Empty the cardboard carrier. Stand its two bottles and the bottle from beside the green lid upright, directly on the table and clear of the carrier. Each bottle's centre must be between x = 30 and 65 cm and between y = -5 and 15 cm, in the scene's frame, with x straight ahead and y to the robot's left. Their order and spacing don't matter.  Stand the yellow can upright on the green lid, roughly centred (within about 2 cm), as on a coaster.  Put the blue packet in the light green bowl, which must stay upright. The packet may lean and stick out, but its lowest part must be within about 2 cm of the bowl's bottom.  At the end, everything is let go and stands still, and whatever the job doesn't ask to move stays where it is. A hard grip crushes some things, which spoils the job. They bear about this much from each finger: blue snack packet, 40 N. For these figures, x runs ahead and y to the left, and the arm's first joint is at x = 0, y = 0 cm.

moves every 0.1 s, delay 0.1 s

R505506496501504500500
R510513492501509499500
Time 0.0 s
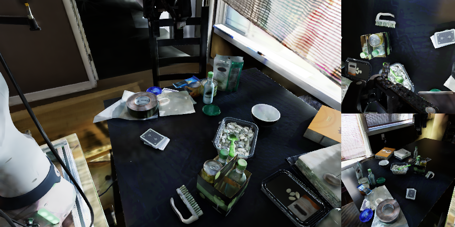C541 R496551372503597477439520576089e402473312

R519523486502515498500
R526531482503520498500
R524529484503518498500
R525530483503520498500
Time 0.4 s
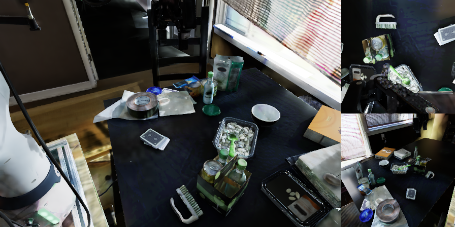C541 R501557368501598478449519584089e404473313

R526531484504521497500
R521525487503519497500
R522528485504520497500
R524530485504521497500
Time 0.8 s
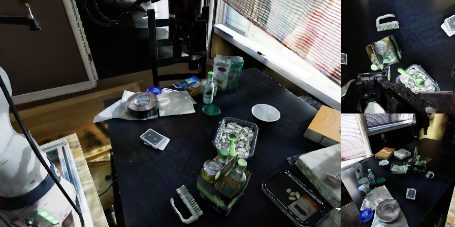C541 R508565363499598480465518592089e408472315

R521526487504519497500
R523528485504520498500
R524530485504522498500
R521526488504519498500
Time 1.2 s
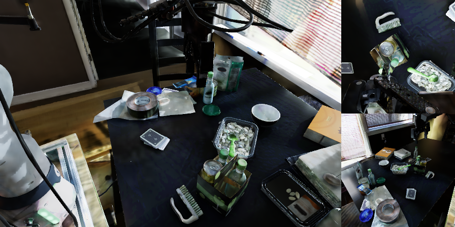C541 R514573358498599483483516597089e413472317

R523529487504520498500
R524530486504522498500
R521526488504519498500
R523528486504520498500
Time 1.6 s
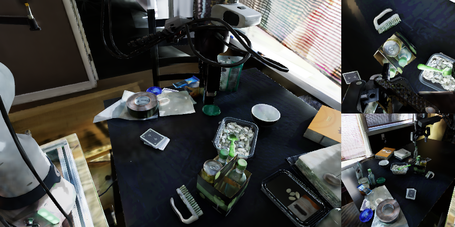C541 R520581353497599486502514599089e419472318

R525530485505522497500
R521526488504519498500
R523528486504520498500
R525530485504522498500
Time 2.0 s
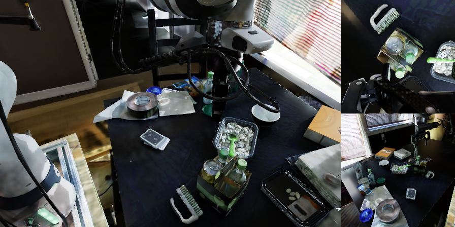C541 R527589348497599489520511597089e426473319

R523525488504519498500
R525528487504520498500
R528529486504522497500
R526524489504519498500
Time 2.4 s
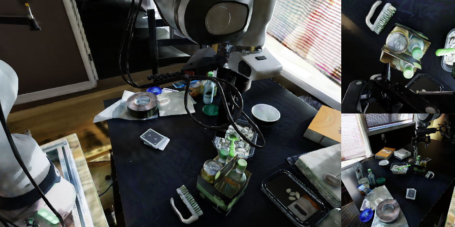C541 R532598343497600493538508592089e433475320

R527525488504519498500
R527524488504519498500
R526522489503518498500
R521517492503514498500
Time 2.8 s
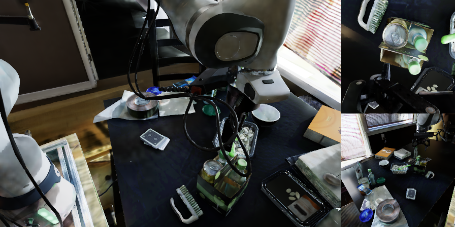C541 R538605339498600496554504584089e440477321

R519515494502512499500
R517512495502511499500
R516510496502511499500
R515508496502509498500
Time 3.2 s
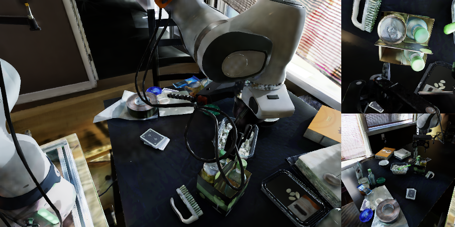C541 R542610336498600497562503578089e446479321

R514507496502508498500
R512507496502508499500
R512507496502508499500
R512507496502507499500
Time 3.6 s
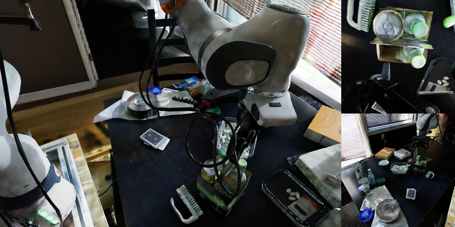C541 R544613335499600498567502574089e448480321

R511505498502506499500
R509503499502505499500
R507501500501504499500
R506499500501503499500
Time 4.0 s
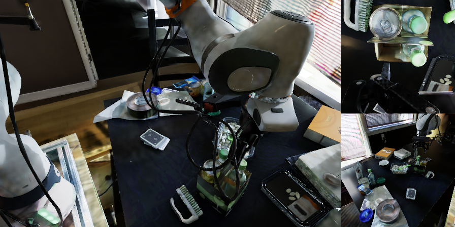C541 R546615334499600499570501572089e450481321

R506499500
R506499500
R505499500
R503500500
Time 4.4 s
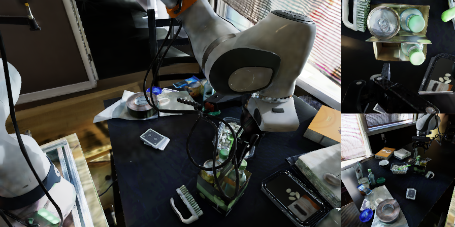C541 R546614334500600500571500571089e450481321

hold
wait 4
R499506501
R499512501
R498521501
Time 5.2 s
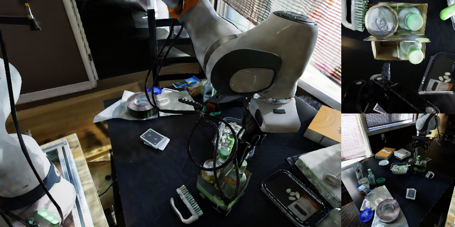C541 R547615334500600500572500570089e451481321

R497529501
R496528501500499500500
R495525501
R495516502
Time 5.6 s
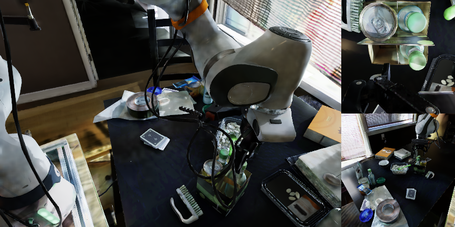C541 R548622334500600500572500570089e455484322

R495507502
R495502502501498500460
R495499502501498500460
R495498502500498500460
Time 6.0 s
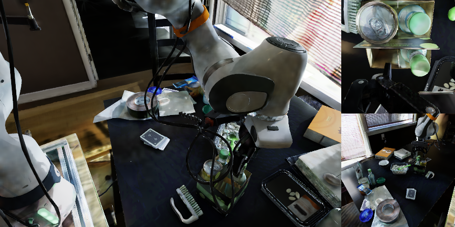C541 R547625334500600500572500570080e457485322

R495498502500498500460
R495498502500498500460
R496498501500498500460
R496498500500498500460
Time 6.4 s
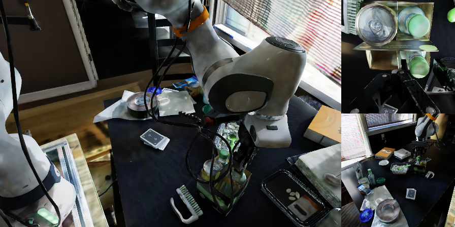C541 R547625334500600500572500570039e457485323

R497497499500499500466
R498497499500499500474
R498497499500500500474
R499497499500500500474
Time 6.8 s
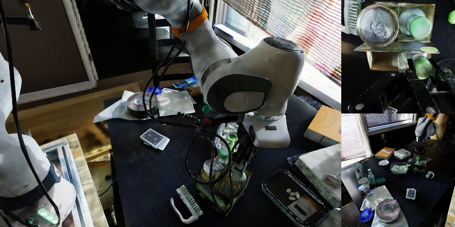C541 R547625334500600500571500571026e457485323

R499497499
R499498499
hold
hold
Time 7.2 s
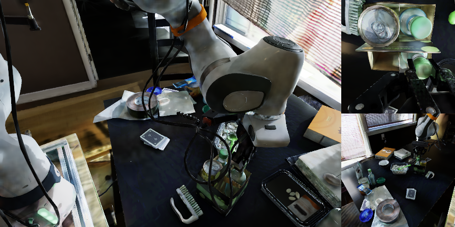C541 R546625334500600500571500571026e456484322

R499491499
R499483499
R498467499500500501490
R496454499
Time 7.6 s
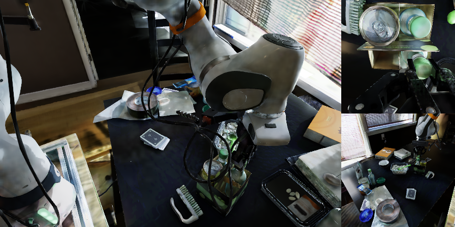C541 R546623334500600500571499571026e455483322

R496445498
R497441498
R498441498499500502490
R499442498
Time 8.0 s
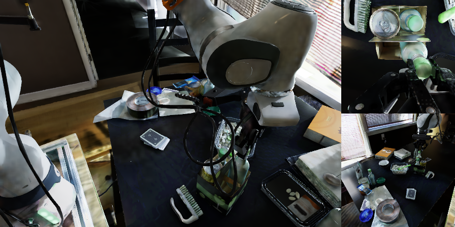C541 R545608334500600501571499571026e446479320

R504443497
R509444496499500500490
R509444496
R508445496
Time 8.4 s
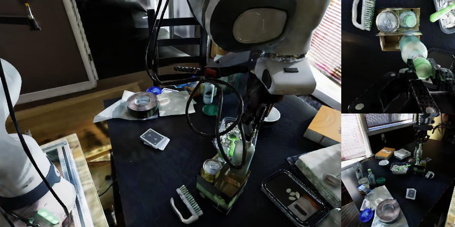C541 R545592335500600502571498570026e437476318

R506461496
R506476496
R506491496
R506499495497500502490
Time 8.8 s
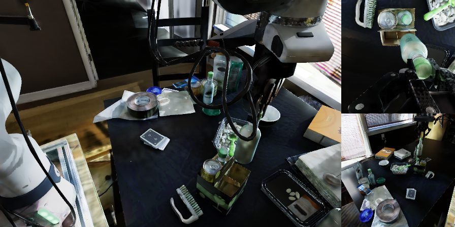C541 R545580335501600503571497571026e432474317

R507501496497500502490
R508501496497500501490
R509501497
R508501498
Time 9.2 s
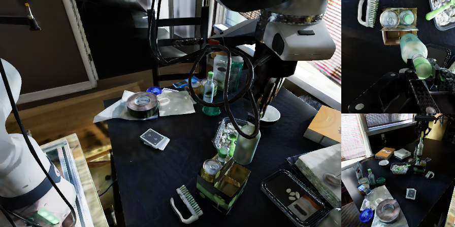C541 R545579334501600501570499571026e432474317

R506501500
R503501501
R501500502
hold
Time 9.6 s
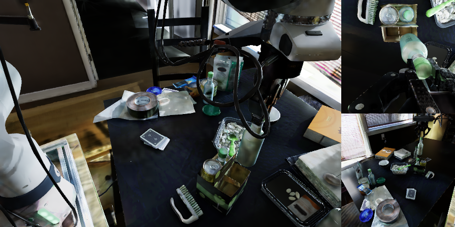C541 R547580333500600500570500571026e434475318

R498499501
R498499501
R498499500
R498499500
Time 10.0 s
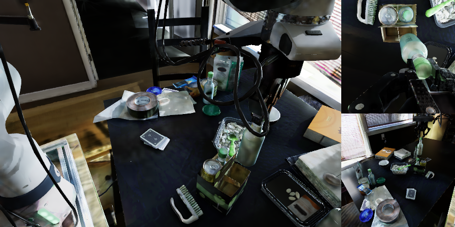C541 R547580334500600500571500571026e435475318

R498499500
R498499500
R498499500
R498499500
R498499500
R498499500
R498499500
R498500499
R498500499
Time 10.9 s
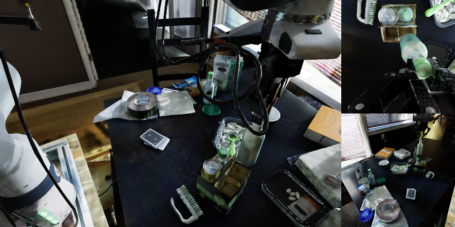C541 R547580334500600500571500571026e435475318

R498501499
R498501500
hold
hold
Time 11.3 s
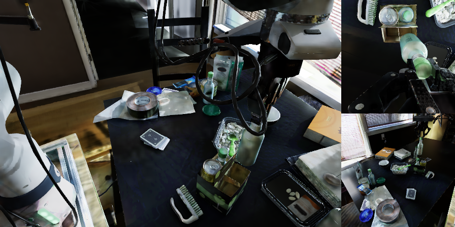C541 R547580334500600500571500570026e434475318

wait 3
R494500503
R486500506
R473500510
R462499514
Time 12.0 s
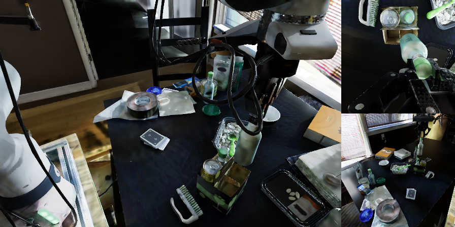C541 R545580334500600500571500571026e432474318

R460498515
R456497515
R455498515
R453499515
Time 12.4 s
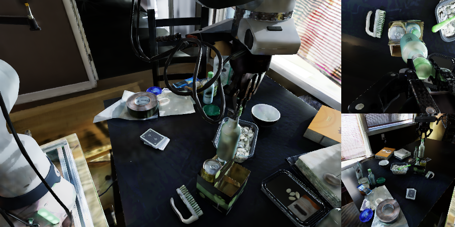C541 R533580339498600500571501571026e424473316

R466499510
R466504507501500497490
R465509503501500497490
R463513502501501497490
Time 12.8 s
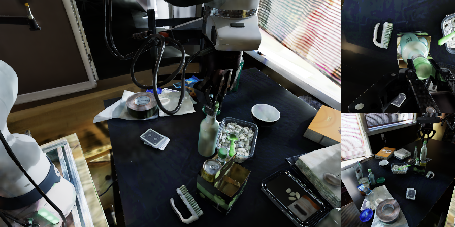C541 R521580342498600500570502571026e413472314

R461517507501501496490
R460520511501501496490
R461521514502500496490
R463523519502501496490
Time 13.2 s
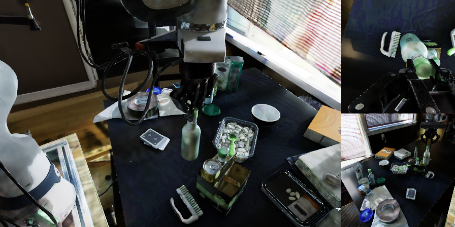C541 R510586343499600499570502571026e405473312

R466524523502501497490
R468524526503501497490
R474529527504501497490
R480534526504502496490
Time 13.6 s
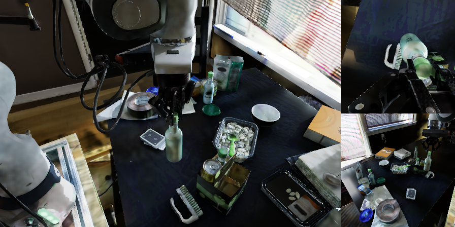C541 R499593348500600499570501572026e399474311

R485537524504502496490
R490542520504502497490
R495547518503502498490
R499548516503502499490
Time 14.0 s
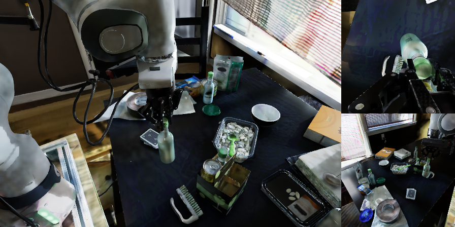C541 R493604353504600500569497572026e400473312

R502538513503502500490
R502534511502502501490
R503530510
R503528509
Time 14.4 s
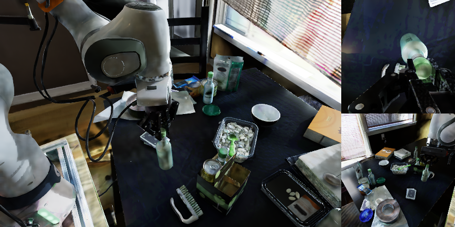C541 R491615354505600501569496572026e409472316

R503526508
R504522506
R503518504501502502490
R502514503500502502490
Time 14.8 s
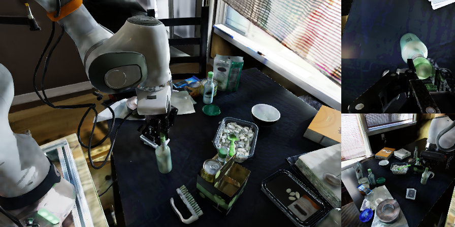C541 R490621355504600501570496572026e415472319

R501512502500502503490
R502510502
R502510501500501502490
R502509502
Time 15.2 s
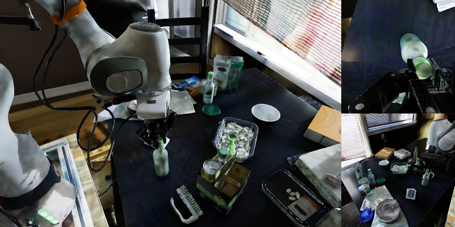C541 R488624354501600500570499572026e418472320

R503507502500501501540
R505506503500501501540
R506504503500501500540
R506504503500501500540
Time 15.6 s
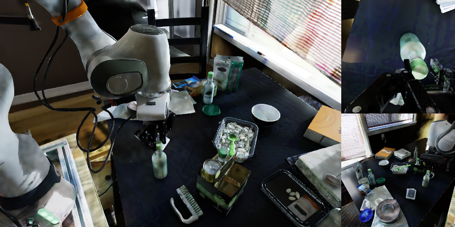C541 R487625354500600500570500572040e419472320

R506504503500501500540
R506504503500501500534
R506504502500501500524
R505504501500501501514
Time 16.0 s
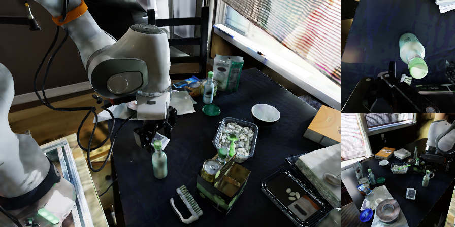C541 R488625354501600500570500571079e420472320

R504504500500501501505
R502503500
hold
hold
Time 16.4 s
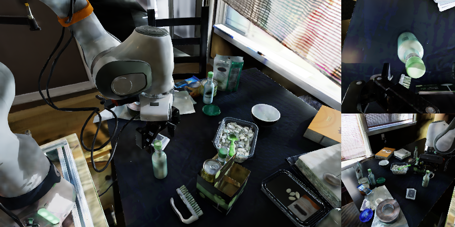C541 R489626355500600500571500571089e422473321

hold
R499498500
R499498500
R499498500
R499498500
R499498500
R499498500
R499498500
R499498500
R499498500
hold
R498499499
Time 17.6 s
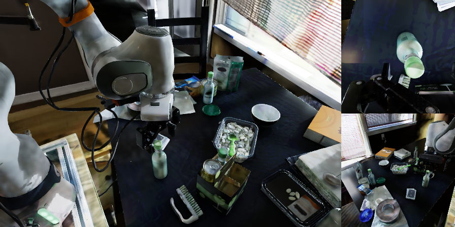C541 R489626355500600500571500571089e422473322

R498500499
R497501499
R497501499
R498500499
hold
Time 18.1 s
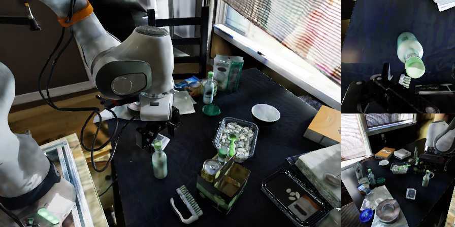C541 R489626355500600500571500571089e422473321

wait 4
R500492501
R500483500
R512469498
R524457496
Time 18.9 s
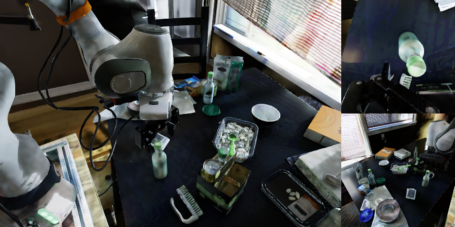C541 R489624354500600499571501571089e420473321

R538463493
R547474490
R552488486
R555499483
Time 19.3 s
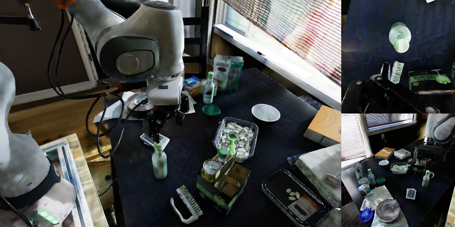C541 R497613354502600501572498569089e414472318

R557506483499498502500
R559510483499498503500
R560512483498497503500
R559512483498497503500
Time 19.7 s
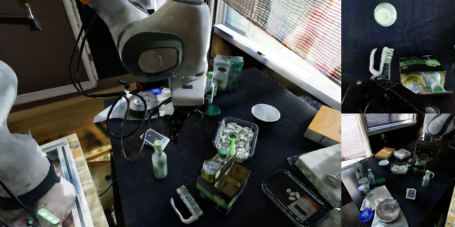C541 R510611350502600502572497569089e422473319

R555512484498497502500
R547511486498497502500
R540511486498497502500
R534510487498497502500
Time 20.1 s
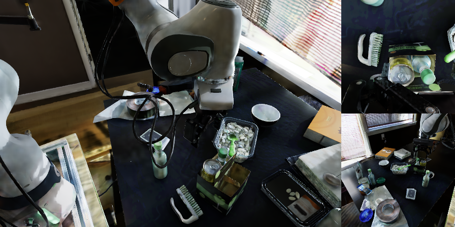C541 R523611348502600502572497569089e432474320

R530509487498498502500
R526509488498498502500
R523509488498497502500
R521509488498497502500
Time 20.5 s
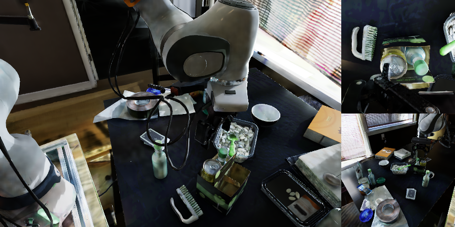C541 R529612347502600502572497569089e437476321

R520509488498497502500
R520509488498498501500
R520509488498498501500
R516509489498498501500
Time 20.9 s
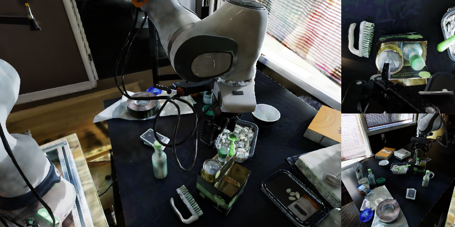C541 R532612346501600502572498569089e439476321

R513509489498497502500
R511509489498497502500
R510509490498497502500
R510509490498497501500
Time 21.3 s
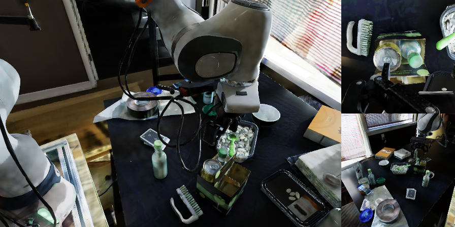C541 R534612346501600502572498569089e441477321

R509509490498498501500
R508508491
R506506494
R504503497
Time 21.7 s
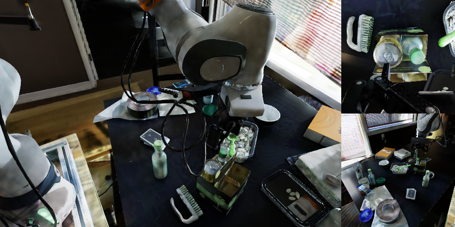C541 R535614343500600501571499570089e443478321

hold
R499498501
R498497501
R498498501
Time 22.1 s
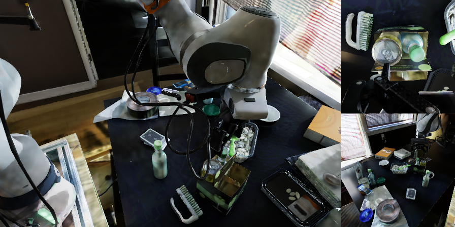C541 R537615343500600500571500571089e444478322

R498498501
R498498501
R498498501
R498498501
R498498501
R498498501
R497498501
R497499501
R497500501
R497500501
R498501501
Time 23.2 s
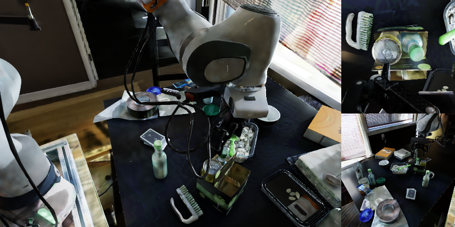C541 R536614343500600500571500571089e444478322

hold
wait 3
R500506501500499500500
R500512501
R499522502500498500500
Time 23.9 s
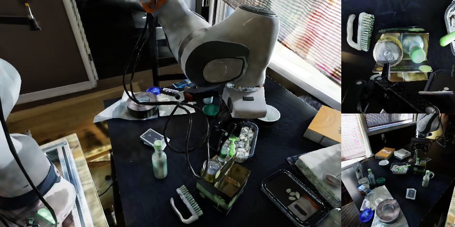C541 R535614343500600500571500571089e444478322

R501530503500497499500
R503532504500497499500
R505531504500496499500
R506523503500497499500
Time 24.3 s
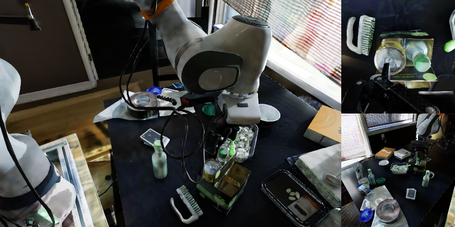C541 R534619344499600500570501572089e446479322

R508516502
R508510501501498499460
R508507500501498499460
R508506500501498499460
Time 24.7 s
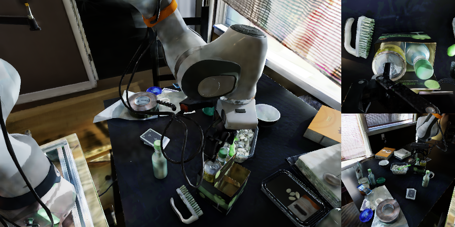C541 R533623344499600500569501572080e448480323

R508506500501498499460
R507506500500499499460
R506506500500499500460
R505504500500500500460
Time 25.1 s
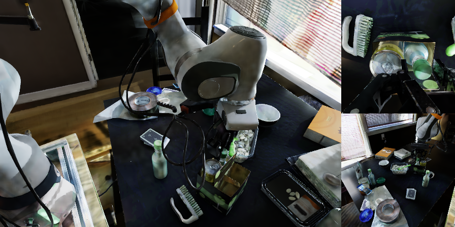C541 R534624344500600500568500573039e449480323

R504502499500500500467
R502501499500500500475
R501500498500500500475
R501500498500500500475
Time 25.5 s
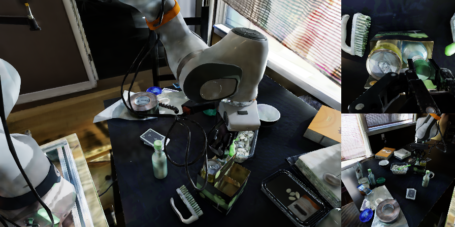C541 R535624344500600500568500573026e450481323

R500500499
R500500499
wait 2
R497491499500500501490
R495482498500500502490
R492465498499500503490
R490448498499500504490
R490433499
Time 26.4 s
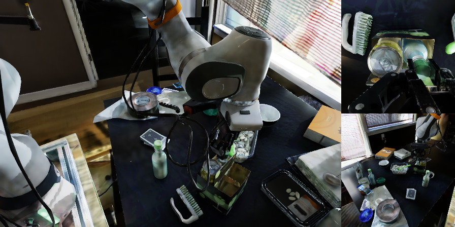C541 R535622344499600500568501574026e449480323

R489425500
R488423500
R488425500
R488427501501501499490
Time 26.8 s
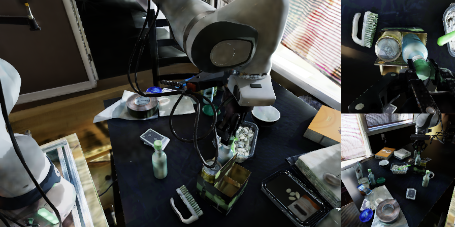C541 R536605343497600499568503574026e440477321

R488429501502501497490
R487448501502501497490
R487465502
R487480502
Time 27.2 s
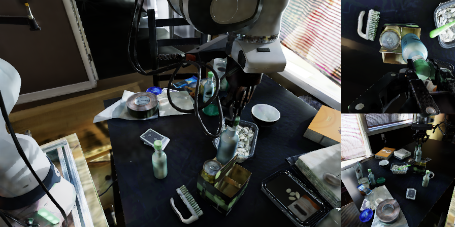C541 R536589343500600499568500574026e430474319

R487490502
R487493502
R488493502
R489492502
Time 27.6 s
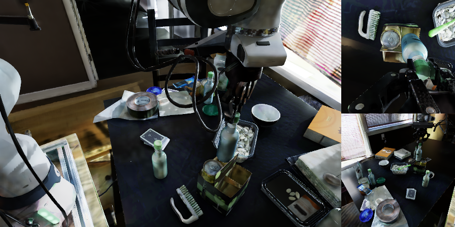C541 R535587343501600499568500573026e428473318

R491492502
R494494502
R496497502
R499500502
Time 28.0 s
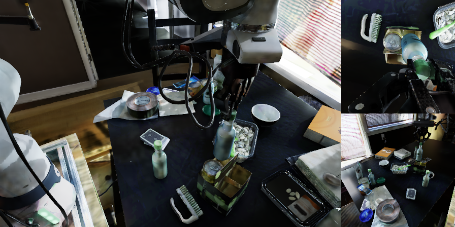C541 R533585343500600500569499573026e425473318

R501502502
R502502502
R503502501
R503502501
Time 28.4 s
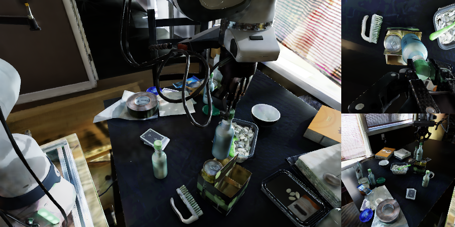C541 R532585344500600500568499573026e424473318

R503502500
R503502500
R503502500
R503502500
R503501500
R503500500
R504499500
R504499501
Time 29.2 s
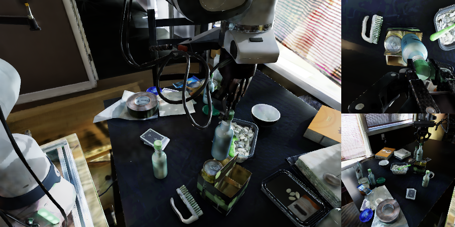C541 R532586343500600500568500573026e425473318

R503499501
hold
hold
hold
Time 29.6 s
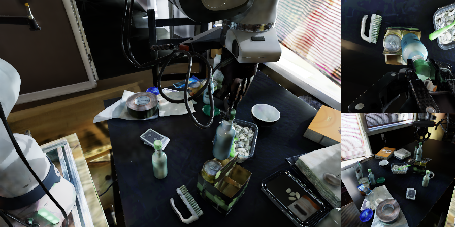C541 R533585344500600500568500573026e425473318

hold
R493499506
R486499513
R477499524
R469499533
R463499537
R464505538
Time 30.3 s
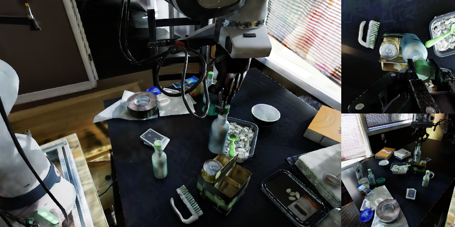C541 R530586351499600501566500575026e425473319

R468512537500503498490
R473519535500503497490
R480517524500503497490
R479524517500504497490
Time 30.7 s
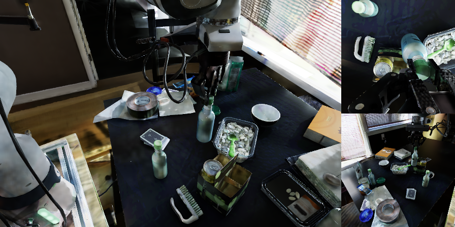C541 R522589363500600501566499575026e423473320

R477530512501504497490
R473538511501504498490
R477531507500503498490
R482534505500503499490
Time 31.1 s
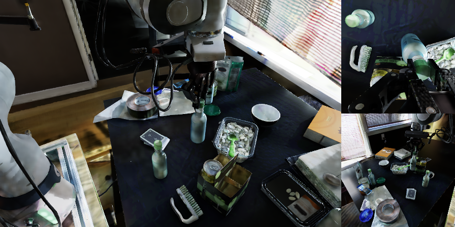C541 R517597368502600502566497575026e423473321

R487538504500503498490
R490545503500504498490
R491539503500503499490
R491538501499503499490
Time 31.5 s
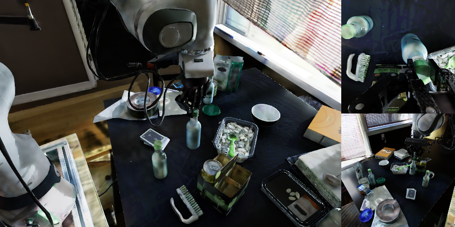C541 R514607370503600503566495575026e427474323

R493533500
R494530499
R494526498498502500490
R494522498
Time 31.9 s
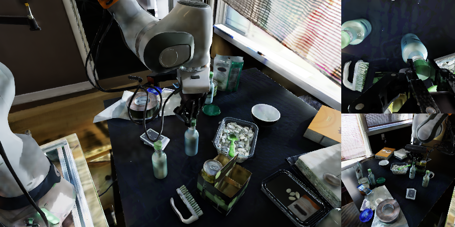C541 R513617370503600504567495574026e434475325

R495515498
R494511498
R493508497498502500490
R492508496
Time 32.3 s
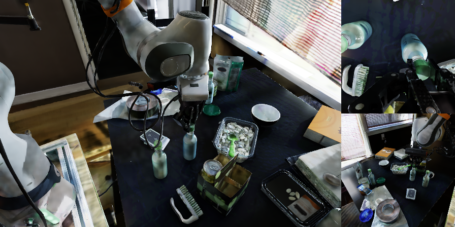C541 R513622370502600503567497574026e438477327

R491508495497502501490
R491509494497501501490
R491509494497501501490
R492506495498502500540
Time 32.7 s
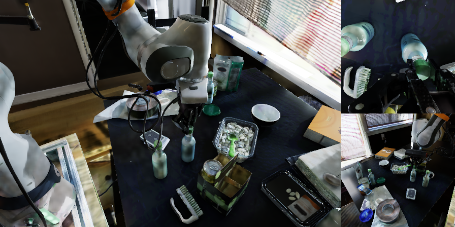C541 R511624369500600502567498574026e439477327

R494503496498502500540
R495502496498502500540
R495502496498502500540
R495502496498502500540
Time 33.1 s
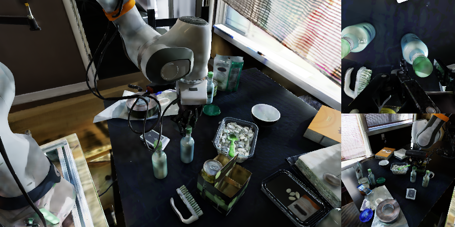C541 R511625369500600502567499574050e440477328

R494502496498501500534
R494502497499501500524
R495501498499500500514
R497500499500500500505
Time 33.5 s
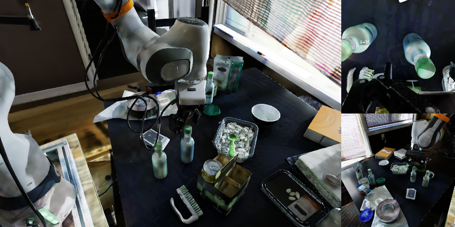C541 R510626369500600500568500573086e440477328

hold
R501498498
R501498498
R501498499
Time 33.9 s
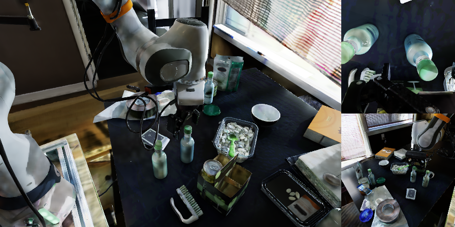C541 R510626368499600500568500573088e440477328

hold
hold
hold
hold
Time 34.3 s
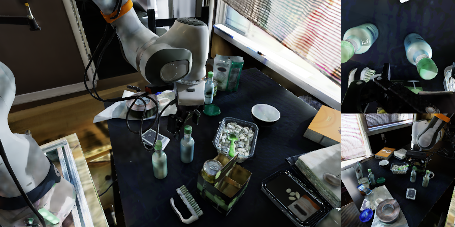C541 R510626368500600500568500573088e440477327

hold
hold
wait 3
R500492501500498500500
R500484501500496500500
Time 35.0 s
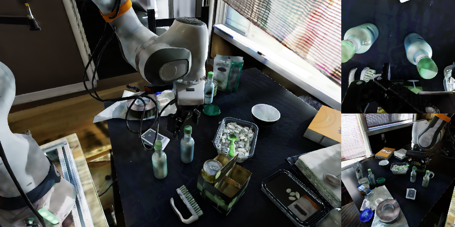C541 R510625368500600500568500573088e439477327

R504470511500492500500
R506459521500489501500
R510464534499488502500
R513474544500489502500
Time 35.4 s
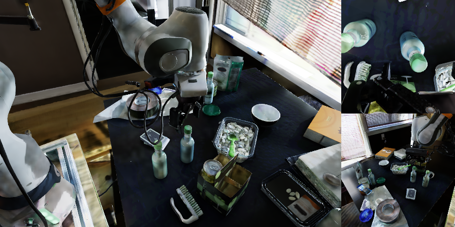C541 R512618371502600500562498578088e435476326

R515488549500489503500
R516499551499489503500
R518506552499489504500
R520509552498489504500
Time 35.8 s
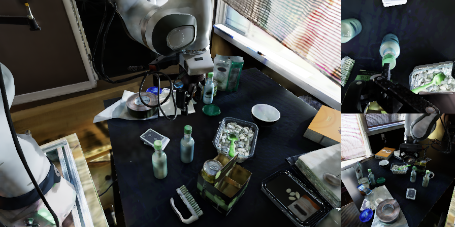C541 R515611383503600502553497585088e435476328

R522511552498488504500
R524511552497488503500
R524511552497488503500
R524510552497488503500
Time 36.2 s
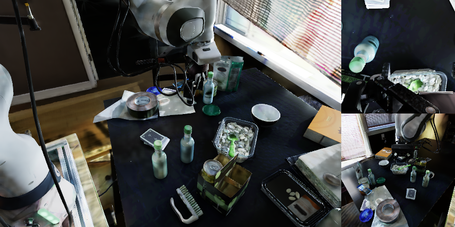C541 R520611397503600503543497590088e443480333

R523510553497488503500
R524510552497488503500
R524511552497489502500
R524511552497489502500
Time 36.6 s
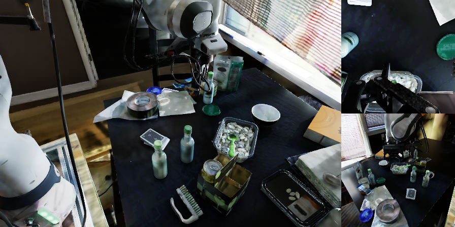C541 R525611411502600503533497595088e451485339

R524512552497489502500
R524512552497488502500
R524512552497488502500
R524513552496488502500
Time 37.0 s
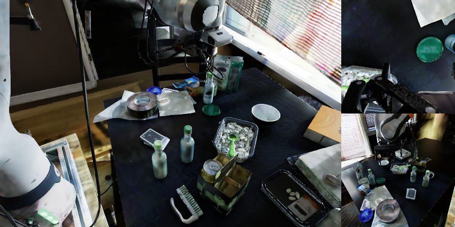C541 R530611425502600503522496598088e457492345

R524513552496489502500
R524513550496489501500
R522514546497490501500
R519514538497492501500
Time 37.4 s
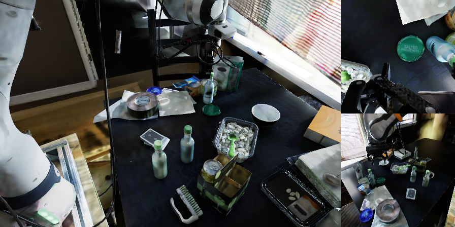C541 R536611439501600503511497599088e463500352

R517514532497493501500
R515513527496494501500
R512512523496495501500
R510512519496496501500
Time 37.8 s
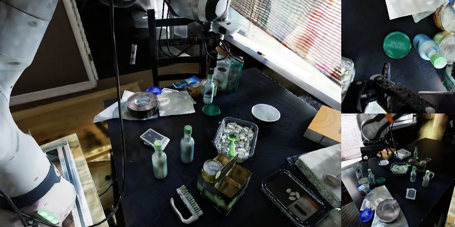C541 R539612448500600503504497600088e467508357

R508512516496496501500
R507512514496497500500
R507512512496497500500
R506512512496497500500
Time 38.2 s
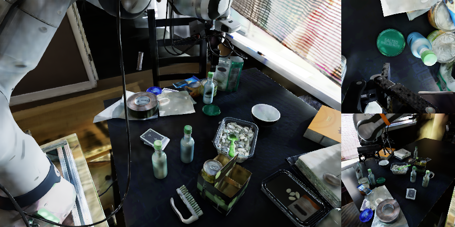C541 R541612452500600503501497600088e468513360

R505512511496497500500
R504512508496498500500
R503512505496498500500
R502512502496499500500
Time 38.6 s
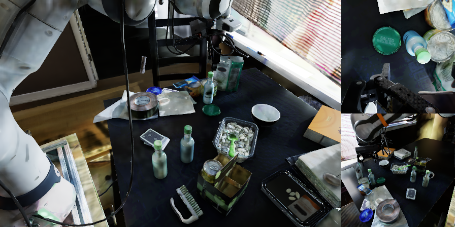C541 R543612455500600503499497600088e469516362

R501512501496499500500
R500511500496499500500
R500511500496499500500
R500510501497499500500
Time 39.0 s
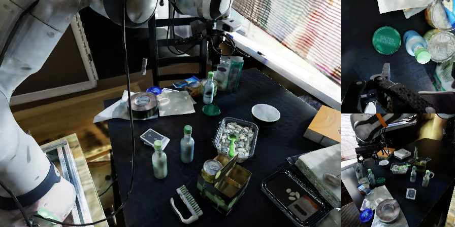C541 R543613455500600502499498600088e469517363

R502507501
R503503500
R503500499
R502498499
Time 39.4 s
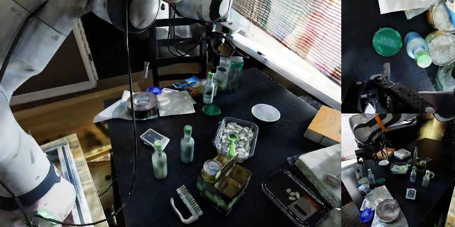C541 R543616455499600500498500600088e470520364

R500497499
R499498499
R498499499
R498499499
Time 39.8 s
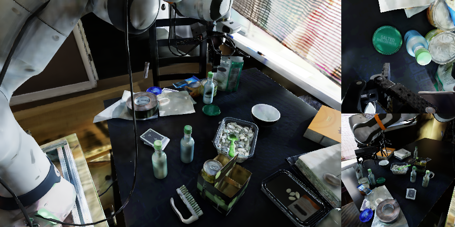C541 R543615455500600500498500600088e470520364

R498499498
R498499498
R499499498
R498499498
R498499498
R498499499
R498499499
R498499499
R498499499
R499499499
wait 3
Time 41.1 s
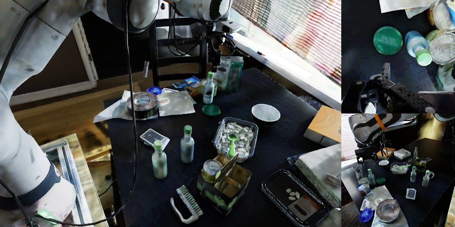C541 R543615455500600500498500600088e469520364

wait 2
R500506505
R500510510
R500521512
R501532514
R503534513
R506533513
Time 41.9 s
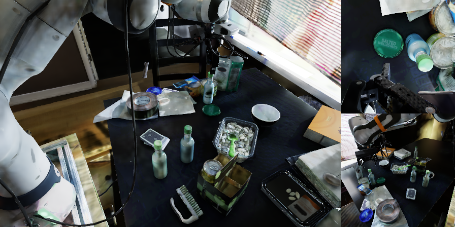C541 R541619455499600498497502600088e469521365

R508523513
R509514512502502499500
R509507512502502498500
R509505512502502498500
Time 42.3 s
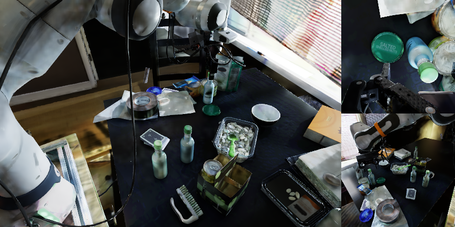C541 R541625455498600498497502600088e470524366

R508505511502501498460
R507505511502501499460
R507505510502501499460
R506504508502501499460
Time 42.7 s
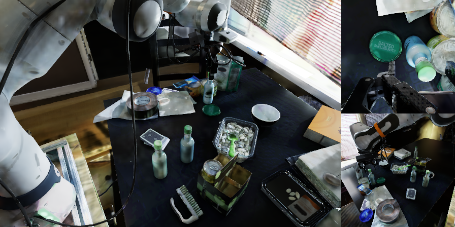C541 R542625457499600499497501600070e470526367

R505501506501501499460
R503499503501501499460
R502497501500501499460
R500497499500501500467
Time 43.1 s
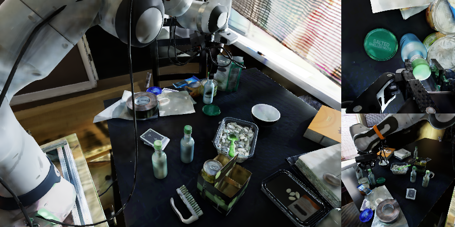C541 R543626459499600500498500600030e471528368

R500498498500500500474
R500498498500500500474
R499498498500500500474
R499498498
R500498498
R499498498
R499498498
R499489498
R499481498
R499465498
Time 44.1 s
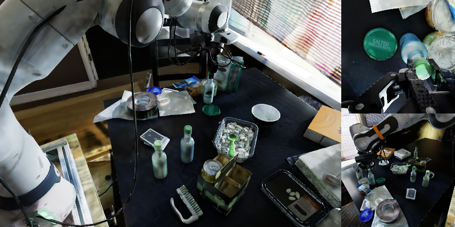C541 R543626459500600501498499600026e471528368

R498452497
R496459495
R494471495
R493486496498500503490
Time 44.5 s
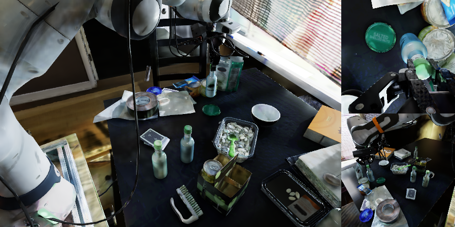C541 R545615459502600501498499600026e470524367

R492497496498500503490
R492501497499500503490
R493501498
R494500499
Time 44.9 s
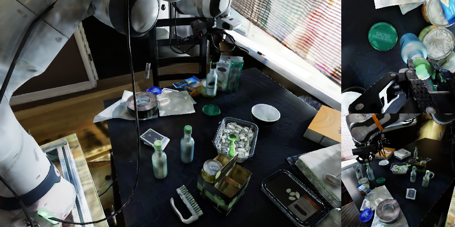C541 R545613458502600500498500600026e469523367

R495500500
R496499500
R498499500
hold
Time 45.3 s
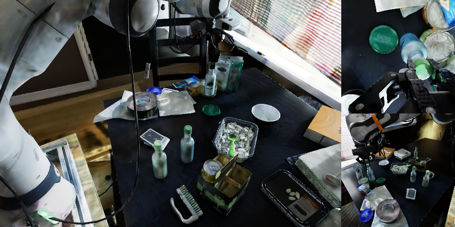C541 R543614458500600500498500600026e469523367

hold
hold
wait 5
R498499494500501499490
R496499489501503498490
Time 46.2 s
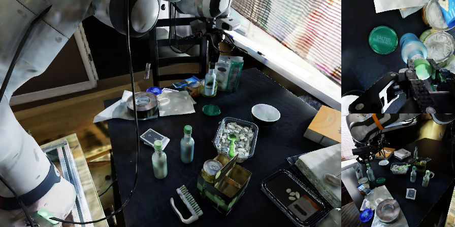C541 R543613458500600500499500600026e469522366

R490498476502506498490
R485497466503510497490
R484496465502509498490
R479495459501510498490
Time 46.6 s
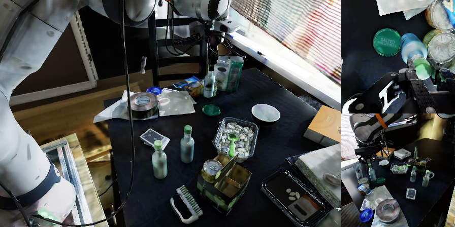C541 R541614453500600502503498600026e468515362

R476495457501510499490
R475495456501511499490
R474495454501511499490
R475495453501512498490
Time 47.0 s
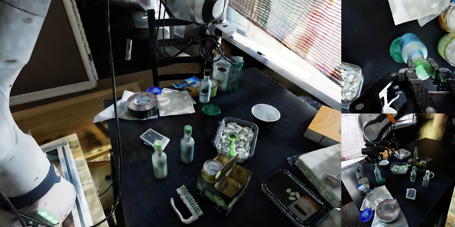C541 R535613442499600501512499599026e464503355

R476494454501511498490
R476494454501511498490
R477493455501511497490
R479493457501511497490
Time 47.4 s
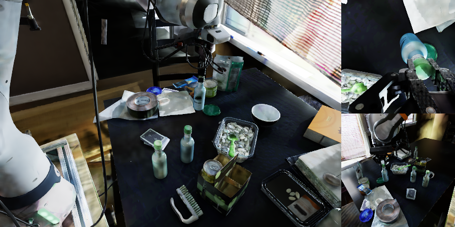C541 R527613429498600501522500598026e458494348

R481499458502511497490
R482505461502511497490
R486508466502510496490
R492514478502507496490
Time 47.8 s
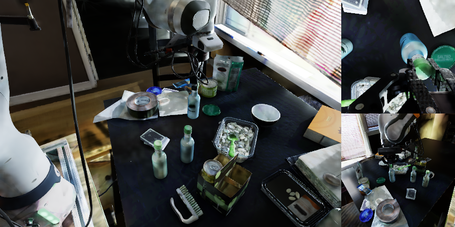C541 R520614416499600500531501595026e452487342

R497517489503505497490
R502517498503503497490
R505515502502502497490
R508513505502501497490
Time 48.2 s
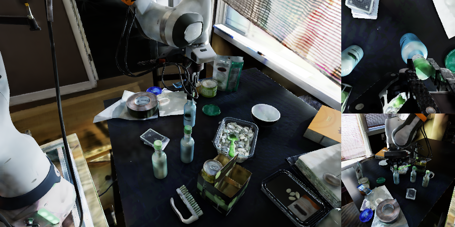C541 R516620409499600500535500594026e450485341

R510510508502501497490
R510510509502501498490
R510510508
R509511508501501498490
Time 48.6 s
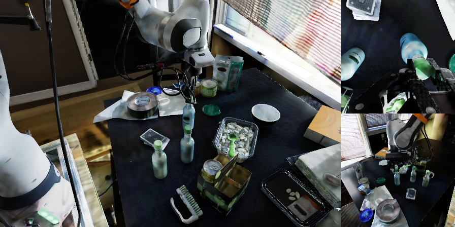C541 R515622408499600500535500594026e450485341

R509511507500501498490
R509511507
R510508509501500498540
R511506509501500498540
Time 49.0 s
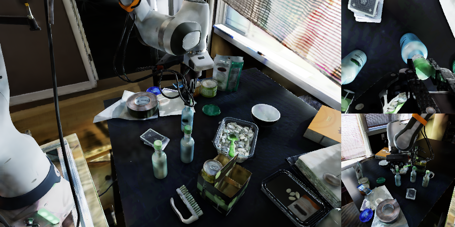C541 R514624407498600499536501593026e451486341

R512504510501500497540
R513503511501500497540
R513503510501500497540
R513503510501500497540
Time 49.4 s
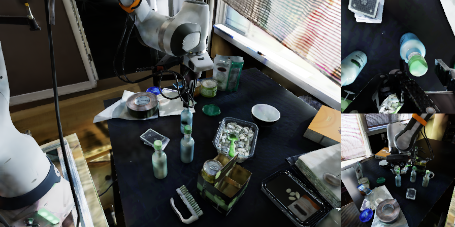C541 R514625407497600499536501593053e451486341

R511504509501500498531
R508505508500500498521
R505505506500500499512
R502504503
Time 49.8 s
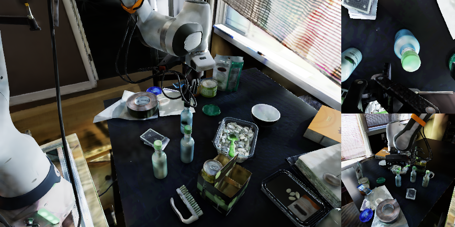C541 R517625409500600501536500593087e452487342

R501501501
hold
R500498499
R499498499
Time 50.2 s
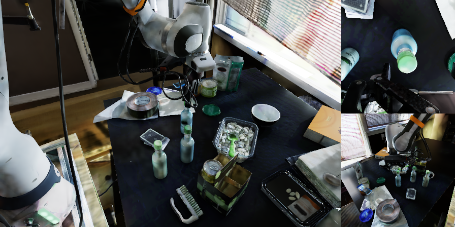C541 R517626410500600501536500593088e453488343

R499498498
R498498498
R498498498
R498498498
R498498498
R498498498
R498498498
R498498498
R498498498
R498499498
R498499498
R498500499
hold
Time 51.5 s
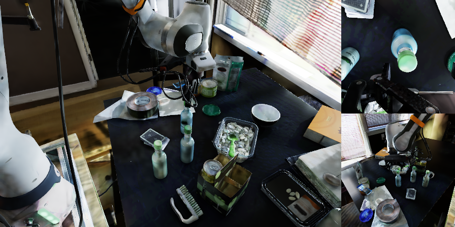C541 R517626410500600501536500593088e453487343

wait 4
R500491500500501500500
R500482500500502500500
R502468486500505500500
R503457472500508501500
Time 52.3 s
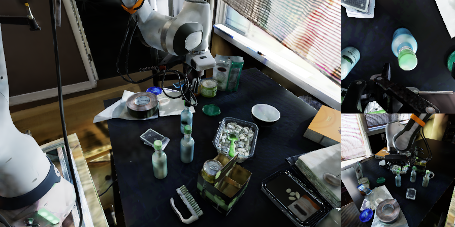C541 R518624409501600500536499593088e452486342

R504465458500509501500
R504477449500509501500
R502490446500508501500
R499499459501505502500
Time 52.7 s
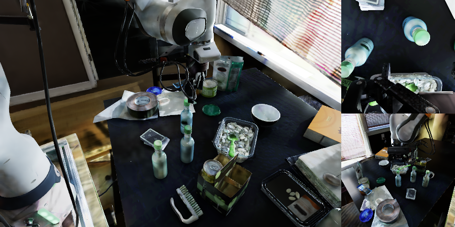C541 R520614399502600499544500590088e446481336

R500501462502504502500
R502501462503504501500
R505501457503504501500
R505500466503503500500
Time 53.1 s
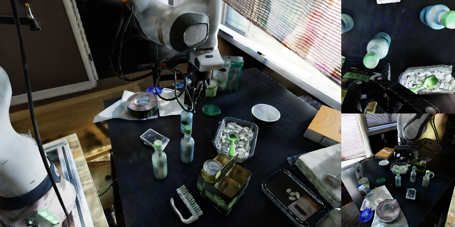C541 R520615386500600498550502586088e442479332

R506500465503503500500
R506500464503503499500
R507500459503504499500
R506500467503503499500
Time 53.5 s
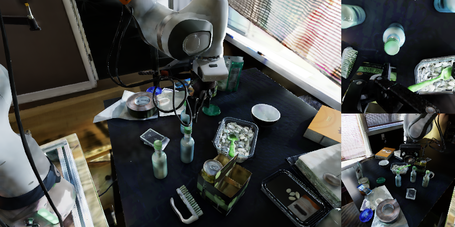C541 R521615374499600497555502584088e441478329

R507500465503503500500
R507500463503503500500
R508500458503504499500
R508500467503503499500
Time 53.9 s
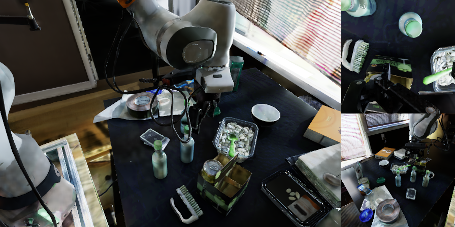C541 R523615362499600497559503581088e439477326

R508500465503503499500
R508500465503503499500
R508500463503503499500
R508500466503503499500
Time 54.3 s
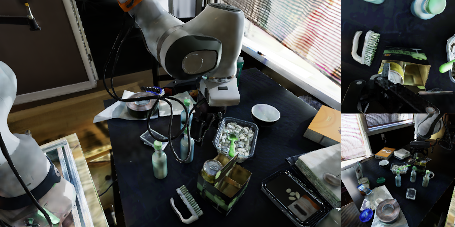C541 R524616351499600497563503577088e438476323

R507500471503502499500
R507500478503502498500
R507500482503501498500
R506500485503500498500
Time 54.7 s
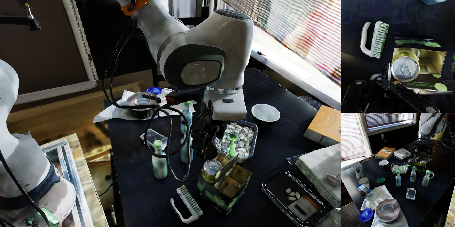C541 R525616341499600498567503574088e437476321

R506499487503500499500
R506499489503500499500
R506499490503500499500
R506499490
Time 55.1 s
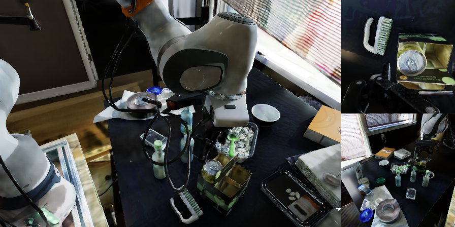C541 R525616338499600498568502573088e437476320

R505500490
R505500493
R505499496
R505499498502499498500
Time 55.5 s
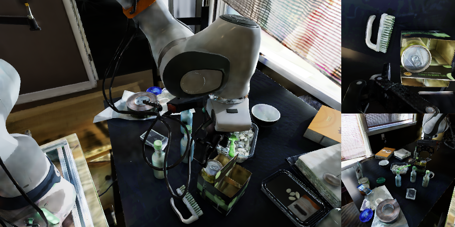C541 R526616335499600498569502573088e437476319

R505499499502499498500
R505499499502499498500
R505499499
R504499499
R502500499
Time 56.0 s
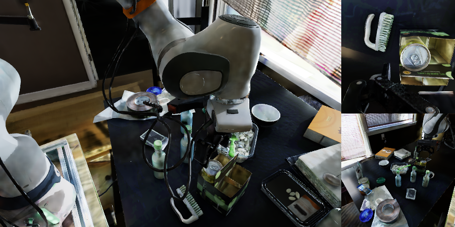C541 R526616335500600499569501573088e437476319

hold
hold
hold
hold
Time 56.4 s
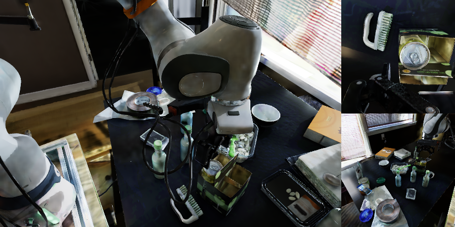C541 R527616335500600500568500573088e437476319

hold
R500509500
R500518500
R500532499
R501544499
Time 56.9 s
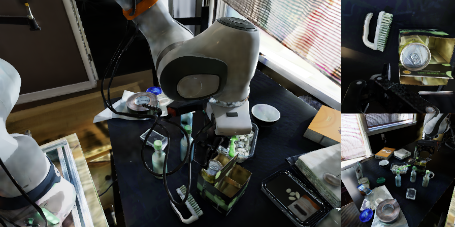C541 R526617334501600500568499573088e438476319

R503546499
R504543499
R505531499
R506519499
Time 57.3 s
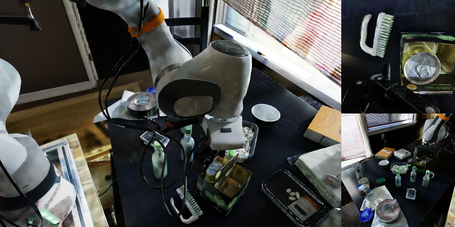C541 R525627334501600500568499573088e445478321

R507510500
R508506500
R508505501500500501460
R507505501500500501460
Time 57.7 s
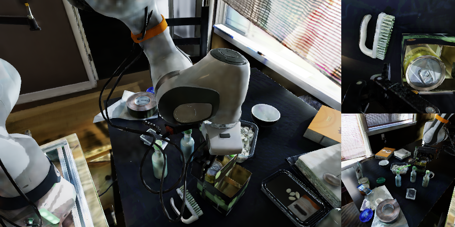C541 R525630334501600500568499573087e447480321

R506505501500500501460
R504505500500500501460
R502504500500500501460
R500503500500500501460
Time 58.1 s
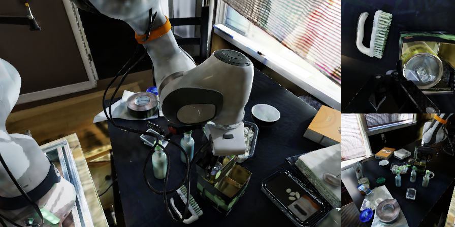C541 R527631334501600500568499573056e449480321

R499503500500500501460
R499503500500500501460
R499503500
R499502500
R499503500
R499503500
R497494500499500502490
R494485500499500503490
R492468499499500504490
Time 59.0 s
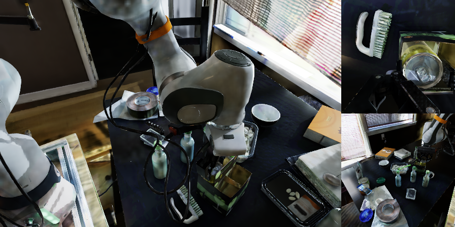C541 R527631334501600500568499573056e449480321

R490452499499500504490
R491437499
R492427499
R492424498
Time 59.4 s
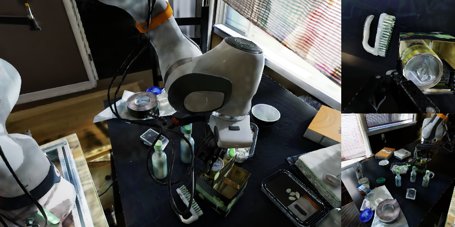C541 R527623334496600500568503573053e444478320

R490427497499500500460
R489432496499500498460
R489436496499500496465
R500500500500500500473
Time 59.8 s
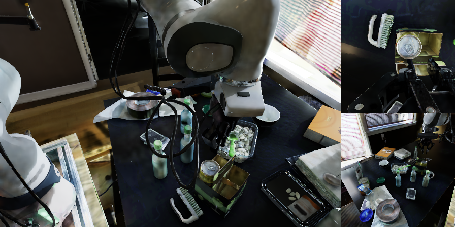C541 R527603335498600501568501573022e431474318

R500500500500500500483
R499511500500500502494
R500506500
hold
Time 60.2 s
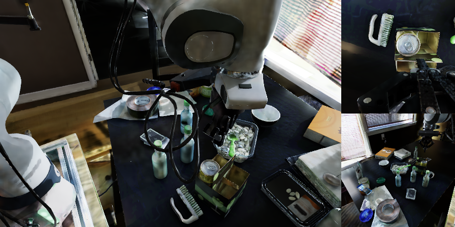C541 R527601335497600501568501573000e428473317

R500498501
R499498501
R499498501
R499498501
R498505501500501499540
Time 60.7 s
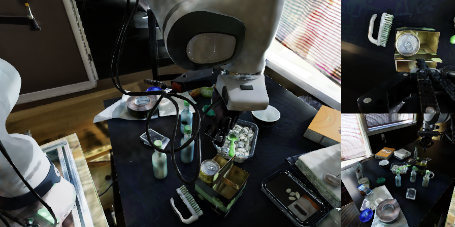C541 R528601335497600502568501573000e429474317

R497512501499501498540
R495520501499502498540
R493527500499502499540
R492531500499503499540
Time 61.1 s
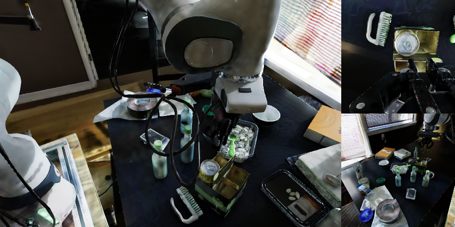C541 R528603335499600502568499573028e430474317

R492532500499504499540
R492532500498504499540
R492531500498505499537
R493532501498505499527
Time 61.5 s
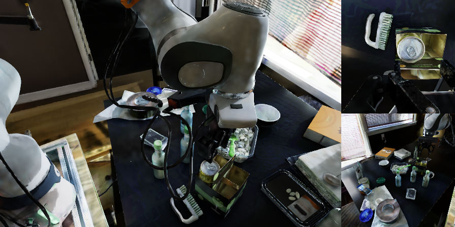C541 R526612334500600502569499573067e434475318

R494534500498504499517
R496539500498503499507
R496545500498503500500
R497542501
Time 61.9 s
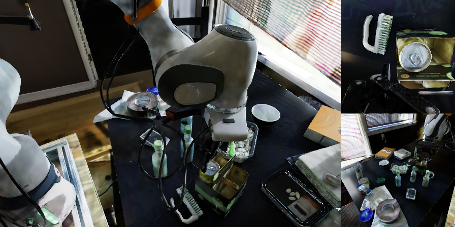C541 R526621334501600501570499571089e440477320

R497537501
R498525502
R499513503
R500505503
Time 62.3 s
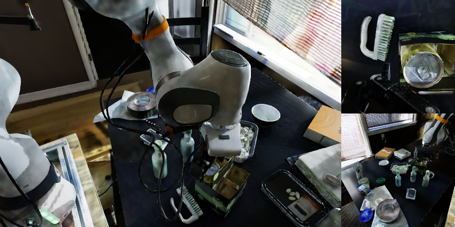C541 R525631333500600500571500571089e448480321

R501501504
R501500503500502499460
R500501503500502499460
R499501503500501499460
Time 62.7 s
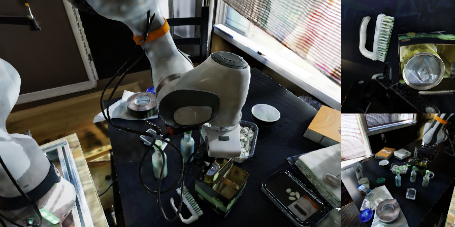C541 R525631334501600500571499570080e449480322

R499501502499501500460
R498501502499500500460
R498501501499500500460
R498501500500499500460
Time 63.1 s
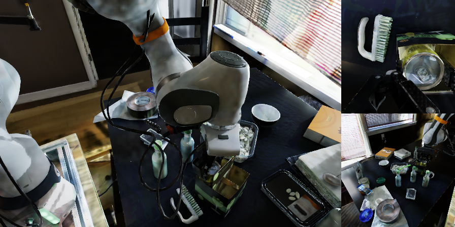C541 R525631334501600500572499569056e449480322

R498501500500499500460
R498501500
R498501500
R498501500
R498501500
R497492499500500501490
R496484499500500503490
R495467498499500504490
R495451498499500504490
R498435498
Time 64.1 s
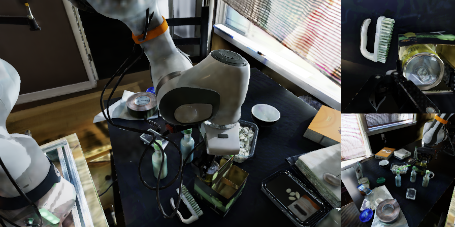C541 R524630334499600500572501570056e447479321

R500426499
R499422498
R498423498
R497425498501501498490
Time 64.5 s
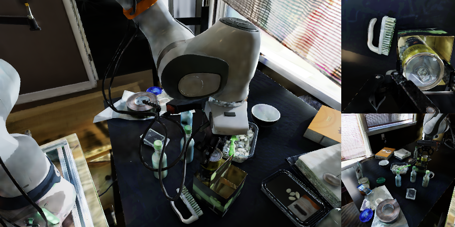C541 R524615334498600499571502570056e436475319

R498427498501501496490
R498445497501500497490
R497461497
R497476497
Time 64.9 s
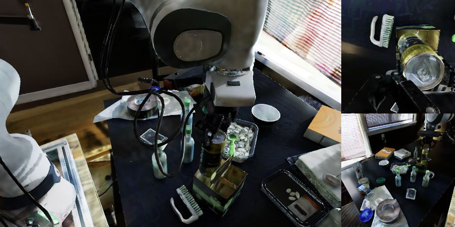C541 R525599335501600500571499570056e424473316

R497485497
R497488497
R497488497
R499488497
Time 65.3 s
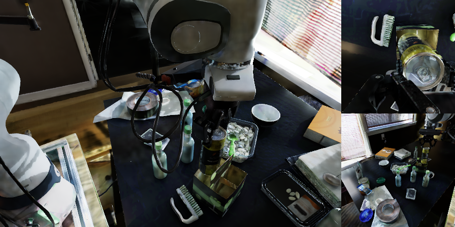C541 R524597335501600500571499570056e422472316

R500489498
R501492498
R501496499
hold
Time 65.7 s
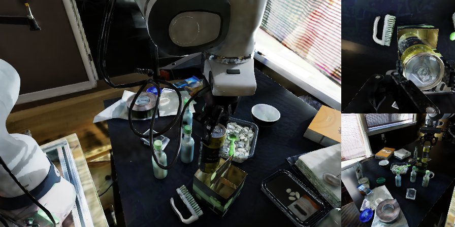C541 R524594334501600500572499570056e419472315

R501502500
R501503501
R501502501
R501502501
R501502501
R501502501
R501502501
R502502500
R502502500
R502501500
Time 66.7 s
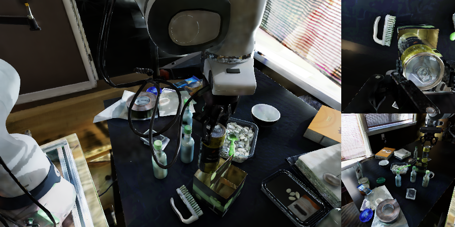C541 R523594334501600500572500570056e419472315

hold
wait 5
R494499507500498500490
R488498514500495500490
R486498528500491500490
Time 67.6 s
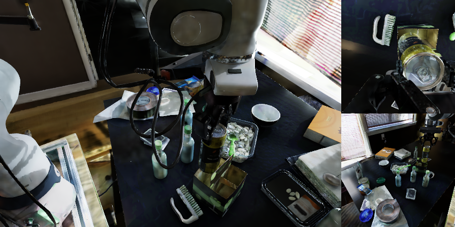C541 R524594335500600500571500571056e420472315

R485498539500487500490
R485498545500486500490
R494499547500486500490
R504500546500486500490
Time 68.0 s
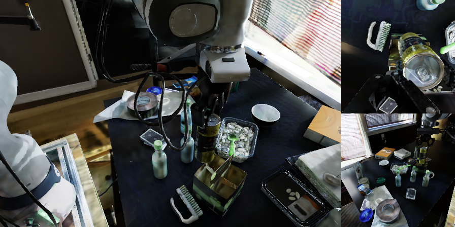C541 R522594345501600500561500579056e420472316

R514501546501485500490
R515503536501489500490
R518505538501489501490
R518506541501488501490
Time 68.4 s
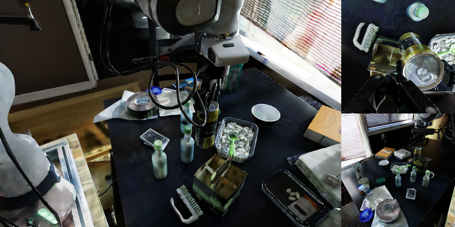C541 R524594357502600499550500587056e424473319

R520505546501486501490
R516504540501489501490
R515504542500489501490
R514504543500488502490
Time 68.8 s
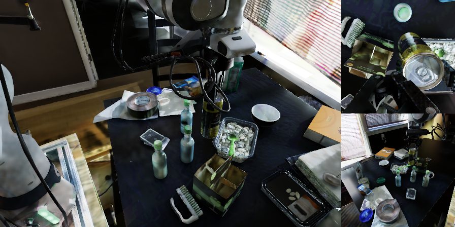C541 R529595368502600500538499592056e431474323

R514504547500486502490
R511503539500488502490
R511504540499488502490
R510504541499487501490
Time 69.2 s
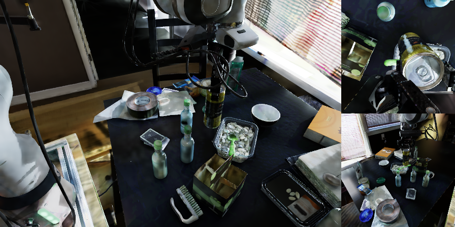C541 R533596380502600501526499596056e438477328

R511503546499486501490
R508503539499489501490
R508503540499488502490
R509503542499487502490
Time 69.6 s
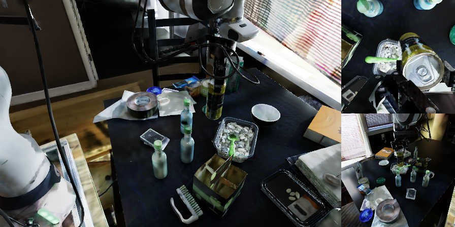C541 R536596392502600501514499599056e444480332

R510503546499486501490
R508502539499489501490
R508503541499488501490
R509503543499487502490
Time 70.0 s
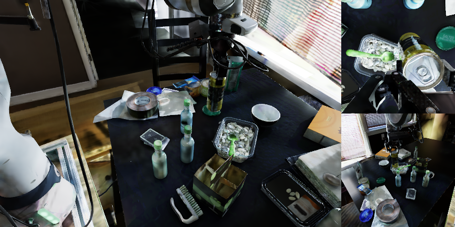C541 R538597404502600500501500600056e449484337

R510503547499486502490
R509502540500489501490
R509504542500488501490
R509504543500487501490
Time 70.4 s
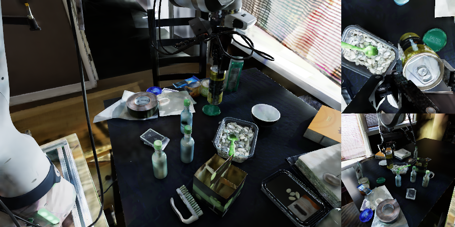C541 R541598416502600500488500599056e455489342

R510504548499486502490
R508503541499489502490
R509512540500490501490
R509520539500490501490
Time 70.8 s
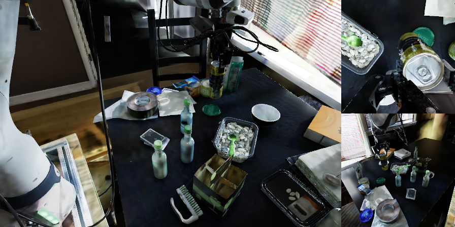C541 R543599427502600500476500597056e460495348

R510527540500489501490
R507523532500492502490
R506529525500495502490
R504535517
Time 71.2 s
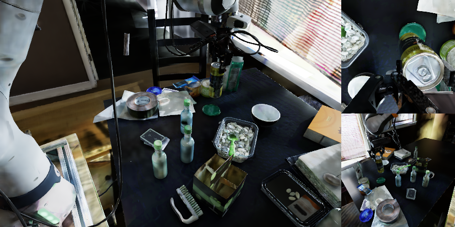C541 R545607436502600500467501594056e465503354

R504539512
R503534510
R503532510
R503527509
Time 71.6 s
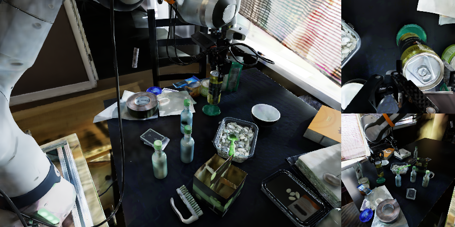C541 R545618439499600499466501594056e468510357

R503523507
R502519506
R502515505
R502512505
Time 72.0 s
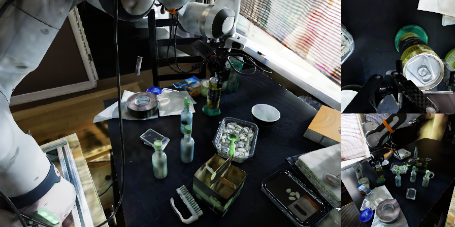C541 R546626439499600499465501594056e470514359

R502507505
R502506505
R502506505
R502507504
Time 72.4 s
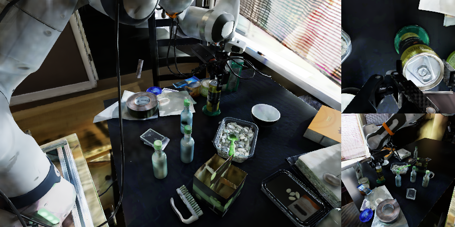C541 R546629439499600499465501594056e471516359

R502509504
R502507504
R502504504
R501502505
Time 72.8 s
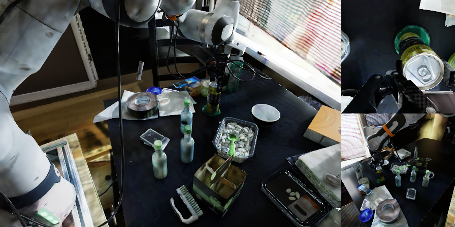C541 R546631439499600499465501594056e471517360

R501502504
R501502504
R500502503
R500502502
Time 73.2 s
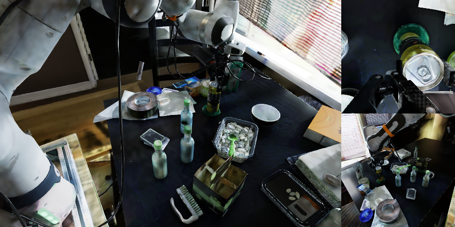C541 R546631440500600500465500594056e471517360

R500502501
hold
hold
hold
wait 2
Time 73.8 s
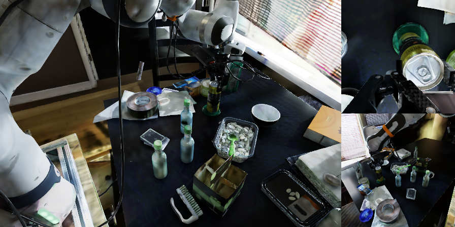C541 R546631441500600500465500594056e471517360

hold
hold
hold
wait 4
R499502500500500500532
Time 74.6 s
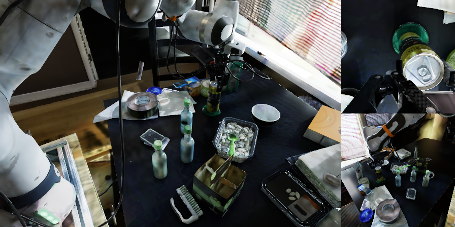C541 R546631441500600500466500594056e471517360

R499502500500500500532
R499502500500500500532
R499500499500500500524
R500487498500499498514
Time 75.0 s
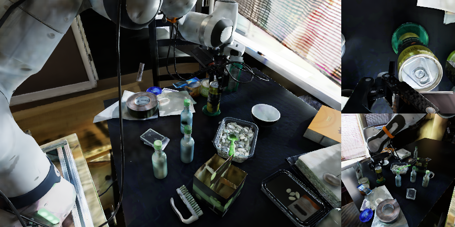C541 R546632441500600500466500594079e472518360

R500476498501498496505
R497456499503496493500
R491440498505494490500
R475443501505494489500
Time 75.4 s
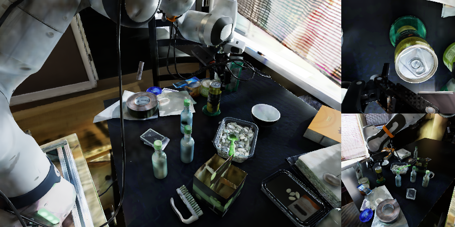C541 R549628443505600503464499593088e470515360

R459453502504493489500
R449467503504494490500
R444484504503494490500
R444496503503495491500
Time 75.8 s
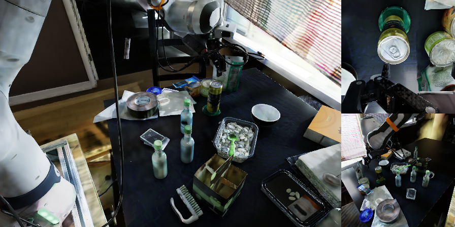C541 R542616450517598511458498591088e463505358

R447502502504495490500
R461501496502497493500
R464505495502497493500
R466507497503496492500
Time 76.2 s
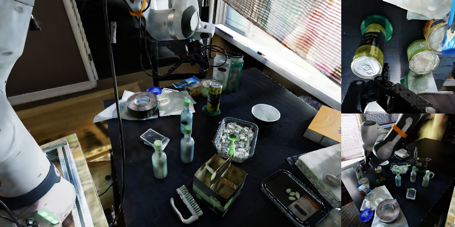C541 R529618456525595516453498588088e456500360

R463511501504496491500
R469508497503497494500
R468510499503497494500
R471511500503497493500
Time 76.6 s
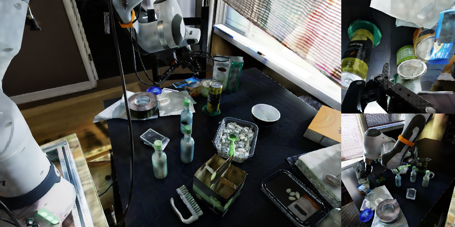C541 R520623460532592521448498586088e451500363

R472513501503497492500
R473515501503497493500
R477514501502498495500
R483512500502498496500
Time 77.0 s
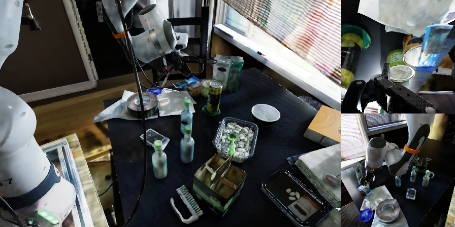C541 R511627463538589526445500583088e445500368

R488510499502499496500
R491508498502499497500
R492507497
R493506496501500498500
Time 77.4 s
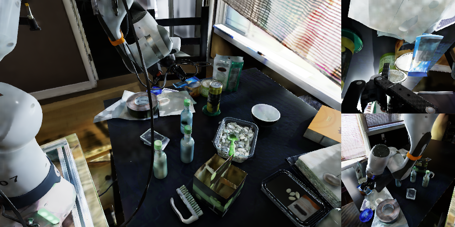C541 R507631465542586529443500582088e440503373

R494504496
R495504496501500498500
R494504496
R496503495
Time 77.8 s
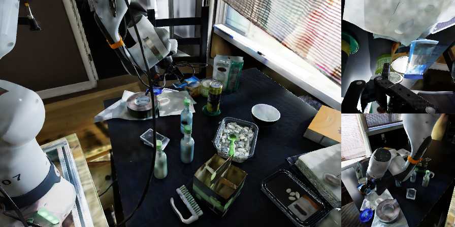C541 R505632466543585530442500581088e436504376

R498502494
R501500493
R502499493
R502499493
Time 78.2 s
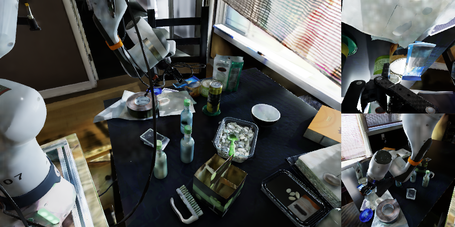C541 R504633466544585531442500581088e435505377

R500499495
R498499496
R498498498
R498497499
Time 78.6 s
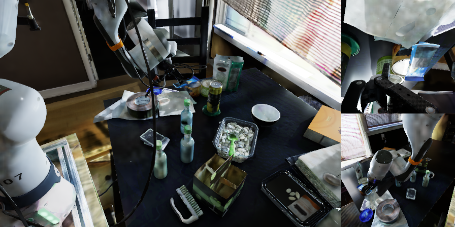C541 R505634465544585530442500582088e435505377

R498497499
R499497499
R499497499
R499498499
hold
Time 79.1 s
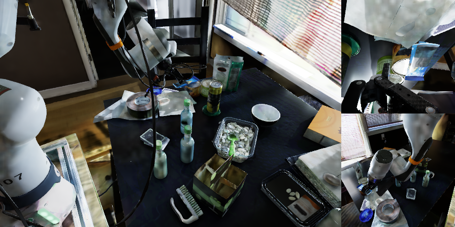C541 R504633465543585530443500582088e435504377

hold
hold
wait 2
R503509506503500495500
R506517510505501491500
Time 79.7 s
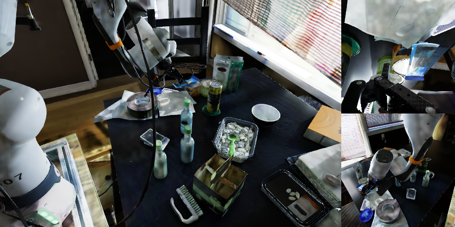C541 R504633464544585531443500582088e433505377

R511529518509503485500
R513541526512503481500
R511536528510501483500e420606550
R511532534509499483500e433606537
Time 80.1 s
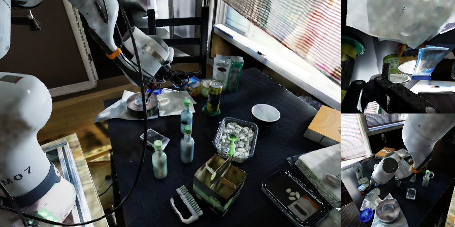C541 R506638463553578533448500585088e418516387

R511527535509497484500
R512518529507497488500
R510511524505496492500
R506506519503496495500
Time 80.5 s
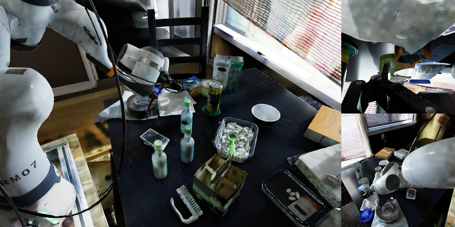C541 R508645468563568536450501586088e403538394

R504501517503496497500
R502498515503497498460
R500499514502497498460
R499502511501497499460
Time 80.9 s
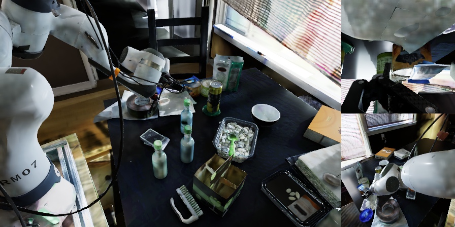C541 R510645470564566538448501586080e401543395

R499503508501498499460
R500503504500499499460
R501501501500500499460
R500500499500500500460
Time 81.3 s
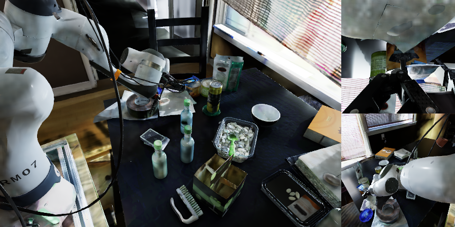C541 R510646472564565540446501584045e401546395

R500500498500500500460
R500500498500501501460
R500499498500501500460
R500499498500501500460
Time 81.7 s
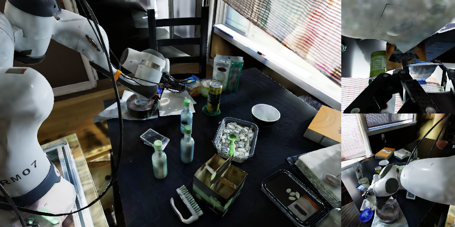C541 R510646473564565540446501584041e401546395

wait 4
R500494498
R500489498
R499477498
R498467498
R497458498
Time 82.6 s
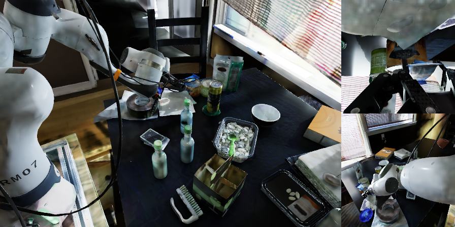C541 R510644473565564541447500585041e401545395

R496453496
R496464495
R496476494497500501490
R495488493497499501490
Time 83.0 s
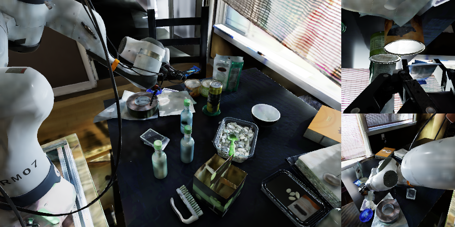C541 R511633474565563541448498585041e401537394

R496496494496499501490
R496499494496498500490e504484496
R496499496496498500490
R496498497
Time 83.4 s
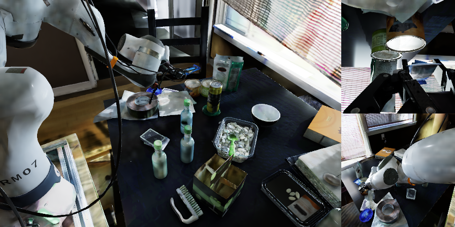C541 R510632473565564541447500585041e401534393

R497498498
R501497500
R503497500
R504500501
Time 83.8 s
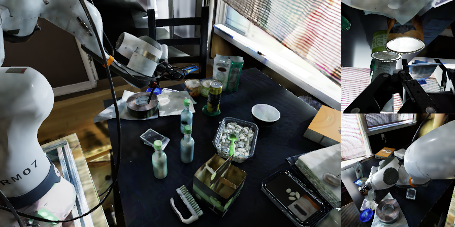C541 R509631472565565540446502584041e401530392

R503502501
R502503501
R501502502
R501501502
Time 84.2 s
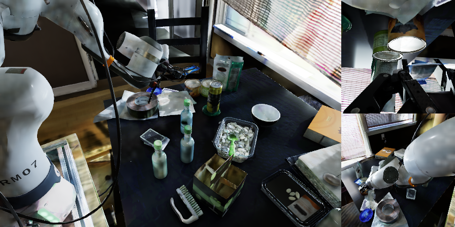C541 R509631472564566540447501585041e402530392

R501500502
R501500502
R501500502
R501500502
R501500502
R501500502
R501501502
R501501502
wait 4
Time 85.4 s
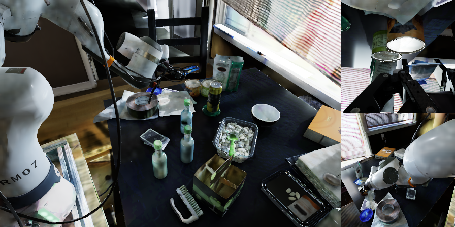C541 R509631472564565540446501584041e402530392

hold
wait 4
R504494496500500503490
R509489492498501504490
R521475482496501509490
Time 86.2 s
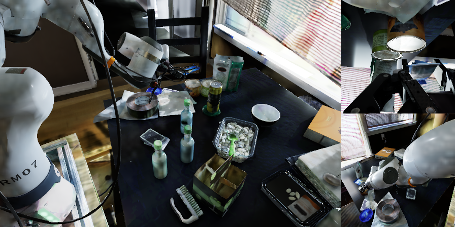C541 R510631472565565540447501585041e404529392

R528463474493501513490
R533453468491501517490
R524447478494498514490
R521438481494496513490
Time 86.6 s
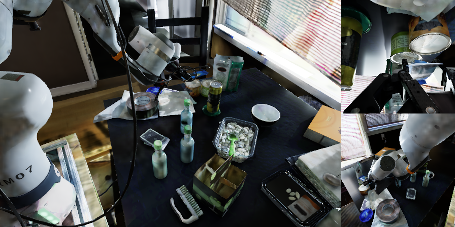C541 R520629464559574532451501587041e421516386

R511444486495495509490
R511453478492496510490
R504468480492496508490
R511468471490497511490
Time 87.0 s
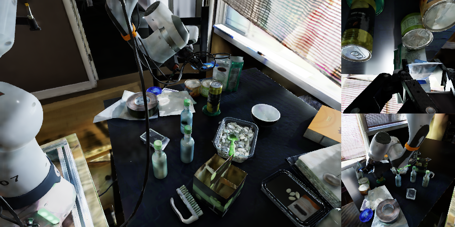C541 R530614460551580531451498587041e442499369

R514472467490497512490
R518473464490497513490
R521472464490496512490
R513478474492496508490
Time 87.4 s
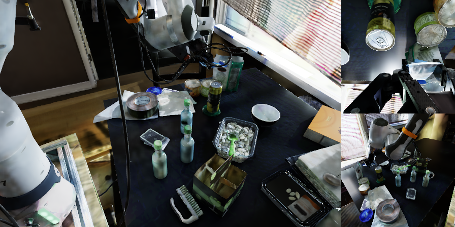C541 R538608451542587525452497588041e451495357

R512482476492496509490
R513486476492496510490
R518487473491496511490
R515487479493496508490
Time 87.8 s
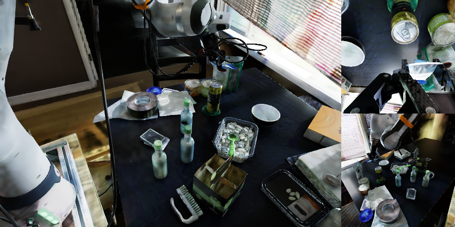C541 R546604442534592520453498588041e455493351

R518490479493496509490
R519494479493496510490
R523497476492496512490
R519498483494496510490
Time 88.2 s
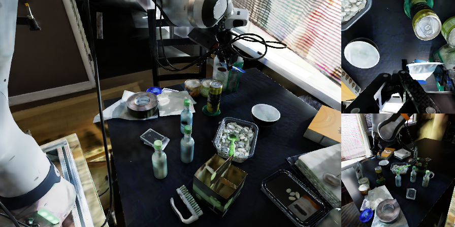C541 R554601433526596514453500588041e458494348

R521499483494496510490
R523499483494496511490
R526499479494496512490
R521498485495497510490
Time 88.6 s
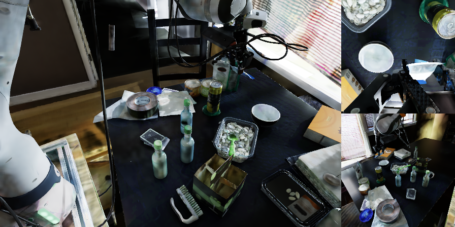C541 R562601425517598509453501589041e464498347

R524502485495497510490
R524506484495497511490
R528509482494496512490
R523507487495496510490
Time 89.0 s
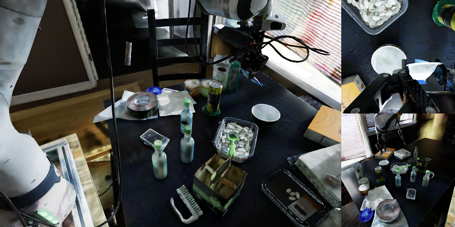C541 R570602417508600504454501589041e470504347

R524515489496496508490
R524522491497497507490
R525528490497497507490
R519522493498497505490
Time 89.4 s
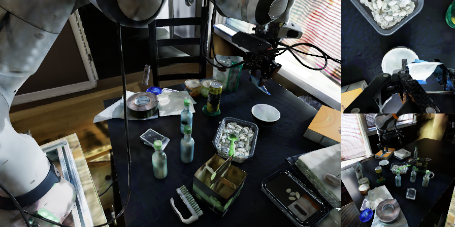C541 R577608412501600500454501589041e477515349

R516527497499497504490
R513531500499497503490
R511536501499496502490
R507528502499496502490
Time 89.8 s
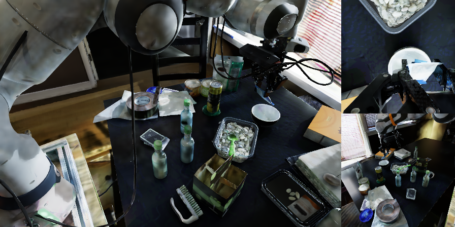C541 R583618409499600499454501589041e482526350

R505528503500496501490
R503525504500497501490
R502522505500497500490
R502520505500497500490
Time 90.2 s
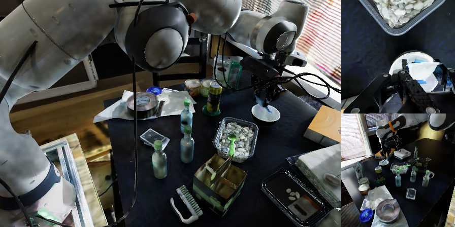C541 R584628408497600498454500589041e485534351

R501517506500497500490
R501511506500497500490
R501508506500496499490
R500505506500496499490
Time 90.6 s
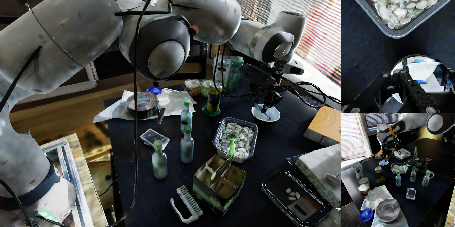C541 R585635408497600498454500589041e486538351

R499505505500496499490
R499505505500497500490
R498505504499497500490
R498505504499497500490
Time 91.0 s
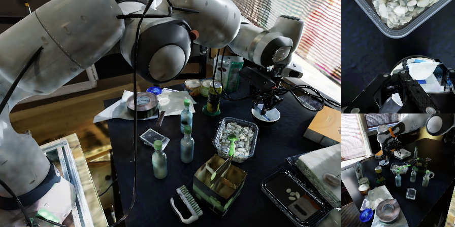C541 R585638408497600499454500589041e486540351

R499502505499496500490
R499499505500496499490
R499497506500496499490e499500501
R499496505500497499490
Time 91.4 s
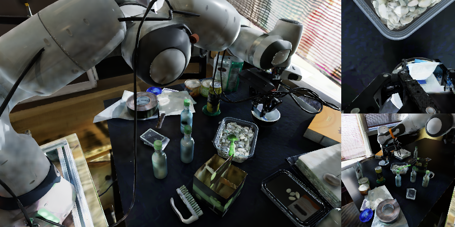C541 R585640408497600499454500589041e486541351

R498495505499497500490
R498496504499497500490
R498496503499497500490
R498497501
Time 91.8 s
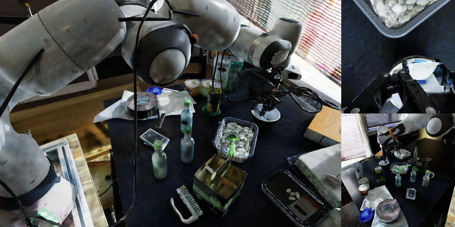C541 R585639409497600499453499588041e486541352

R498498499
R498498498
R498498498
R498498498
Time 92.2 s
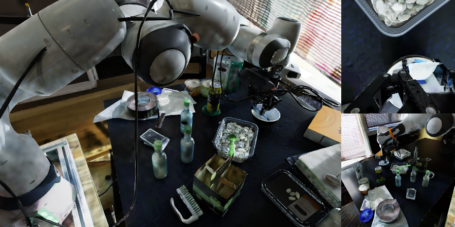C541 R585639410498600499452500588041e486541352

R499498499
hold
hold
hold
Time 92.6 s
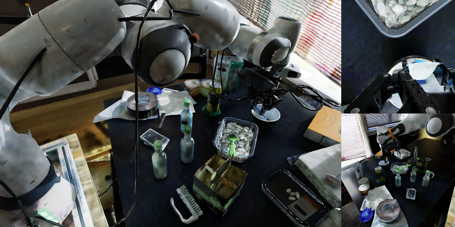C541 R585638409497600498452500587041e486541352

hold
hold
R500501500500500500540
R500501500500500500540
R500501500500500500540
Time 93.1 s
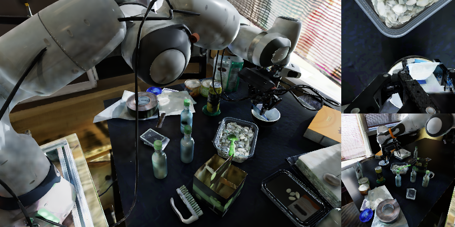C541 R585638409497600498452500587045e486541352

R500501500500500500539
R500493500500500500530
R499485500500500500520
R498467499500500500510
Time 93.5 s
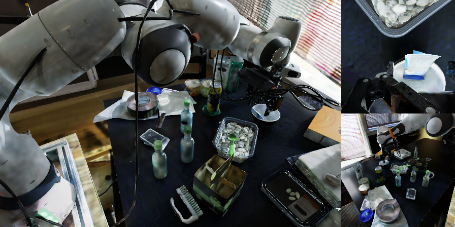C541 R585638409497600498452500588083e486541352

R495451498
R489438494
R481431490
R474433485
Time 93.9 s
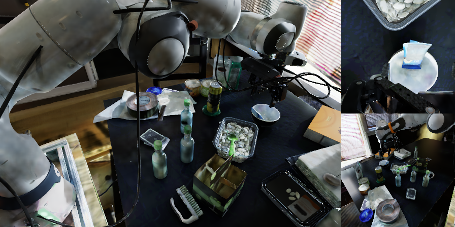C541 R586626410499600499451501587088e485535351

R469437482
R472458483
R477478486
R482494490
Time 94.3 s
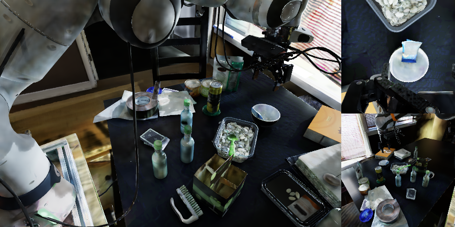C541 R582607408499600498451501587088e481521348

R487504493
R490505495
R493503497
R495500498
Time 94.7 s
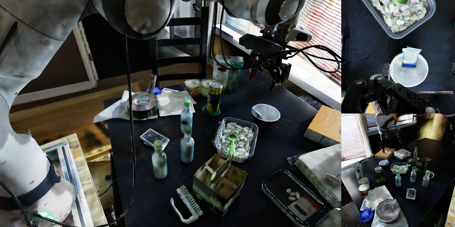C541 R579607406497600497450502587088e479517347

R497499500
R498499501
R499500502
R500501502
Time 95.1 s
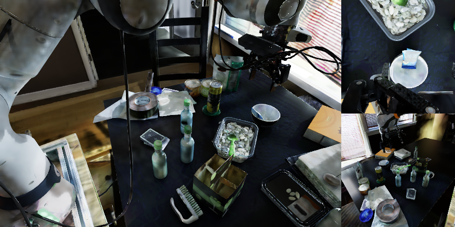C541 R578607405497600498451501587088e479515346

R501502502
R501502501
R501501501
R502501501
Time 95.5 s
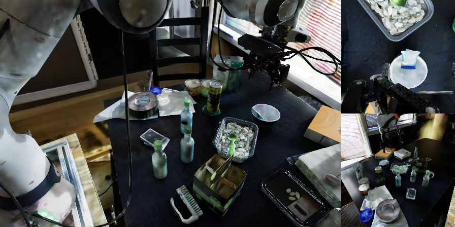C541 R577607405497600498452500587088e478514346

hold
hold
hold
hold
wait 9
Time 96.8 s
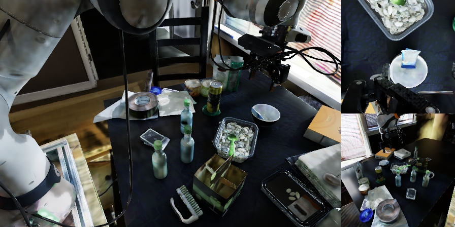C541 R578607406497600498452500588088e479515346

hold
hold
hold
hold
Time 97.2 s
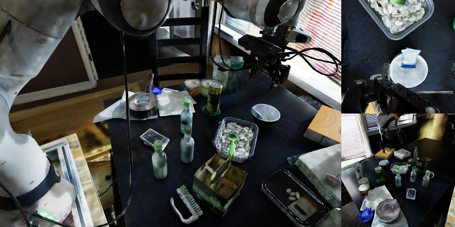C541 R578607406497600499452500588088e479515346

hold
hold
hold
hold
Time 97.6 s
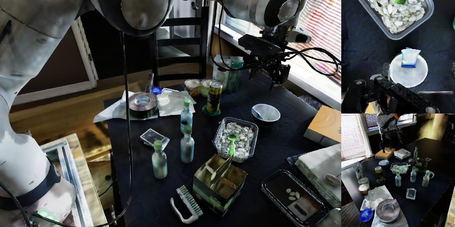C541 R578607406497600499452500588088e479515346

done
